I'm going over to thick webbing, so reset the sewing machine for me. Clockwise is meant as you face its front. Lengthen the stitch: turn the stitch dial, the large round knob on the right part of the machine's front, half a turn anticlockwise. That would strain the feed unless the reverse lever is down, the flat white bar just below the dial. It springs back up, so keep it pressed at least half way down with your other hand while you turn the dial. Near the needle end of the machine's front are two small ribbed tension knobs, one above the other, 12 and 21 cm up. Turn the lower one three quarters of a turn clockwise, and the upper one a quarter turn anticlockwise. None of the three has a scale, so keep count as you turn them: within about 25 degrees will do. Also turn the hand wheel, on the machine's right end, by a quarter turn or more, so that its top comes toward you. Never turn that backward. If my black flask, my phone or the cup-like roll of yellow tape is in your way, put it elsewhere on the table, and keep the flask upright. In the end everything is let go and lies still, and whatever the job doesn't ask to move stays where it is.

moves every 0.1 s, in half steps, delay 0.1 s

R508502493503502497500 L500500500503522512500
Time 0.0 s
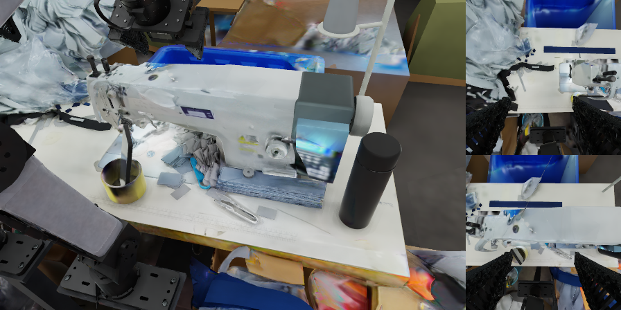C545 R475557370510588547597502476094 L388559393513588545597498476094

R517506487507502496500 L500500500506542521500
R534512467517502489500 L500500500512576540490
R546504451528500483500 L500500500515602552490
R533490463530496483500 L500500500514588546495
R531486470532492482500 L500500500513582544493
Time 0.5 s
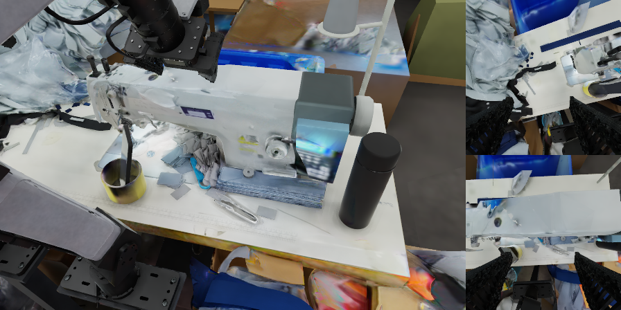C545 R482564361515587547595500469094 L388558393513588545582516445085

R534496473530492483500 L500500500512580542494
R539508463527496486500 L500500500512580542500
R543504462528496481500 L501506489508564535500
R545500468531492478500 L504512478505548526500
R542500473529492479500 L504516470504534520500
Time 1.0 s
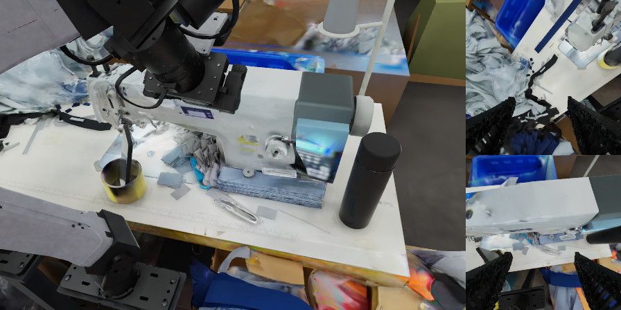C545 R491569350524580555592498462094 L388559393513588545546535418079

R545498476529490477500 L507518454503532518494
R548496480530490474500 L513520444506534519494
R555498475529492473500 L512524436504536520500
R536490489524490474500 L509518452505526515500
R539488493524490474500 L508518458503524516500
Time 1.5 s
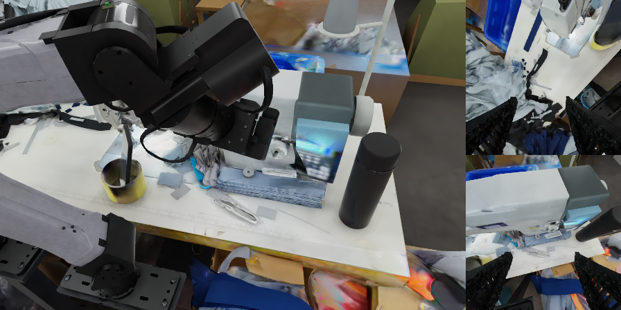C545 R503576339534571561589497454094 L389565383512590542525538411074

R549492490526492474500 L510526455500524515500
R562504477527496478500 L514532448499526517500
R554502484523494481500 L508524456502522514500
R557502489523492481495 L508522458502522514492
R560502493525492478495 L510526457500522515492
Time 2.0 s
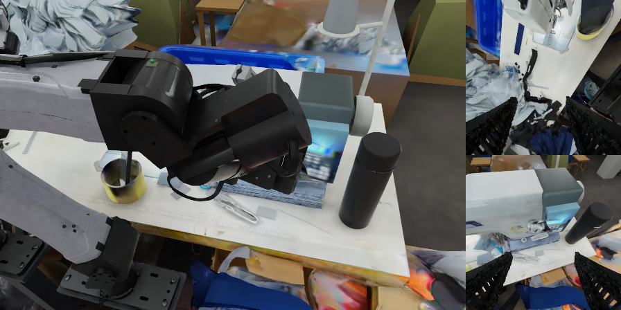C545 R513580333541562567587495450093 L392570375511591540508539408072

R571512485527494479500 L515532452498524515500
R556504492523492481500 L510524462500518513500
R559502495525488478500 L508526462500518513495
R564502498528486475500 L511532459498520513495
R570514496531486476500 L516538454496526516500
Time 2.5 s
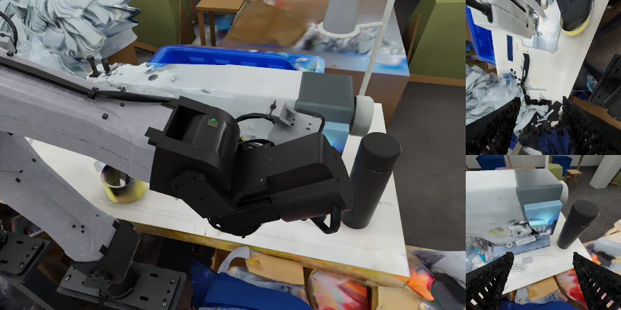C545 R525586328545552572586496449090 L396575368510592538491539408063

R572522497533484478500 L519538457498526515500
R573516499534480475500 L520538461498526515500
R573512499534480473500 L521538465498524515500
R571512502534478475500 L523538472498524513492
R572506504534478475500 L525536478500524513492
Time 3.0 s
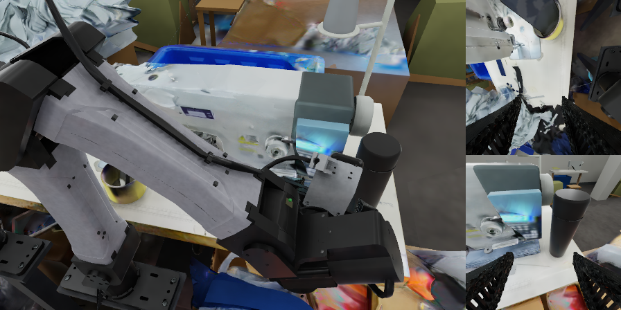C545 R539599326543538582588500453090 L402583359510594532466534412060

R576502503535478477500 L528536483500524513500
R574504505532478480500 L537542485498530515495
R569510507529480485500 L544550487497536518495
R547498509523484487500 L531542493498526515500
R528492509519486492500 L534544494496530516500
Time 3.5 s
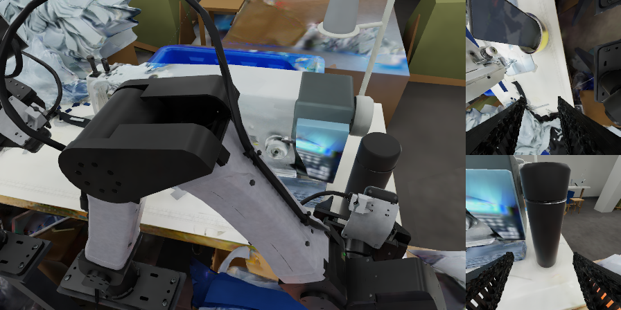C545 R553609326538522590592502460090 L410590355509596528446528421050

R517486509515488494500 L538546495497536518500
R513484509513488494500 L548554494494546521492
R507486508512490497500 L551558495492550523492
R503484510510490499500 L535542498495536518500
R500482508510490497500 L529538500494534516495
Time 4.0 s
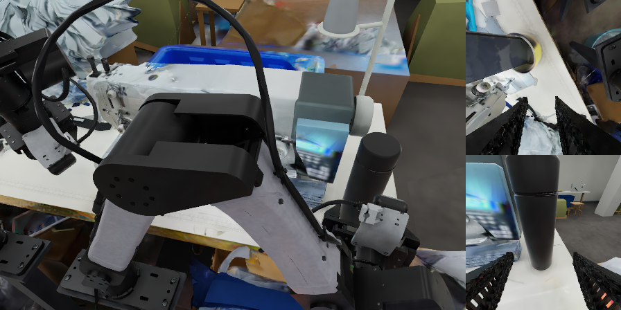C545 R556611326538518591592502462090 L419600355503597522426517435043

R500484508508490500500 L525530499496532514495
R498486509508490500500 L525536499492532517500
R498490509506492500500 L518528497494526514500
R492498509505494503500 L514520498495522512500
R493502506503496503500 L512516499495518510500
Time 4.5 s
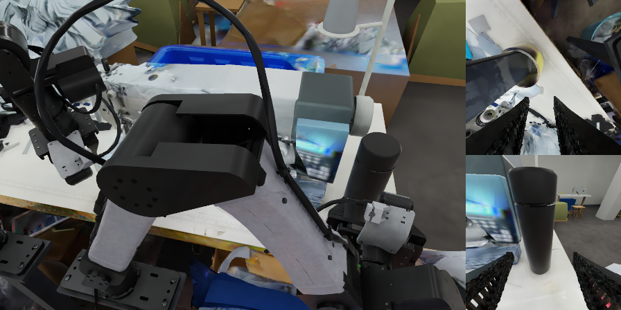C545 R556608326535515592593501464090 L425606356499598519416510447039

R495502506 L510516499495516512500
L510512499495516510500
L512508499495514510500
L510502499496512507500
L510502499496510507500
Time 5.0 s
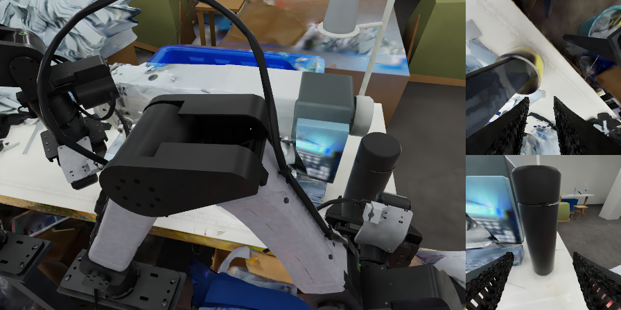C545 R556608327533514593594503466090 L427610357495598517412504453039

L510502499496510507500
L508500498497508505500
L505496496497506505500
L503492495499506502500
L501492496497506503500
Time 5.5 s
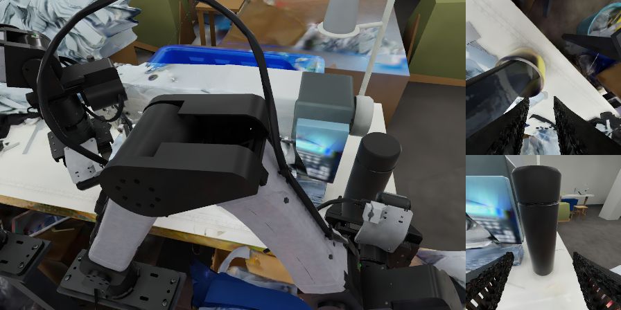C545 R556608327533514593594503466090 L428612357494599516411502455039

L501492496497506503500
L501492496497504503500
L498496494497504505500
L493500492497502505500
L491502490495502506500
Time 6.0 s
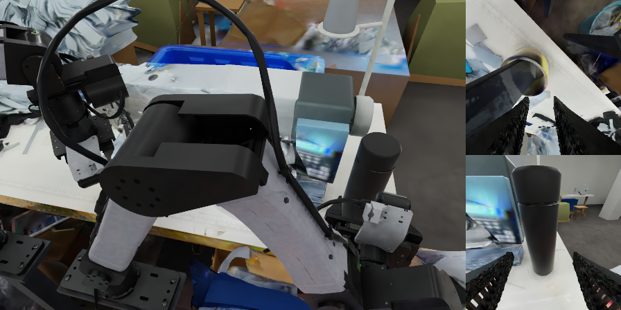C545 R556608327533514593594503466090 L429611358495598517410503457039

L489500493
L492500494
L497500497
hold
hold
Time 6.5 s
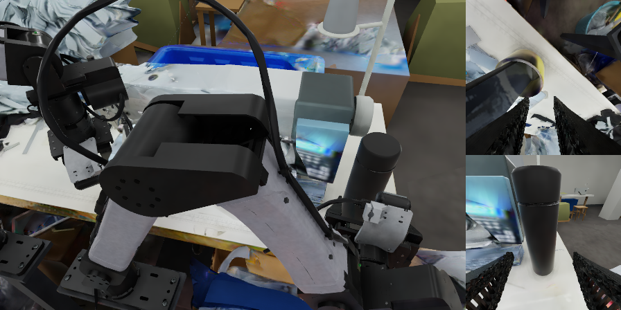C545 R556608327533514593594503466090 L428611357493599515410500457039

hold
R503500503500500500495 L504506499
R505502509500500500495 L506510500501500498500
R511502522 L511526501503502495500
R515506535500498500500 L515538502504502493500
R515512544 L512554499505504494500
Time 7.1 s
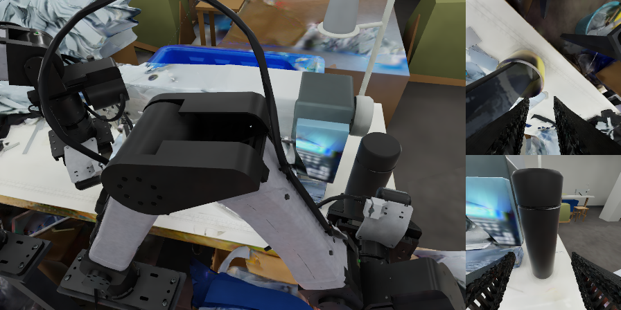C545 R556607329532514594595501467086 L429612357493599515409500458039

R514520546499498504500 L507564496503504497500
R511520538500500506495 L505560494501504498500
R511520530500500506495 L503552497
R510516520 L501538498501502498500
R510514512 L501530496
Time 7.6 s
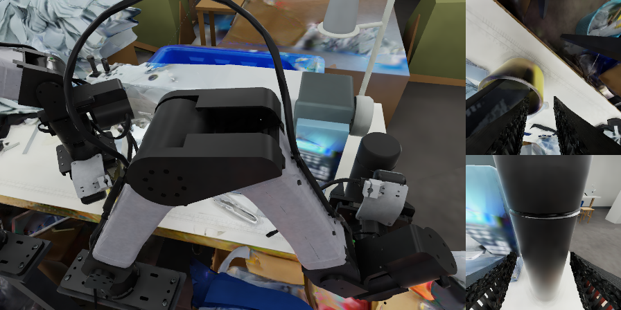C545 R558609338528514595596501472081 L428620355493599515409499459039

R509510503 L501522496
R508508500 L499520496
R506510498499504502469 L499518498502502499468
R506510498499504502469 L498516499502502499468
R506510498499504502484 L497516497500502500487
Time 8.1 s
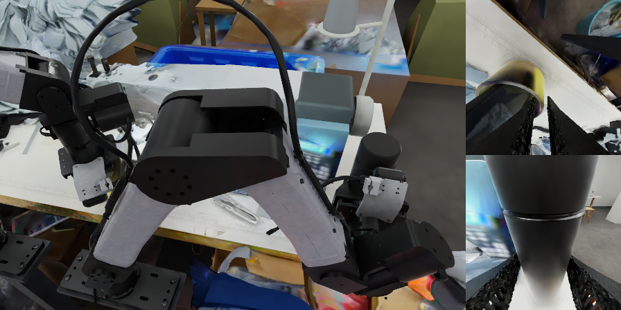C545 R558609339528514595596501472064 L429621355493599515408500460014

R504510499499502504490 L498516499
R502510499499502504490 L498516499
R502510499499502504490 L498516499
R502510499 L498516492500494500500
R502510499 L499516488500488500500
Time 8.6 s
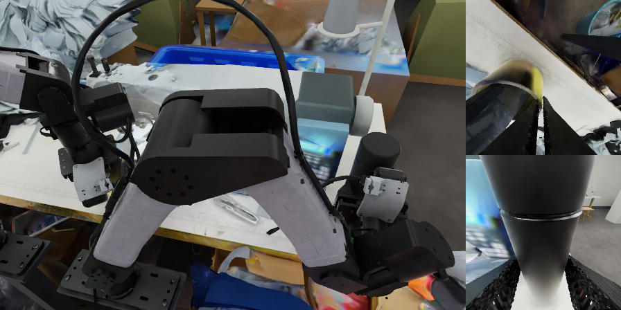C545 R559609339528514595596501471061 L429622355493599515408500460008

R501506498 L503516474500472500500
R501502496 L508516462500456500500
R505492494 L510516455498448499500
R510480493500502506490 L511516451496444499500
R530476497500500506490 L509516452491442498500
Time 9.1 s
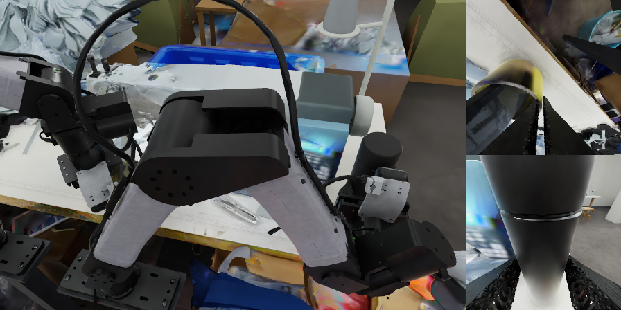C545 R559609339528514595596502471061 L430621352491598519416502446008

R549474502501498502490 L508516450489442497500
R559472516499494498490 L507516452486442496500
R553470530501490496490 L506516450486442496500
R539470547503486495490 L505516453484444496500
R526472559503484495490 L503516453484444496500
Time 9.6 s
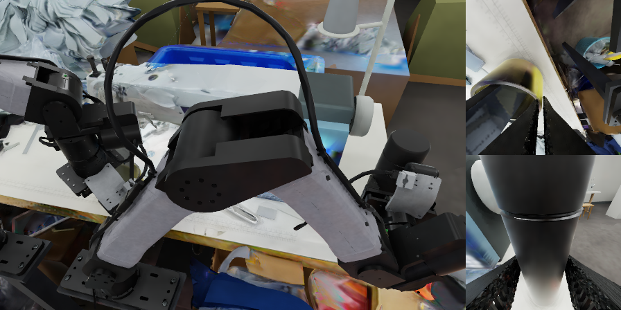C545 R571609341528517595595505471061 L430622349487597518436505424008

R519470565505484494490 L493516456484444496500
R516470568505486496490 L486516458482444497500
R514470569505488496490 L468516462483450499500
R514470569505488496490 L451516467482454501500
R511474566505490494490 L429516471480464502500
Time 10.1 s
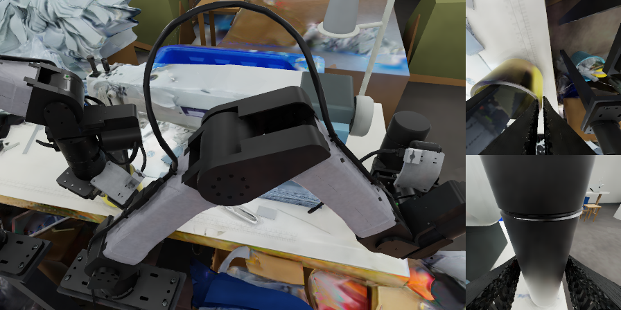C545 R576609354522517596597504477061 L430622347486598516458509409008

R508476562505492494490 L407516475481470506500
R503480553505492494490 L389516478483478511500
R503484547503494495490 L379516486485484519500
R503490537503494495490 L377516493488490522500
R502494529503496497490 L371516494488494524500
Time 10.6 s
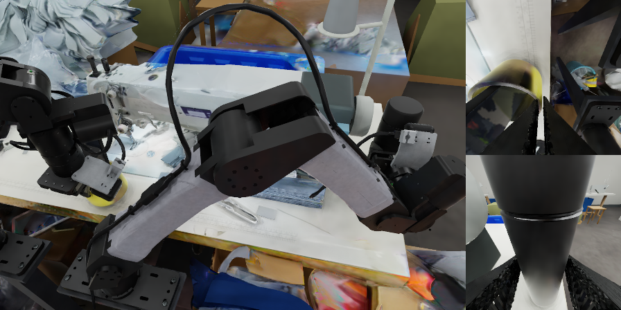C545 R578609365519516597598503480061 L421621347494599509472507404009

R499502519503496497490 L367516495489498526500
R498510513 L365516496488502529500
R497512509 L368516499490504528500
R496514507 L373514500490506528500
R494514508 L395514491491506526500
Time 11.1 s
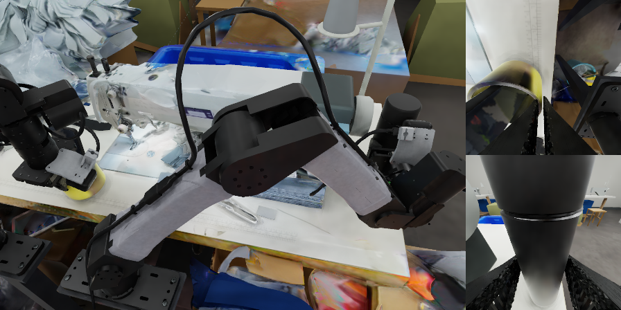C545 R579609367519514597598501481061 L408622352496600508476507403009

R494514508 L408514494491506526500
R493514506 L418512497492502523500
R493514506 L419512501492498523500
R500500500500500500490 L500500500500500500500
L500500500
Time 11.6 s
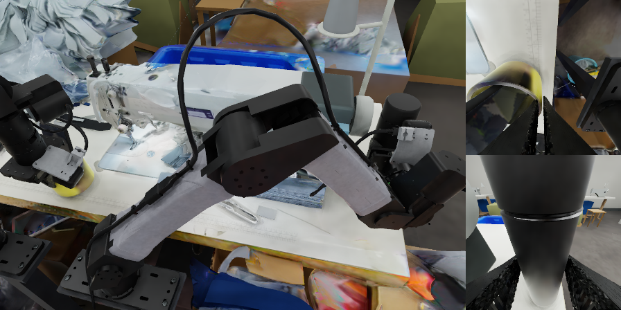C545 R579609367518514597598501481061 L401622354494600507475505403009

L512500492
hold
hold
hold
L497500497499492502500
R500502500 L491500492497490505500
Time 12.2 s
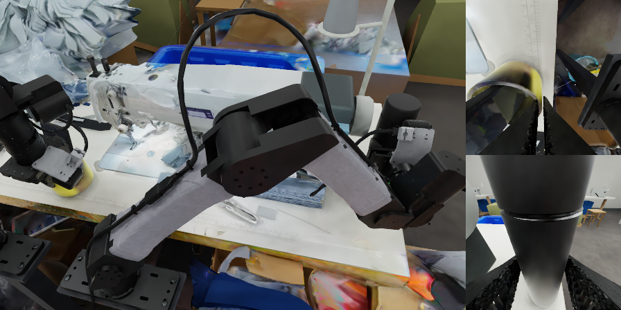C545 R579609367518514597598501481061 L401622354493599508472505404009

R500504500 L479504485495490512500
R500506500 L467506479494488521500
R500506500 L450506486494492521500
R500508500 L435508492493494519500
R500508500 L438508489493498519500
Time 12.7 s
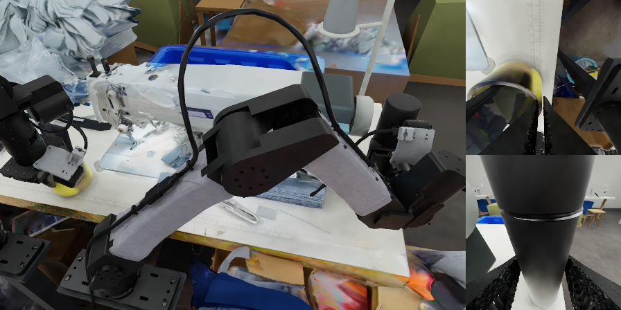C545 R579609367519514597598501481061 L401622354493599508477506403009

R500508500 L433510491491500519500
R500508500 L437510491493502519500
R500508500 L434510495493500519500
R498508501 L441510492494502521500
R500508500 L448510492494502521500
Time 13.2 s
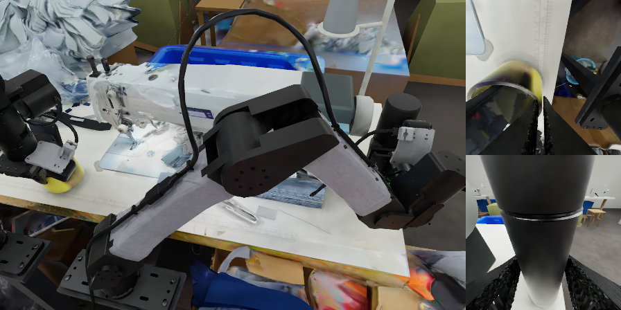C545 R579609367519514597598501481061 L395622356493600506482505402009

R500500500 L500500500500500500500
L500500500
L510500491
L507500494
L507500494
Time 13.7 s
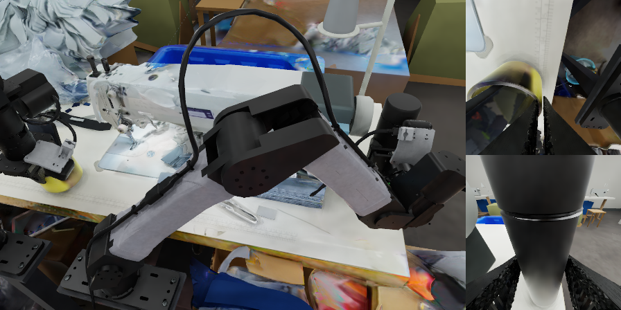C545 R579609367519514597598501481061 L395622357493600506483505402009

L501500496
L501500496
L497496497499500502500
L491494498499500504500
L481492506498502509500
L473492508498502513500
L468492512498502513500
L467492514498502515500
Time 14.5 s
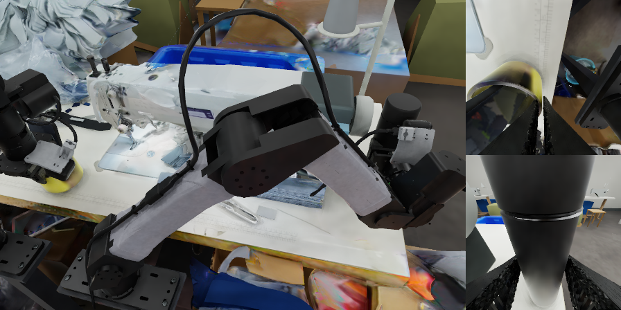C545 R579609367519514597598501481061 L395622357493600505483504402009

L464492513498502515500
L464492513499502517500
L463492515499502519500
L467492514499502517500
L468494512499502517500
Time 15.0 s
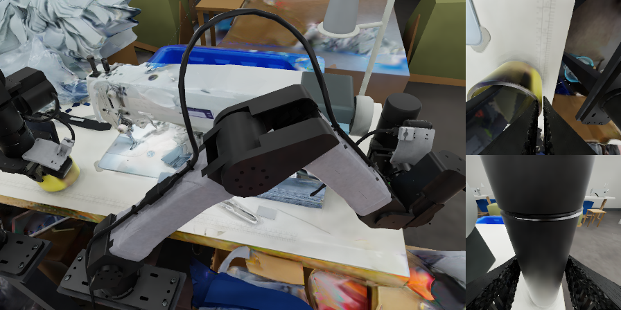C545 R579609367518514597598501481061 L392622358491600503483502401009

L467498510501502516500
L471498508501502516500
L471498508501502516500
R500500500500500500526 L473498508500502515522
R500500500500500500526 L473496508502502514522
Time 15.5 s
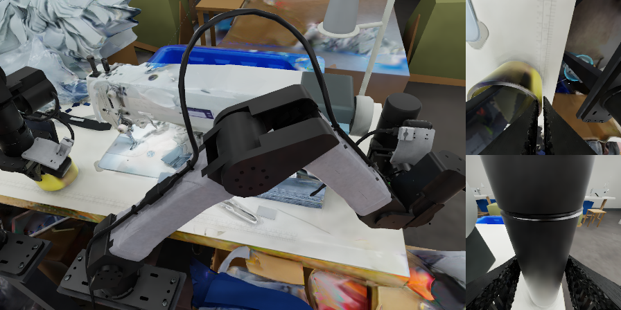C545 R579610367519514597598501481065 L391622359489599502483501401013

R500498500502500499517 L477496507502502514513
R500486500 L481494506503502512500
R500482500502498493500 L485496505500502508500
R500482500502498493500 L490496503
R500482500502498493500 L496496499
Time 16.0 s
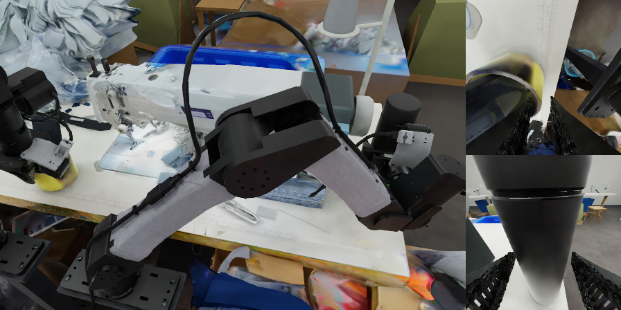C545 R579612367519515597598504480086 L388622359484599504483501401030

R500482500503498495500
R498484501 L500496500
R498486501 L500496500
R498488501
R498490501
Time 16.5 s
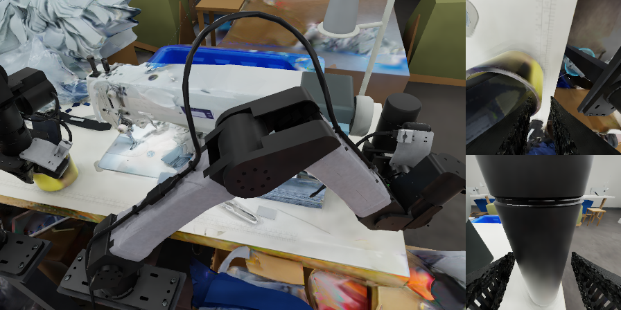C545 R579611367519514597598501481086 L388622359483599503482500402030

R498492501
R498492501
R498492501
R498492501
R500492500
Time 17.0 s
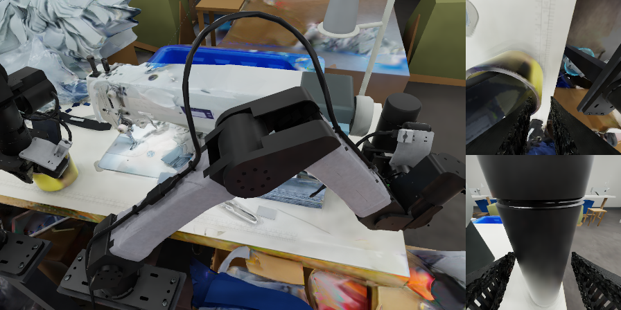C545 R579611367518514597598502481086 L388622359483598503482500402030

R500494500
R500494500
R500494500
R500494500
R500494500
R500494500
R500494500
R500494500
R500494500
R500494500
R500494500
R500496500
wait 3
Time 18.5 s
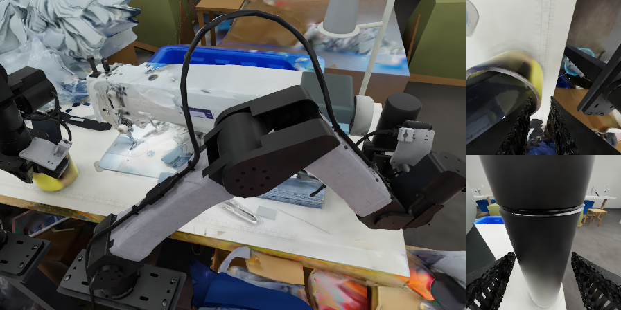C545 R579610367518514597598502481086 L388622359483598503482500402030

hold
R495500485 L498484492498500501500
R491500469 L495470483494500502500
R481500441499498504500 L501450483499500498500
R473502422499498511500 L508438483507502496500
R472506404498500515500 L512432484512504492500
R469500403498506530500 L521442479521508487500
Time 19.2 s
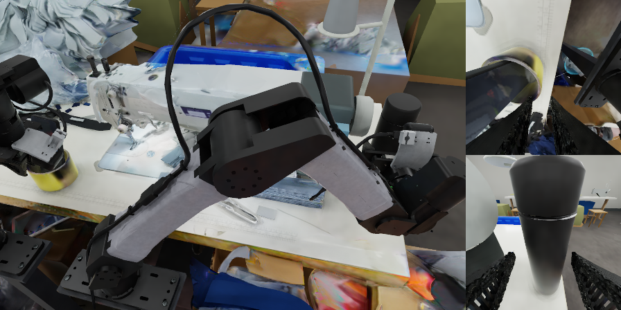C545 R577607361518514598598502482086 L388614359484599505482502402030

R463496411497510540500 L529454477527510484500
R464500435497508540500 L527470478523510485500
R463498446497510547506 L530476483527506484506
R462500451497514555506 L535482485532504482506
R466496454497518561505 L548484492541502477500
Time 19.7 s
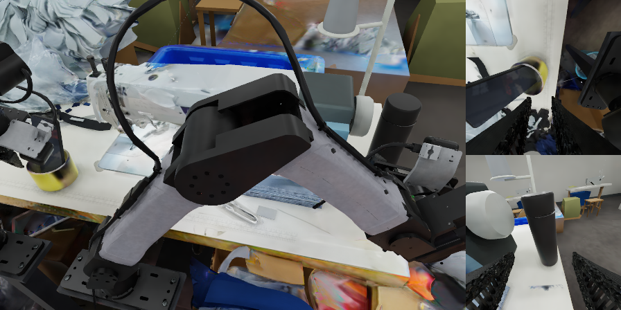C545 R573601347522518596595518475090 L394605357495597523475521406034

R472490454495522562500 L550490500547496476500
R478492467492524565500 L564496512547490476500
R481494478491524567500 L579496527550486473500
R490500486493520554500 L566494533542484473500
R490498488491518548500 L571496535540484474500
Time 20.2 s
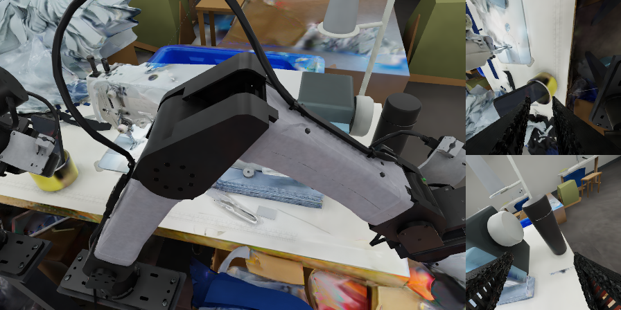C545 R569596342525527593583544465093 L405602354509588546470546416035

R491498490491518547500 L583496534540488474500
R491492490491520547500 L600500527540496474500
R489486493491520547500 L606502527541496469505
R486484496491520548500 L608498528540496465505
R487486500491518547500 L605496525537496464500
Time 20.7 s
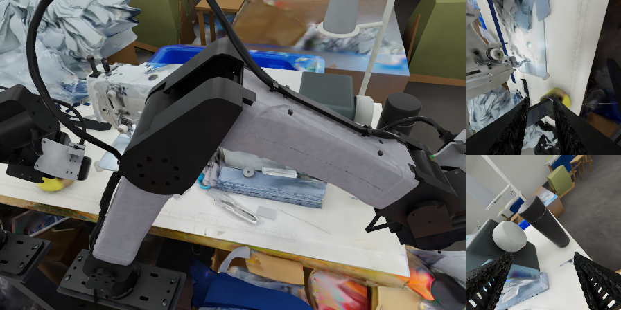C545 R568592340527537589567560455093 L419604357514577562474563427038

R482486503490518551500 L602492526538496458500
R479486506487520556500 L597490526538496451500
R477486507487522560500 L585480527539494443500
R473486508485524563500 L581472526540492436500
R470492511486526565500 L569464523537490433500
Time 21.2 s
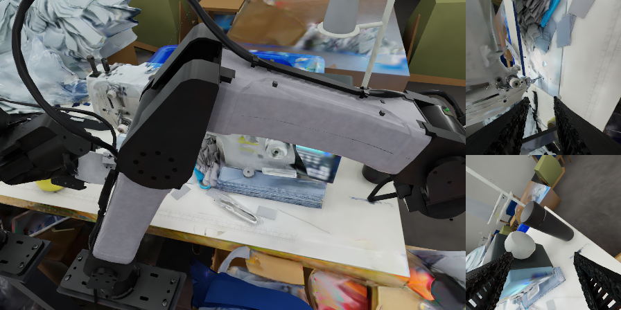C545 R567586342525547584545571446093 L434606361525562575485579440039

R466498512486526567500 L564460521535488433500
R464504519485526569500 L556456519532488432505
R464506521485528569500 L548456515531488435505
R466516527486528571500 L537454514527488436500
R465530529484526573500 L533450511525488436500
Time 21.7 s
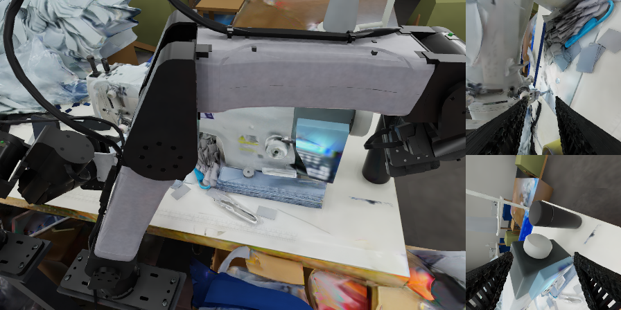C545 R563577347521559578516577438093 L442606364535540585510589455044

R473540529486524567500 L526450509523488435500
R480552525487520560500 L519452507520490440500
R485562513488514550500 L514454504514492448500
R493558504489510539500 L509450503514492448500
R499554502489508533500 L505452503514492448500
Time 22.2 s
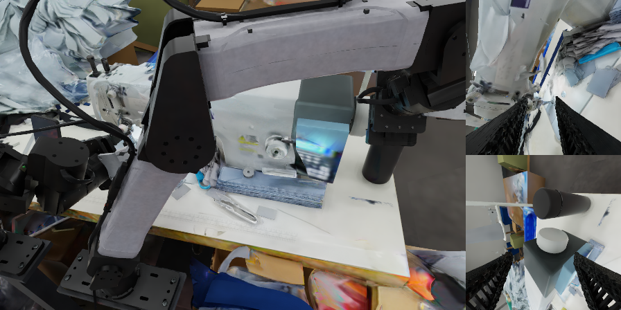C545 R559574354514565575492576435093 L447603367538522590532588465044

R500552500491504526500 L497470503512492457500
R500552500490502522500 L494476502510494462500
R499556496492502521500 L492474502508494464500
R501556496492502521500 L490478501506494471500
R501554496491502519500 L487484500504496478500
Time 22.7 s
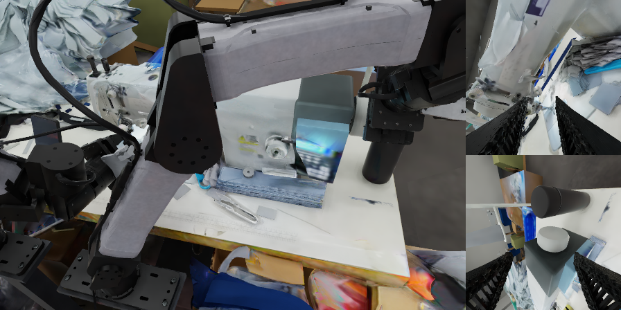C545 R559573355513566574488575435093 L448603368538513592544585470044

R501554496491502519500 L487488498503496482500
R501548498492502517500 L485490498495496468500
R499532498495500512500 L487488498488494451500
R498514499 L487486498472490412500
R498500501 L488486495458488379500
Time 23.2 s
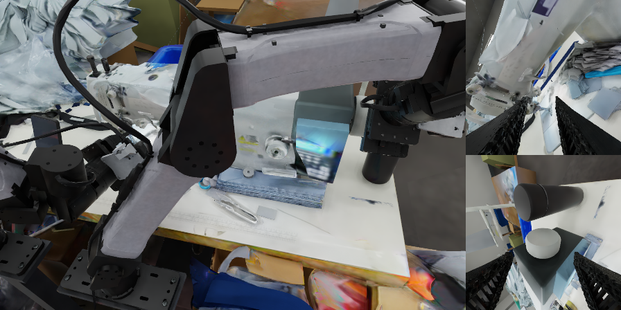C545 R559581354508570571481571432093 L448604368537511592553579469044

R500496500 L487486498449484355500
R500496500 L488486495443484342500
L488486495441484336500
L486486496441484334500
L487486498440484332500
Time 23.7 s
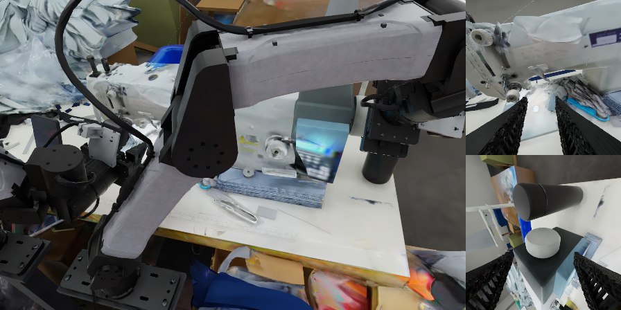C545 R559580354508570571481571432093 L448604368537511592592508462044

L489486497438484333500
L489488497438484333500
L489488497438484333500
L489488497439486337500
L489488497442486340500
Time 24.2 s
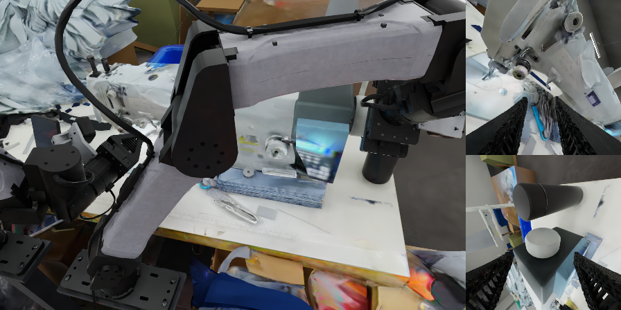C545 R559580354508570571481571432093 L448603368537511592559420486044

L489490497453488368500
L491490497463492396500
L489494497478496433500
L489494497488498458500
L489494497494500473500
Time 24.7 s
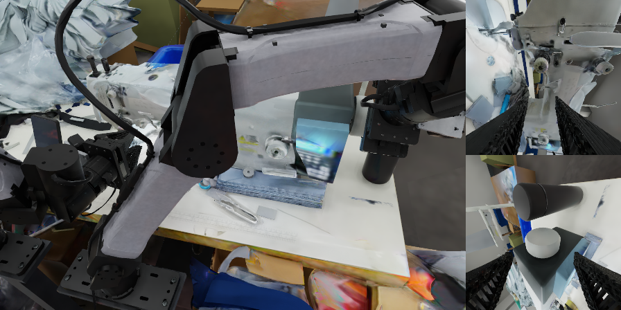C545 R559580354508570571481571432093 L449602368537511592501401511044

L489494497497500482500
L489496497498500486500
L489496497499500488500
L493494496499500490500
L497492497500500492500
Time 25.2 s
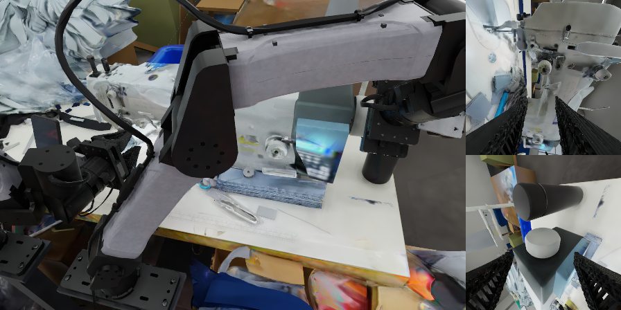C545 R559580354508570571481571432093 L447603368537510592494401513044

L499494498
L499496498
hold
hold
hold
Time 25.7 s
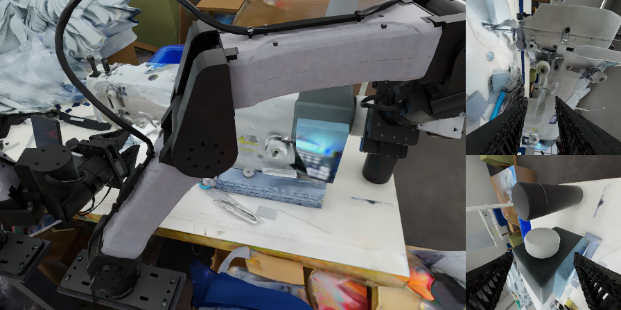C545 R559581354507570571481571432093 L447602368537509592490401514044

hold
R502502506498500501500 L492502509501496502500
R503506510496500501500 L484504517501492502500
R504520520489502505500 L473508529501486502500
R506534527481502508500 L464510540501480502500
R510546535476504509500 L462512540501480504500
R513556536472506512500 L465508535501482502500
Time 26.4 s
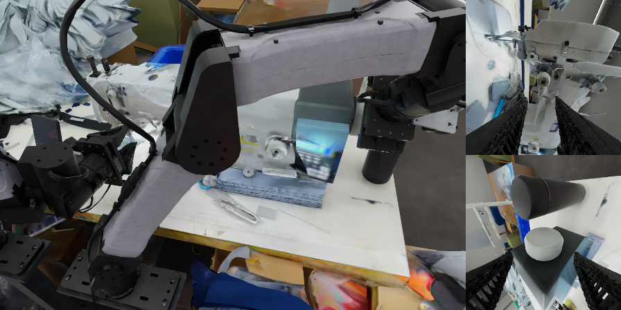C545 R558582358506572569483569429093 L444603371531509594490401513044

R513552530474506510500 L474506524501486502500
R513546523477506507500 L482502518502490501500
R512532513483506505500 L489502512501494502500
R512522507487506504500 L492502509
R511516501490508503473 L493500506501496502471
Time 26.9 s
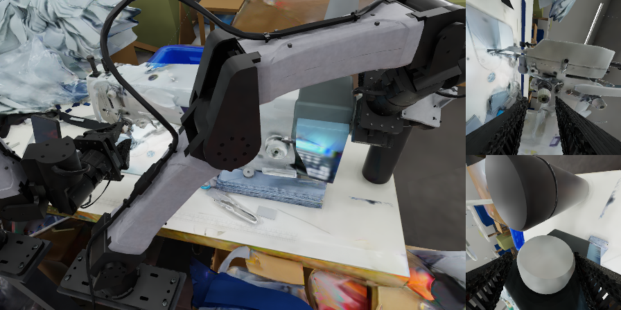C545 R559589365502579561482560422093 L440604375525509596489401512044

R508514498490508503473 L493500506501496502471
R506512498495506504486 L493500506501496502485
R505508503497506503492 L495508504500498508500
R505508503497506503491 L495508504500498508500
R505508503497506503491 L495508504500498508500
R505508503497506503490 L495508504502500522506
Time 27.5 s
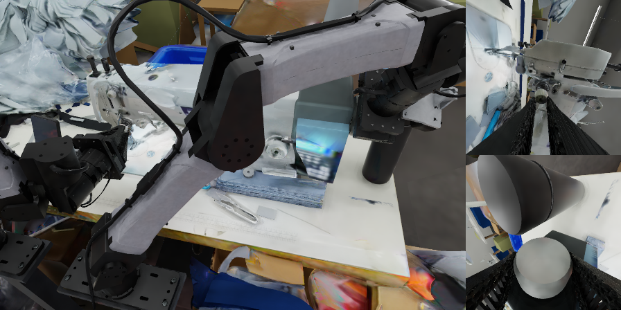C545 R559590365502581558482558420075 L440603375525508597487402512019

R505508503497506503490 L495508504506500536500
R511504507506504498490 L495508504513502567500
R516498512515504495490 L495506504521504592500
R523490520530502489490 L495506504525506612500
R531482526545500483490 L495504504527506619500
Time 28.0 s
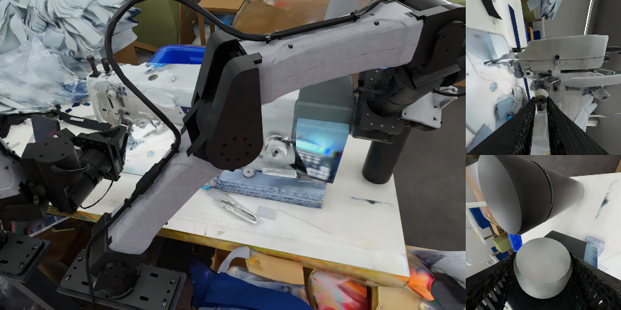C545 R559590365503581559481558421075 L440603375525508596515401505019

R531478526556498479490 L495504504527508621500
R529472527564498477490 L495502504528508623500
R528470525568498476490 L495500506523506600500
R528468523570498477490 L497500505519504578500
R527468521568498478490 L497498505512502549500
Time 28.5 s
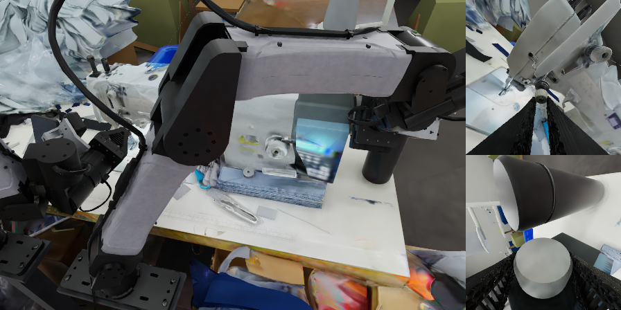C545 R560590365508563577486578439075 L440604375524509597572432488019

R524468518565498479490 L499496504507502529500
R523468516559500481490 L499496504501498502528
R521468515553500482490 L499496504496498480528
R519468513545500484490 L501496502487496443515
R518470511540502486490 L502494499481494414500
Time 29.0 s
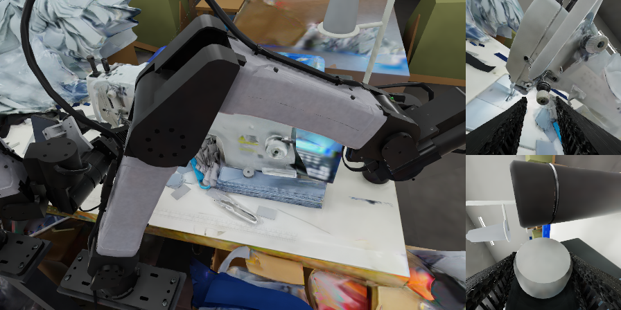C545 R560589365511533594493594468075 L439605376523509597579440487045

R515470510534502488490 L504494499477492392500
R514468511530504489490 L504494499473492381500
R513470509526506490490 L504494499473492379500
R511470507524504491490 L504496499472492377500
R509470508524504491490 L504496499478494398500
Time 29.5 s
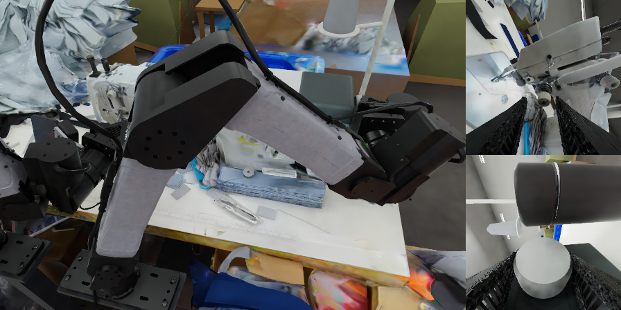C545 R560589365512514598497599487075 L439604376523510597531405502045

R507468508524504491490 L504496499483494420500
R506476507521504494490 L504498499489498449469
R504482507520506496490 L504496499493500469469
R506490507515506500490 L504496499500502500484
R506498507511508503490 L504506499505504530500
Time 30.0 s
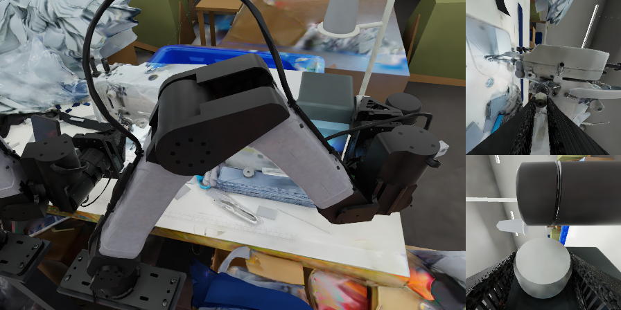C545 R560589365511502599500600498075 L439603376523508597492401510019

R506498507507508504520 L504506499516508575500
R506500507506508505520 L504506499525510612500
R505504503499506502514 L504506499530512637506
R503506491493506498500 L504506499532514649500
R497512484485504500500 L504506499533514655500
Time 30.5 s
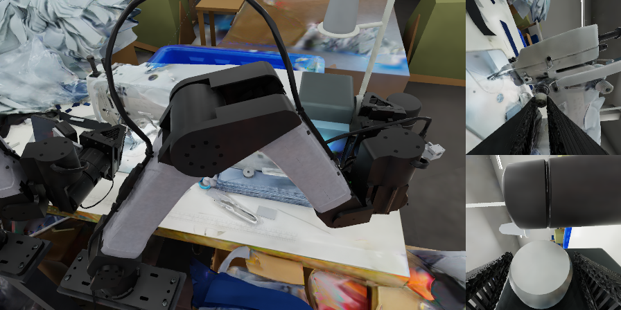C545 R560590367512499599493600501093 L439603376523508597538408499019

R492510479481502499500 L504504499534514659500
R486502475479500498500 L504504499535514661500
R485500471477500500500 L504504499535514663500
R483498470477500500500 L504504499535514663500
R480494468477498500500 L504504499536514665500
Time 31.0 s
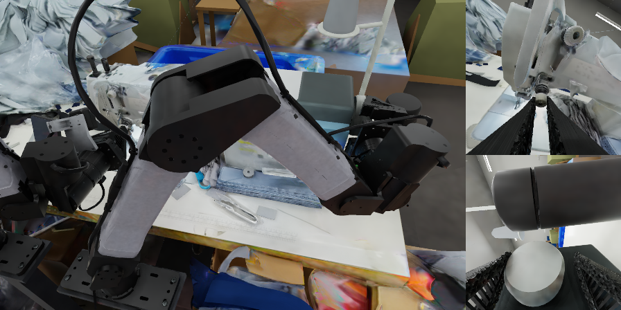C545 R560592366513510599489599491094 L439603376523508597595475480019

R476492469475498501500 L504504499536514665500
R476490468473498502500 L504504499535514663500
R475490466470498498500 L504504499535512663500
R475488464468498499500 L504504499537512662500
R474490460460500499500 L506504498537512662500
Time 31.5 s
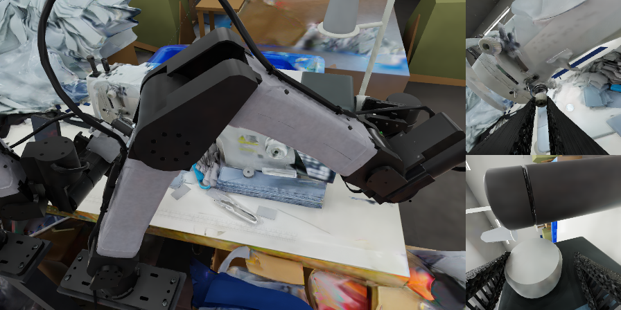C545 R559592364510525596482596477094 L438603376523508597572566478019

R475492459456498500500 L506504498537512660500
R479494463449498503500 L506504498536512656500
R482496466445496504500 L506504498535512652500
R484506473442496507500 L506504498528510623500
R482522482441494511500 L506504498522508596500
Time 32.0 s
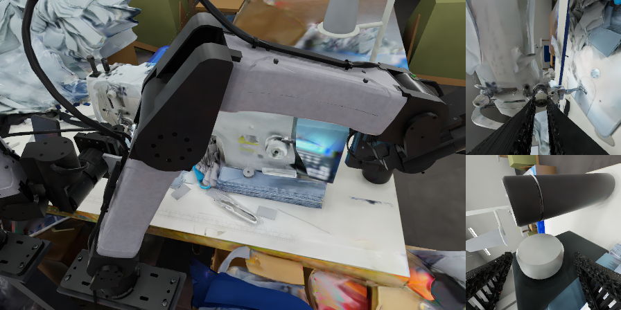C545 R560588360511550586478585453094 L438603376523507597488599495019

R473534493440492516500 L506506498514506561500
R472532498441490518500 L506506498506504536500
R483522505449490511500 L508506498504502520530
R493514512457490504500 L509506495501502512530
R496510507471490500500 L524504476500512506517
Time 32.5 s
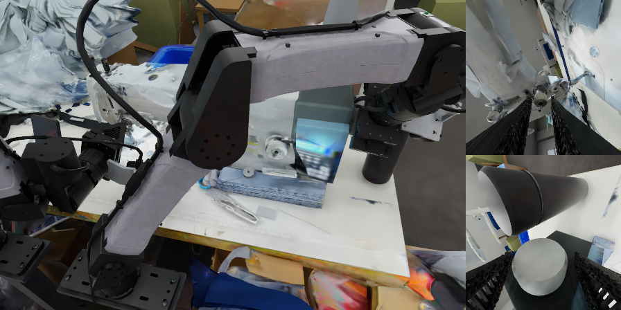C545 R560590364504576565475564427094 L438603376523508597457590503039

R501506502483492499500 L542500458499522502500
R497504490489494499500 L545468453501518496500
R497502484494496500500 L538438460504510486500
R494500485496496499500 L529420473504502480500
R497500488 L525418484505498482491
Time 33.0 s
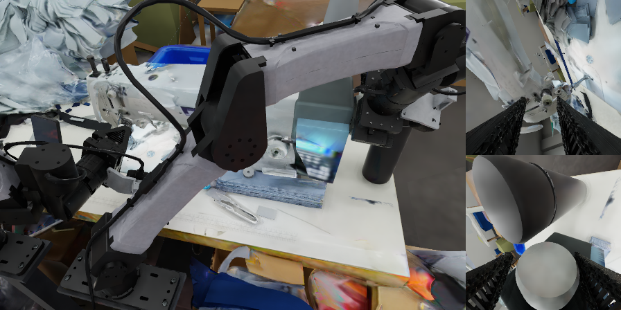C545 R561591366503581558477557421094 L443600370530507595456590507048

R499498490 L519432492505498488491
R499498490 L515440495503498491494
R499498490 L517446493503500491500
R502498491 L517448493503500489500
R502498493 L517452493501500489500
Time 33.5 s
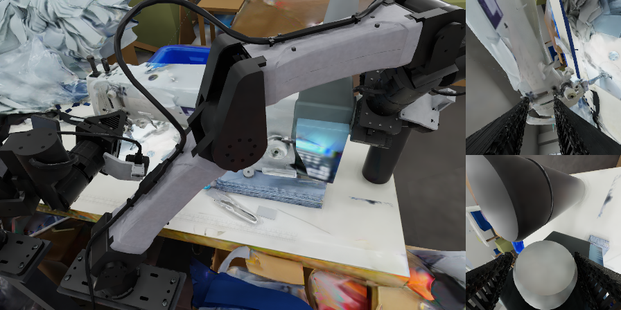C545 R560591366502582558477556421094 L444591369528503596461592508039

R501498496 L517454493501502489495
L517454493500502487495
L517458493502502487500
L517458493502502487500
L517458493502504487500
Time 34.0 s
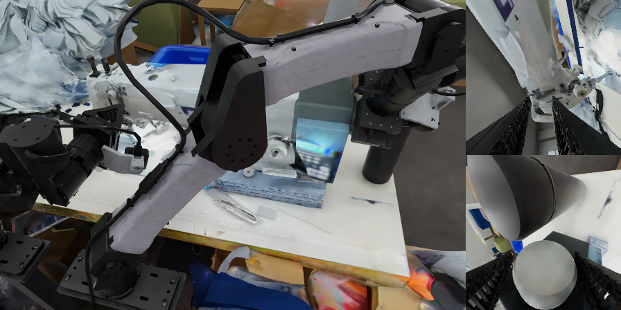C545 R560591366502582557480557420094 L444587370526502597461592508035

L517460493502504485500
L517462493500504485500
L517464493500504485500
L517466493500504485500
L517470493500504485500
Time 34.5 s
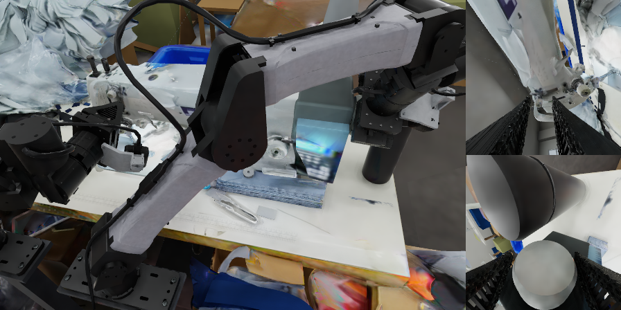C545 R560592366502582557480556420094 L444585370526502597461592509035

L517472493500504485500
R500494500 L512476492500504487500
R500494500 L507484496499504490500
R500494500 L503492497500502494500
R502494499 L504496499
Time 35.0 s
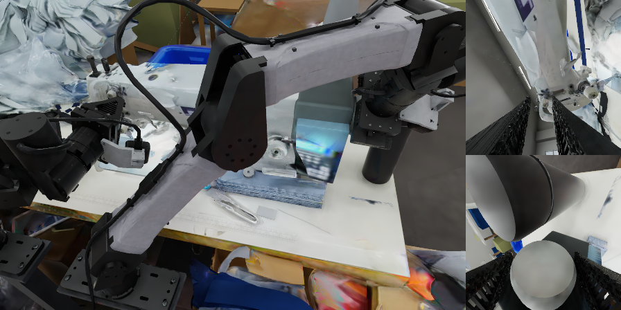C545 R560592366501582557479556420094 L445582369527500596466594509035

R502494499
R502494499
R502494501
R502494501
R502494499
R502494499
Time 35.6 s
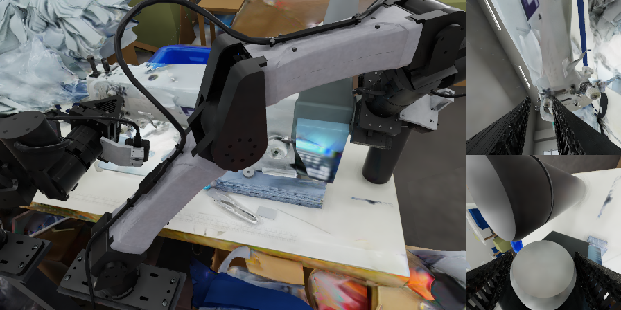C545 R560592366501582557479556420094 L445581369527500596468594509035

R502494501
R502494501
R502496499
hold
hold
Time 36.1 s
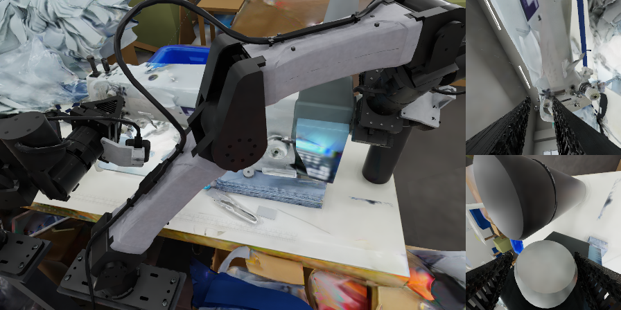C545 R560591366502582558480557420094 L446582369527500596468594510035

hold
R498502501500500500472 L495500510501496502500
R498502501500500500472 L489498518501492502500
R498504501499500502486 L478498532500486500500
R497498505 L469496544500482500500
R503494510510498497500 L467498545500480500500
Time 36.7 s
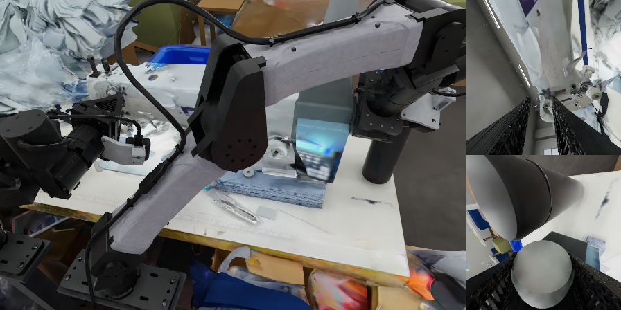C545 R560592365502582557479556420071 L445581371524499597467594509035

R513488515518498491500 L472498540498484501500
R516482520533496486506 L481500527499488502500
R522474527546496480500 L483502522499492502500
R523468529556494477500 L487502514
R522464527562494476500 L491504511
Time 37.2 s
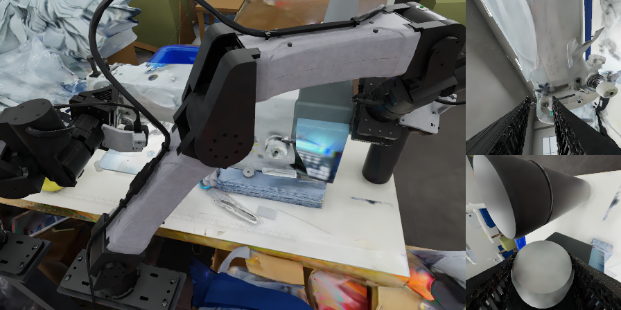C545 R560591366504575565481565426071 L441581376516499599467594506035

R522462525565494474500 L494504508499498502476
R521460523567496474500 L493504506499498502476
R518462520565496474500 L493504506495498485488
R517462516562496476500 L495496506496500464495
R515464514556496479500 L495496506491500426495
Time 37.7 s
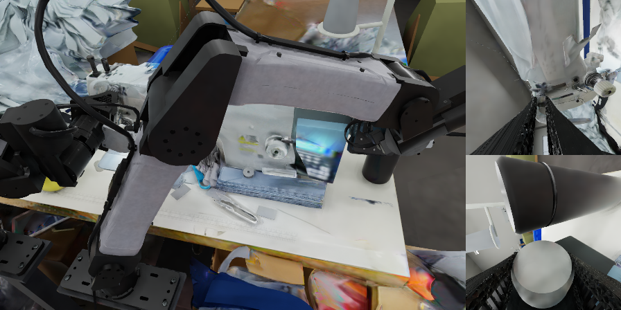C545 R560590366510549587487587452071 L440582377515500599468594505015

R512466511551496481500 L495496506485500394495
R511466509545498483500 L495498506480500370505
R509468508541498484500 L496498507479500358500
R509468508535498485500 L496500507478500354500
R506468507531498487500 L496502507478500354500
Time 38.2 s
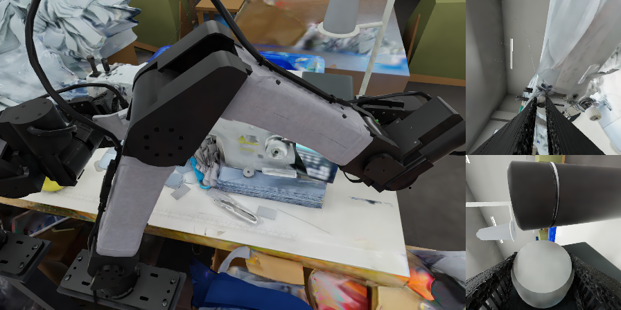C545 R560590366513523596494597477071 L440581377514499599530595496015

R504476505528498490500 L496502507477500357500
R501482504527498492500 L496504507477500359500
R499490504522496496500 L498504507481502387500
R499500504514496498500 L498506507485502415500
R499500504510496499524 L500506506491502448500
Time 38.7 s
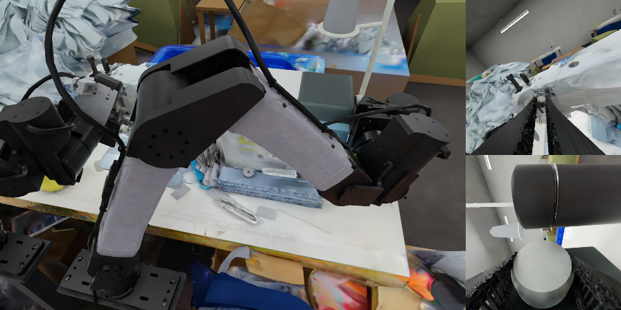C545 R560589367515510598496599490071 L440581377513499599590542489016

R499500502506496500524 L500506506494502473500
R497506503506496498514 L502506506497502488500
R497512503 L502506506496504495500
R497516503 L502506506
R497520503 L502506506
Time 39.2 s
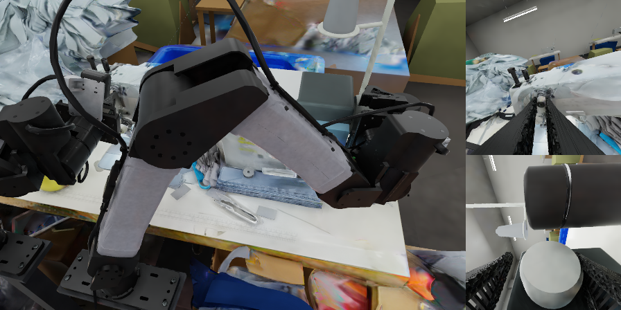C545 R560587367515507599496600494093 L439581377512499599596525488015

R496526499497496503500 L502506506499504502514
R495528497493498504500 L502506506499504504512
R490528488486500508500 L500506500499502504507
R488528481478502511500 L498502492
R485514471474504512500 L493500483500496500500
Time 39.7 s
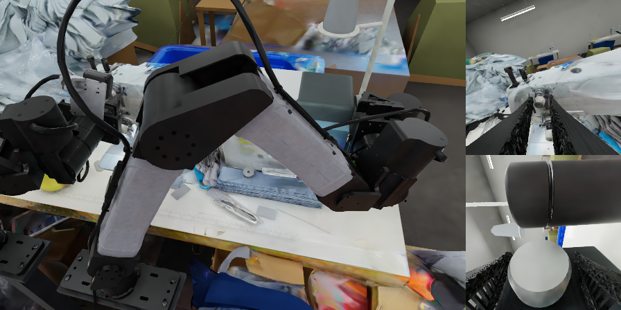C545 R560591366514510599495599491093 L440582377514501599595527486027

R480494466472504510500 L490498474499492498500
R478482452473506506500 L487496464501488498500
R478468440476508503500 L482496461501486496500
R480460425485516498491 L495494470502494499495
R479450416494522495491 L507496481503500503495
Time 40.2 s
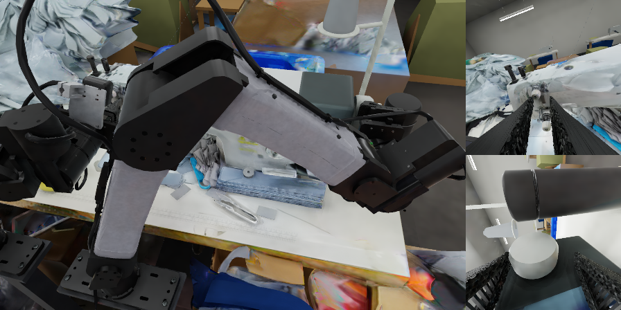C545 R558591359515522596489597479092 L441582373515501599595527485026

R478444413502524491495 L519496488506508505500
R455460432507520502487 L540496486509518508493
R437472450513516509488 L555494482510528512493
R428476467519512513494 L561492480512532511500
R422478483524502518494 L572494477515536514494
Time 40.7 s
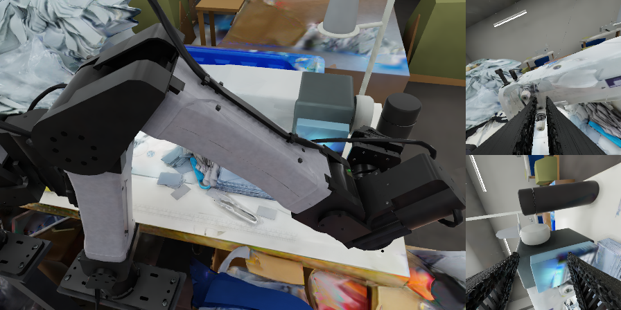C545 R550590343529522593479596483074 L446583371523499597592534479016

R423478494529496521494 L584498473518542518494
R425482501532490524494 L589502470521544523495
R427484507532486524500 L588500468523546522500
R438482508527486521500 L585498469526544524500
R444482508523486516500 L583498469528542523500
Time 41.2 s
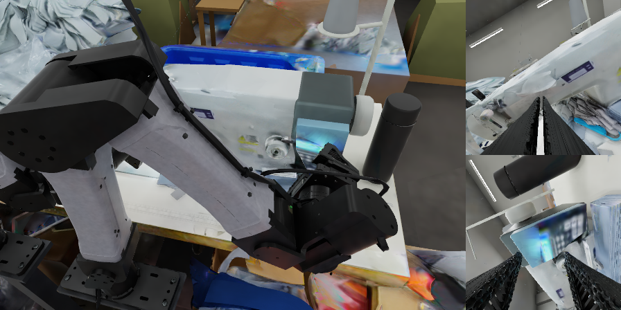C545 R535595342525511596458591500066 L461587367548498588576551460007

R458486506518488511500 L577498471532540524500
R466496504514490511500 L571500473534538523500
R480500502509494508500 L565502473536538523500
R486500502504496505500 L560500472538538522500
R494496500 L556500471539536520500
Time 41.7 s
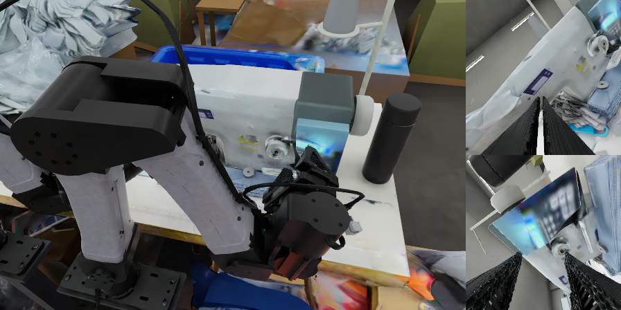C545 R528596344518504598448585506066 L475592363569499572551571452007

R498496499 L554500472541536519500
L552500470543536519500
L548500471545536518500
L544500472545536518500
L542502471545534518500
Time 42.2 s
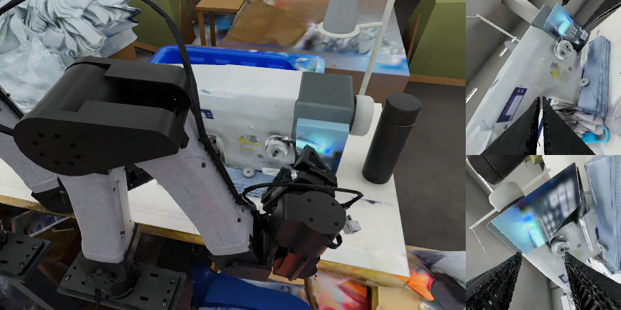C545 R527595344517503598448585506066 L485597358584502554524588459007

L538504472547534517494
L538512472546534520494
L534520473546534522500
R500496500 L532524474547534524500
R500494500 L530528474547532524500
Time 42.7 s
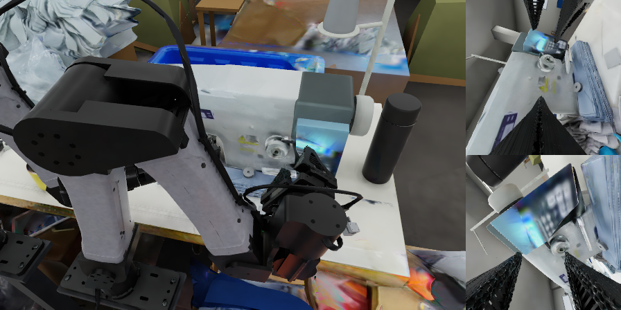C545 R527596344517503598446584507066 L492600355594504534504597477000

R500494500 L528532475547532526500
R500494500 L526536476549532525500
R500496500 L525536478547530524500
L518532482537522518500
L514528483534520515500
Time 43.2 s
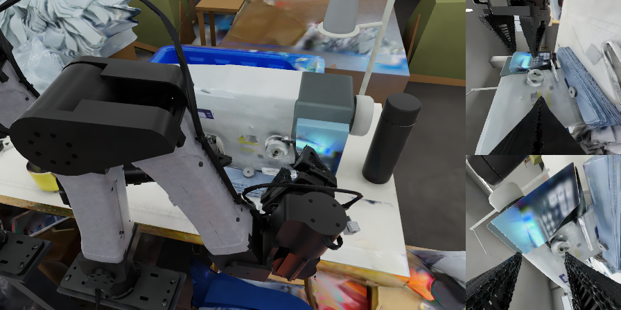C545 R527596344518503598447585506066 L498604351598512517487599502000

L513526486531518514500
L512524490531518514500
L511520495526512509500
L512518497525512507500
L515514495527512507500
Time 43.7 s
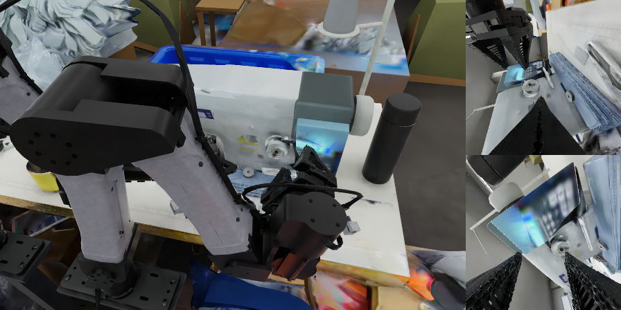C545 R527596344518503598447585506066 L500607349598519508480596518000

L515510500522510504500
L513506500520506503500
L507508502513502500500
L504508501510500499500
L502506501508500498500
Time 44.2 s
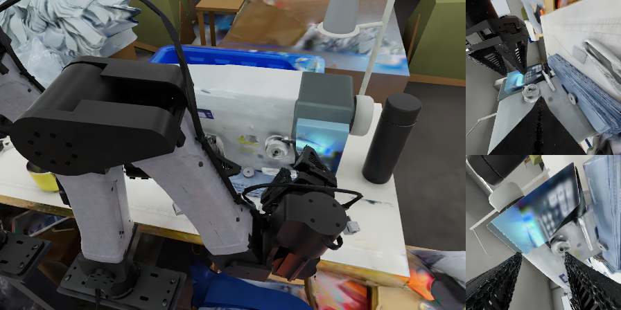C545 R527595344518503598447585506066 L502607348598521505479594527000

L502506501508500498500
L502506501508500498500
L503506503508500498500
L503504503506500498500
L505494503505500494500
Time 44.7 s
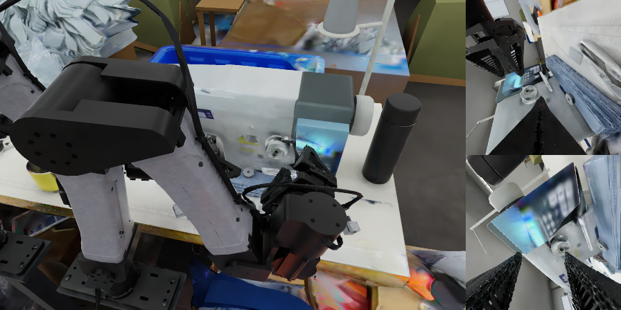C545 R527595344518503598447585506066 L502609348597523505477593528000

L505486503504498493500
L503486503502498493500
L503490503
L501494502
hold
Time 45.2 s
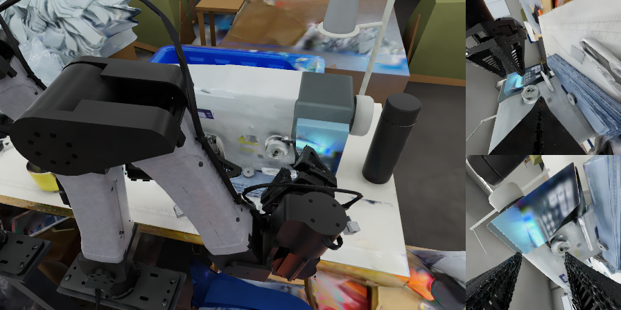C545 R527595344518503598447585506066 L502608348598520505480593530000

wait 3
L509504502
L515506502499498502500
L536508502
L549514504498498507500
L561520501498500507500
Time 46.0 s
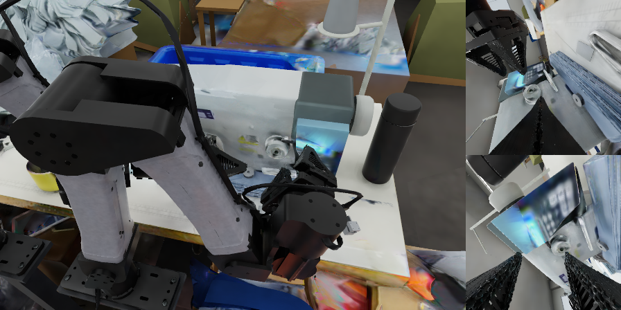C545 R527595344518503598447585506066 L506606350598517506482593531000

L563528494497502509500
L552532493498502507500
L543534496497502505500
L527548498497500505500
L516560499497500505500
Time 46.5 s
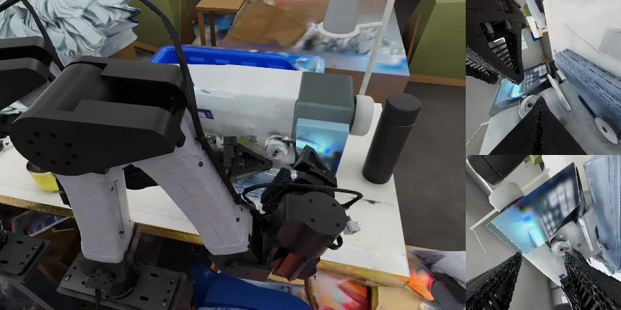C545 R527595344518503598448585506066 L518608351599516506483593532000

R495502506501502498500 L507564496497500505500
R490504509500502494500 L503558495497500505500
R480516516 L498560494497500509500
R478526519 L494564495494500516500
R481532520502504506500 L492564494495500518500
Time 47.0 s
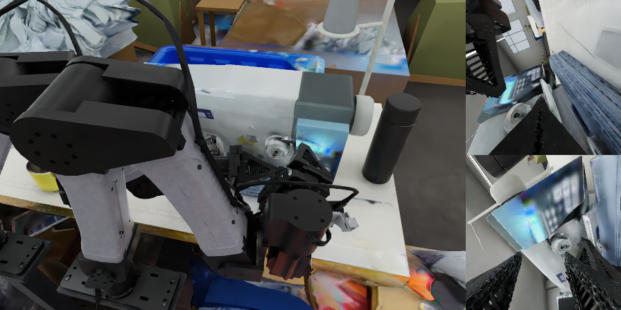C545 R525595344518503598453588506066 L520613352599512506487594533000

R485532521502504508500 L490562495493500519500
R491530517501504510500 L490562495493500519500
R494524514501504510500 L490562495494500521500
R495526512501504512500 L490562495494500521500
R493528512500504515500 L490562495494500521500
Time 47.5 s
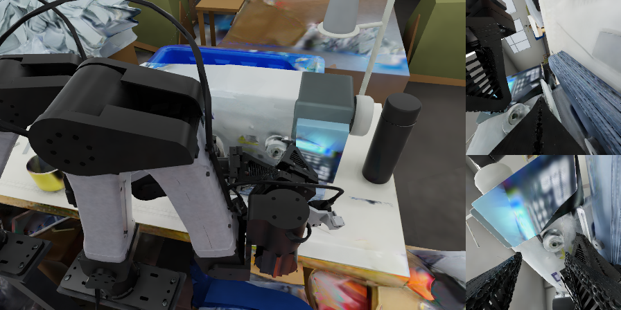C545 R521597346517502599454589506066 L520613352599511506488594533000

R491532513501504516500 L490562495494500521500
R493532512501504518500 L490562495494500521500
R497528511501504516500 L490558495493500519500
R503524510500504515500 L490550495495500518500
R502522508500504515500 L493544496494500516500
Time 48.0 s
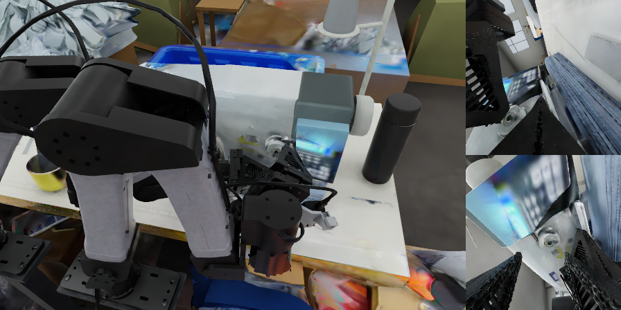C545 R519599347516502599453588506066 L520615352599513506486594532000

R502522508500504515500 L493536496496500514500
R502522508500504515500 L493534496496500514500
R502522506500504515500 L493530496495500512500
R503518503501502512500 L493530496495500512500
R502512501500502508500 L493530496497500511500
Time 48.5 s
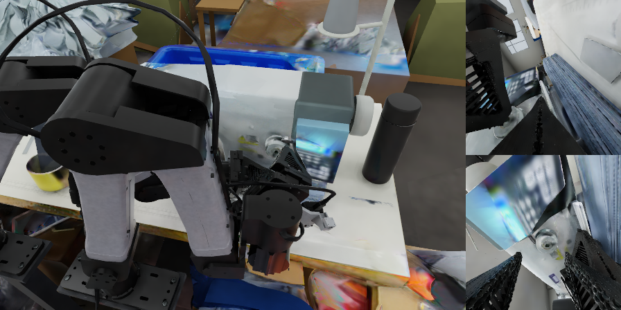C545 R519600348517503598450586506066 L520616351599514506485594532000

L493528496497500511500
R500494500 L493530496497500511500
R498494501 L493530496497500511500
R498494501 L493530496497500511500
R498494501 L493530496497500511500
R498494501 L493530496497500511500
R498494501 L493530496497500511500
R498494501 L493530496497500511500
R498496501 L493530496497500511500
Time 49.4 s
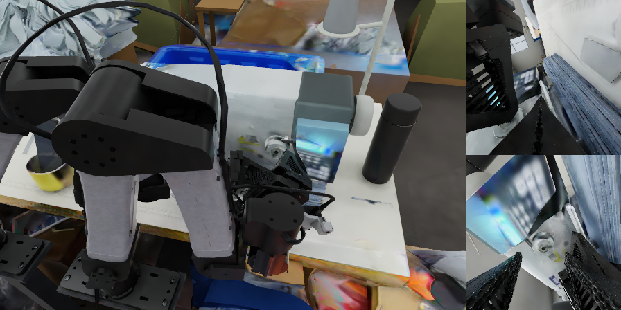C545 R519602348518503598447584507066 L520616351599514506485594532000

L493530496497500511500
L493528496497500511500
L493528496497500511500
R502500506 L493532496497500511500
R502500514499502498500 L493534496497500511500
R505500524498504499500 L493536496497500511500
R508502529498508499500 L493538496497500511500
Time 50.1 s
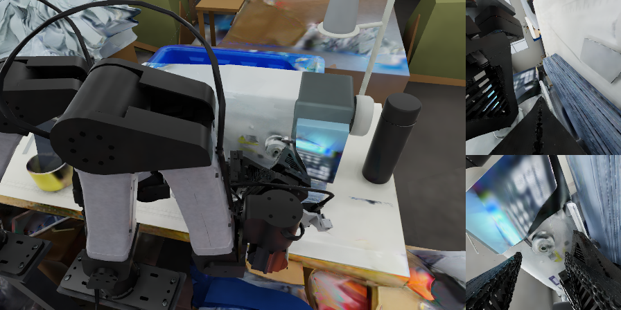C545 R519602350517504598447584506066 L520616351599514506485594532000

R510502528495510497500 L493538496497500511500
R512506526495510497500 L493538496497500511500
R514506519495510497500 L493538496497500511500
R513506515497510497500 L493538496497500511500
R512506507497508497500 L493538496497500511500
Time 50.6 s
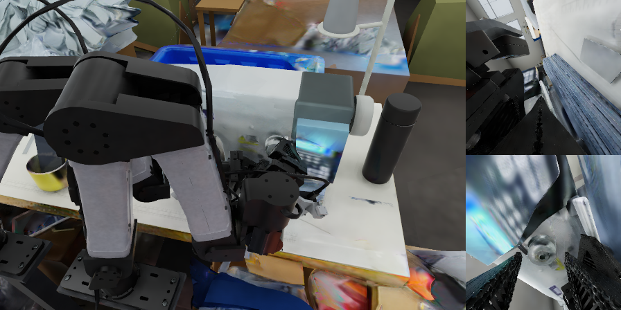C545 R519602356519506598446584506066 L520617351599514506485594532000

R509502502498506494500 L493538496497500511500
R508502498498504494469 L493538496497500511500
R506500498498502494469 L493538496497500511500
R506500498498502494485 L493538496497500511500
R502504499499500498493 L493538496497500511500
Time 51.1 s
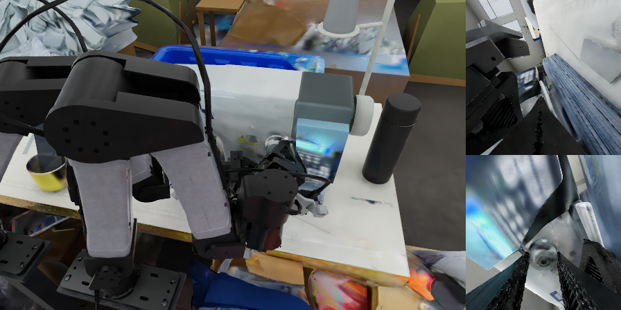C545 R520602356522506597447585507043 L520617351599514506485594532000

R502504499499500498492 L493538496497500511500
R502504499499500498492 L493538496497500511500
R502504499 L493538496497500511500
R502504499 L493536498497500511500
R502504499495500483490 L493534498497500509500
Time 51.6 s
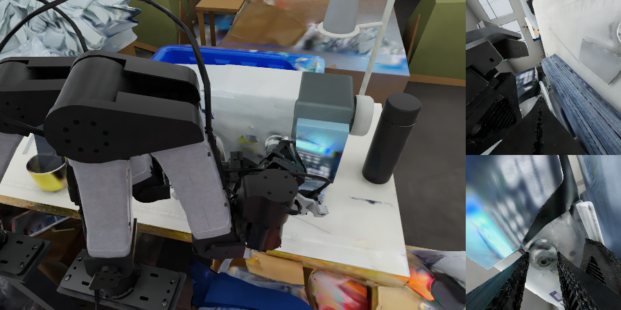C545 R520602356522506597448585507043 L520617351599514506485594532000

R502504499492498465490 L493532498497500509500
R502504499483496428490 L493532498497500509500
R502504499476494397490 L493532498497500509500
R502504499471494373490 L493532498497500509500
R502506499467492362490 L493532498497500509500
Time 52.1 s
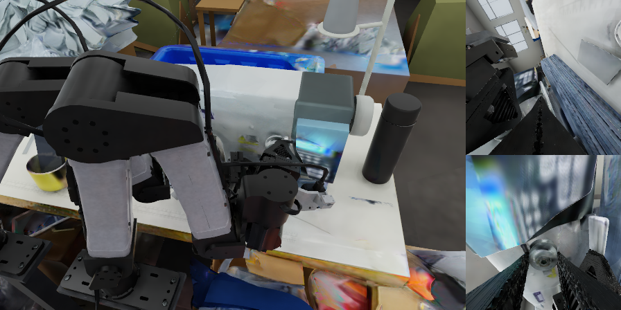C545 R520602356523506597481598498043 L520617351599515506484594532000

R502506499466492356490 L493532498497500509500
R502506499465492354490 L493532498497500509500
R502506499465492354490 L493532498497500509500
R502508499465492354490 L493532498497500509500
R502508499465492352490 L493532498497500509500
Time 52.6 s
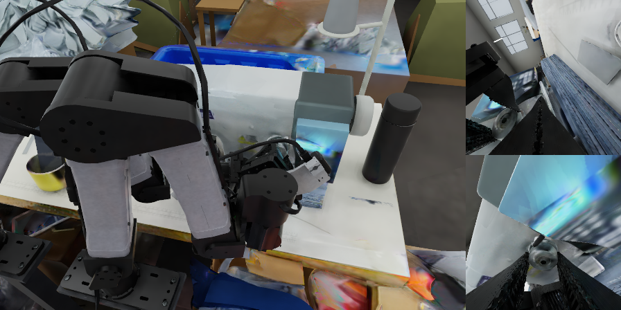C545 R520601356522506597563575481043 L520617351599515506484594532000

R502508499465492352490 L493532498497500509500
R504508499465492352490 L493532498497500509500
R504508499465492352490 L493532498497500509500
R504508499465492352504 L493532498497500509500
R506508500465492352500 L493532498497500509500
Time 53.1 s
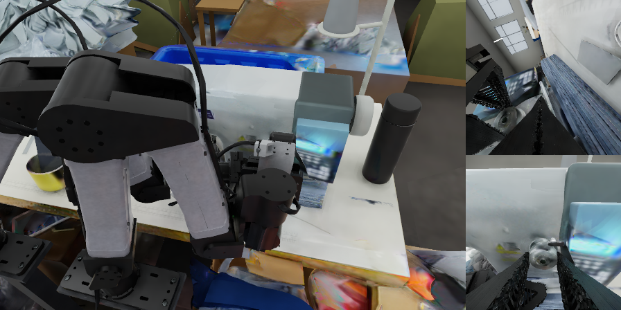C545 R519601356522506597597491479042 L520617351599515506484594532000

R506508500466492356490 L493532498497500509500
R506506500466492358504 L493532498497500509500
R506506500473494387500 L493532498497500509500
R506506500478496413500 L493532498497500509500
R506506500487498448500 L493532498497500509500
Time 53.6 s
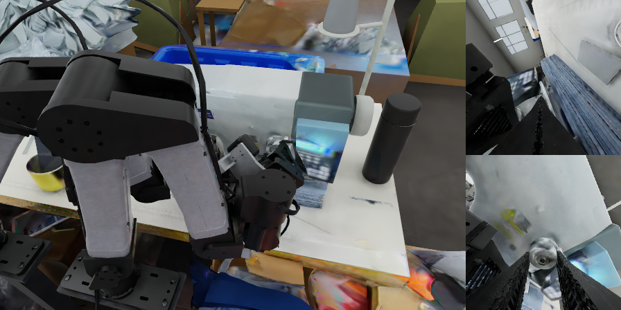C545 R519602356522506597558419492041 L520617351599515506484594532000

R506506500494498473500 L493532498497500509500
R506506500497500488523 L493532498497500509500
R506504500499500496523 L493532498497500509500
R506504500500500500514 L493532498497500509500
R506506500 L493532498497500509500
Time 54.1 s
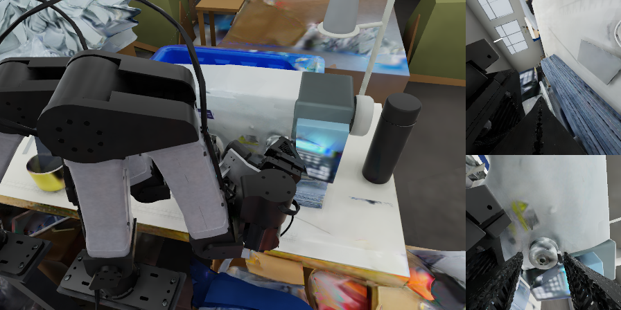C545 R519602356522506597542409496063 L520617351599515506484594532000

R506506500 L493532498497500509500
R506502500 L493532498497500509500
R504496484502498501508 L493532498497500509500
R499494469504494501508 L493532498497500509500
R509500445501508510517 L484522496497500511500
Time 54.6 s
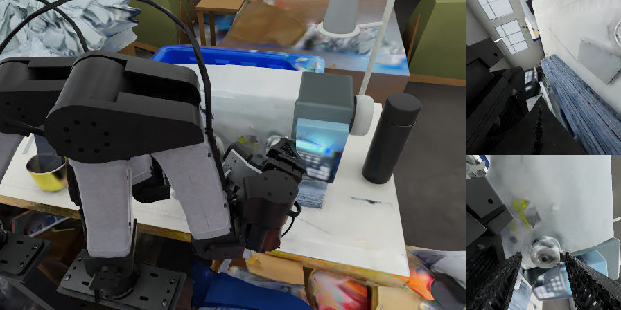C545 R520603356522507597543410496068 L520617351599515506484594532000

R516506428497522518513 L477512494495500512500
R509504447497518518507 L476512495495500512500
R499492463493518512507 L456492492497500511514
R498490471491524511507 L439470491497502509506
R501486468488530510500 L429454492497502505500
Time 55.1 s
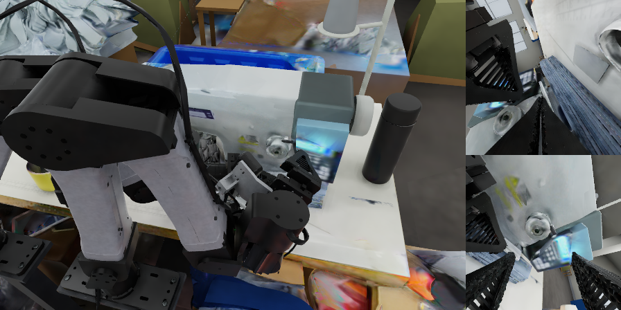C545 R524602346534510594546412492088 L517618350598517505482593531006

R498486473490528507500 L422446492498502501510
R496492478490526507500 L425418499503500489515
R493494483492524507500 L430390502506502477508
R491494490495516504505 L437370504508502471520
R489494493496510501505 L445372504507504469520
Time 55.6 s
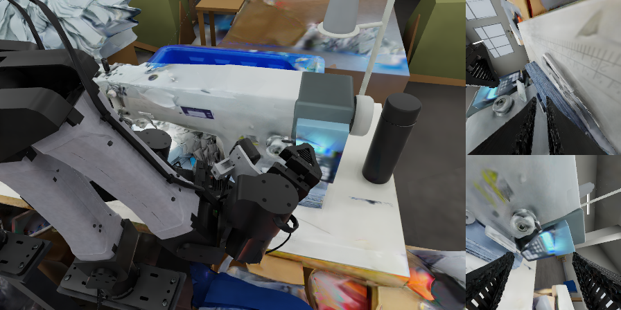C545 R526595342548514587543410491090 L499622348594534505466590526022

R489500497496506501500 L459386502508506471510
R487500498 L466396499508506471520
R485502500 L470404498509506472520
R486504502 L479408498509506472510
R486504502 L485404500510506472520
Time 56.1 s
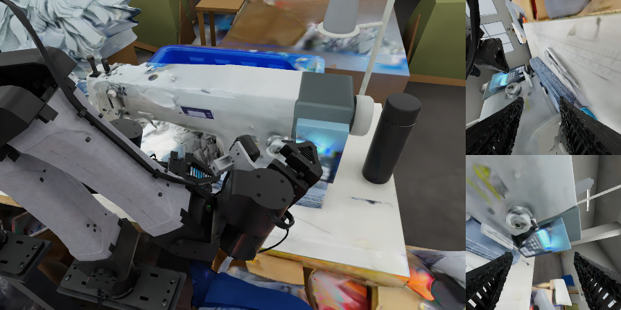C545 R526594341551515584543410491093 L489617348594533506466591525056

R484504503 L488406501510506470520
R484502503 L485408500510506472510
R488502503 L492412500510508472500
R492500502 L494410500512508471514
R496502501 L492410500512506471514
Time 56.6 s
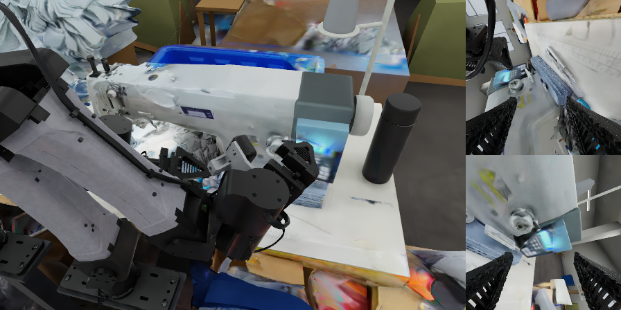C545 R525595341551516584543410491093 L485615348594533506467591524079

L492412500512506471507
L494412502512506469505
L499414502512506469505
L500414500512506471500
L504410499514506469500
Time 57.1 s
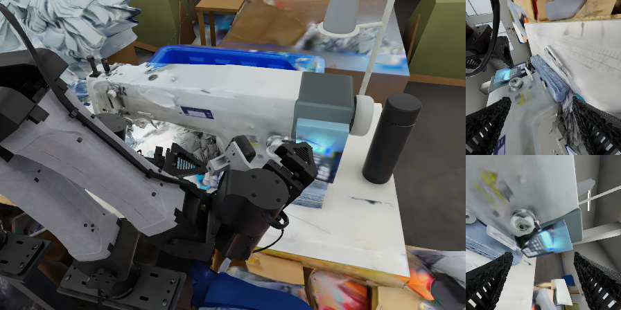C545 R524595341551516584543410491093 L483614349594533507466591524093

L504410499514506469500
L504416499512506471500
L506416500512506471500
L506414500514506469500
L506422500512506471500
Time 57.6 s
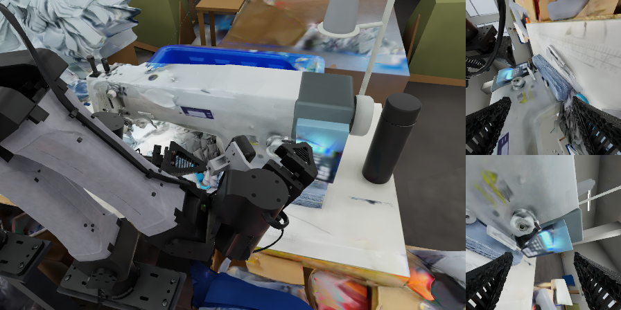C545 R524595341551516584543410491093 L482612348595531506468592525093

L506438500510504476500
L506454500508502483500
L504468501505502488500
L502480501504500493500
L502492501
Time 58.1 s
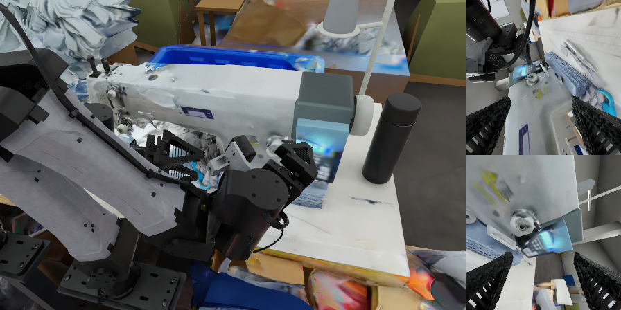C545 R524595341551516584543410491093 L483604348598521505478593529093

hold
hold
hold
L501504502
L501504502
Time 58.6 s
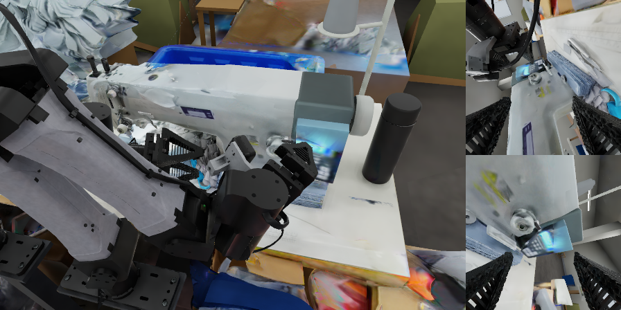C545 R524595341551516584543410491093 L483603348598520505480593530093

L501504502
hold
hold
L501504502
hold
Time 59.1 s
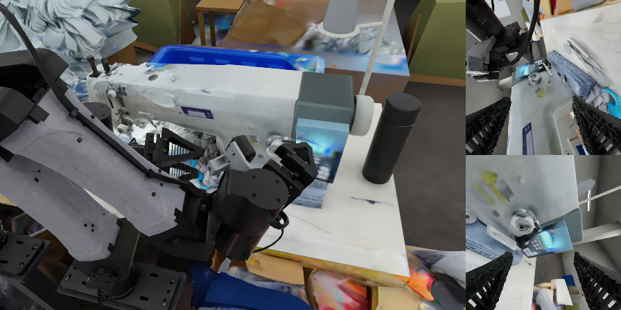C545 R524595341551516584543410491093 L483603348598520505480593530093

hold
hold
hold
hold
hold
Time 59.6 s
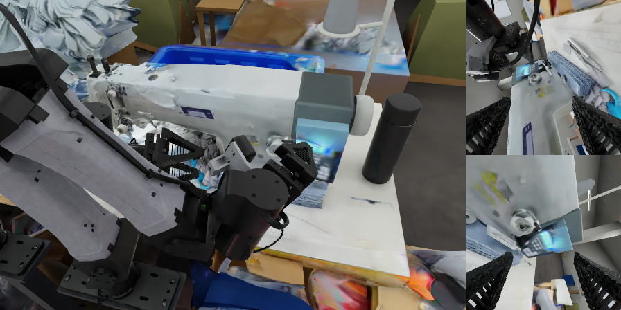C545 R524595341551516584543410491093 L483603348598520505480593530093

done
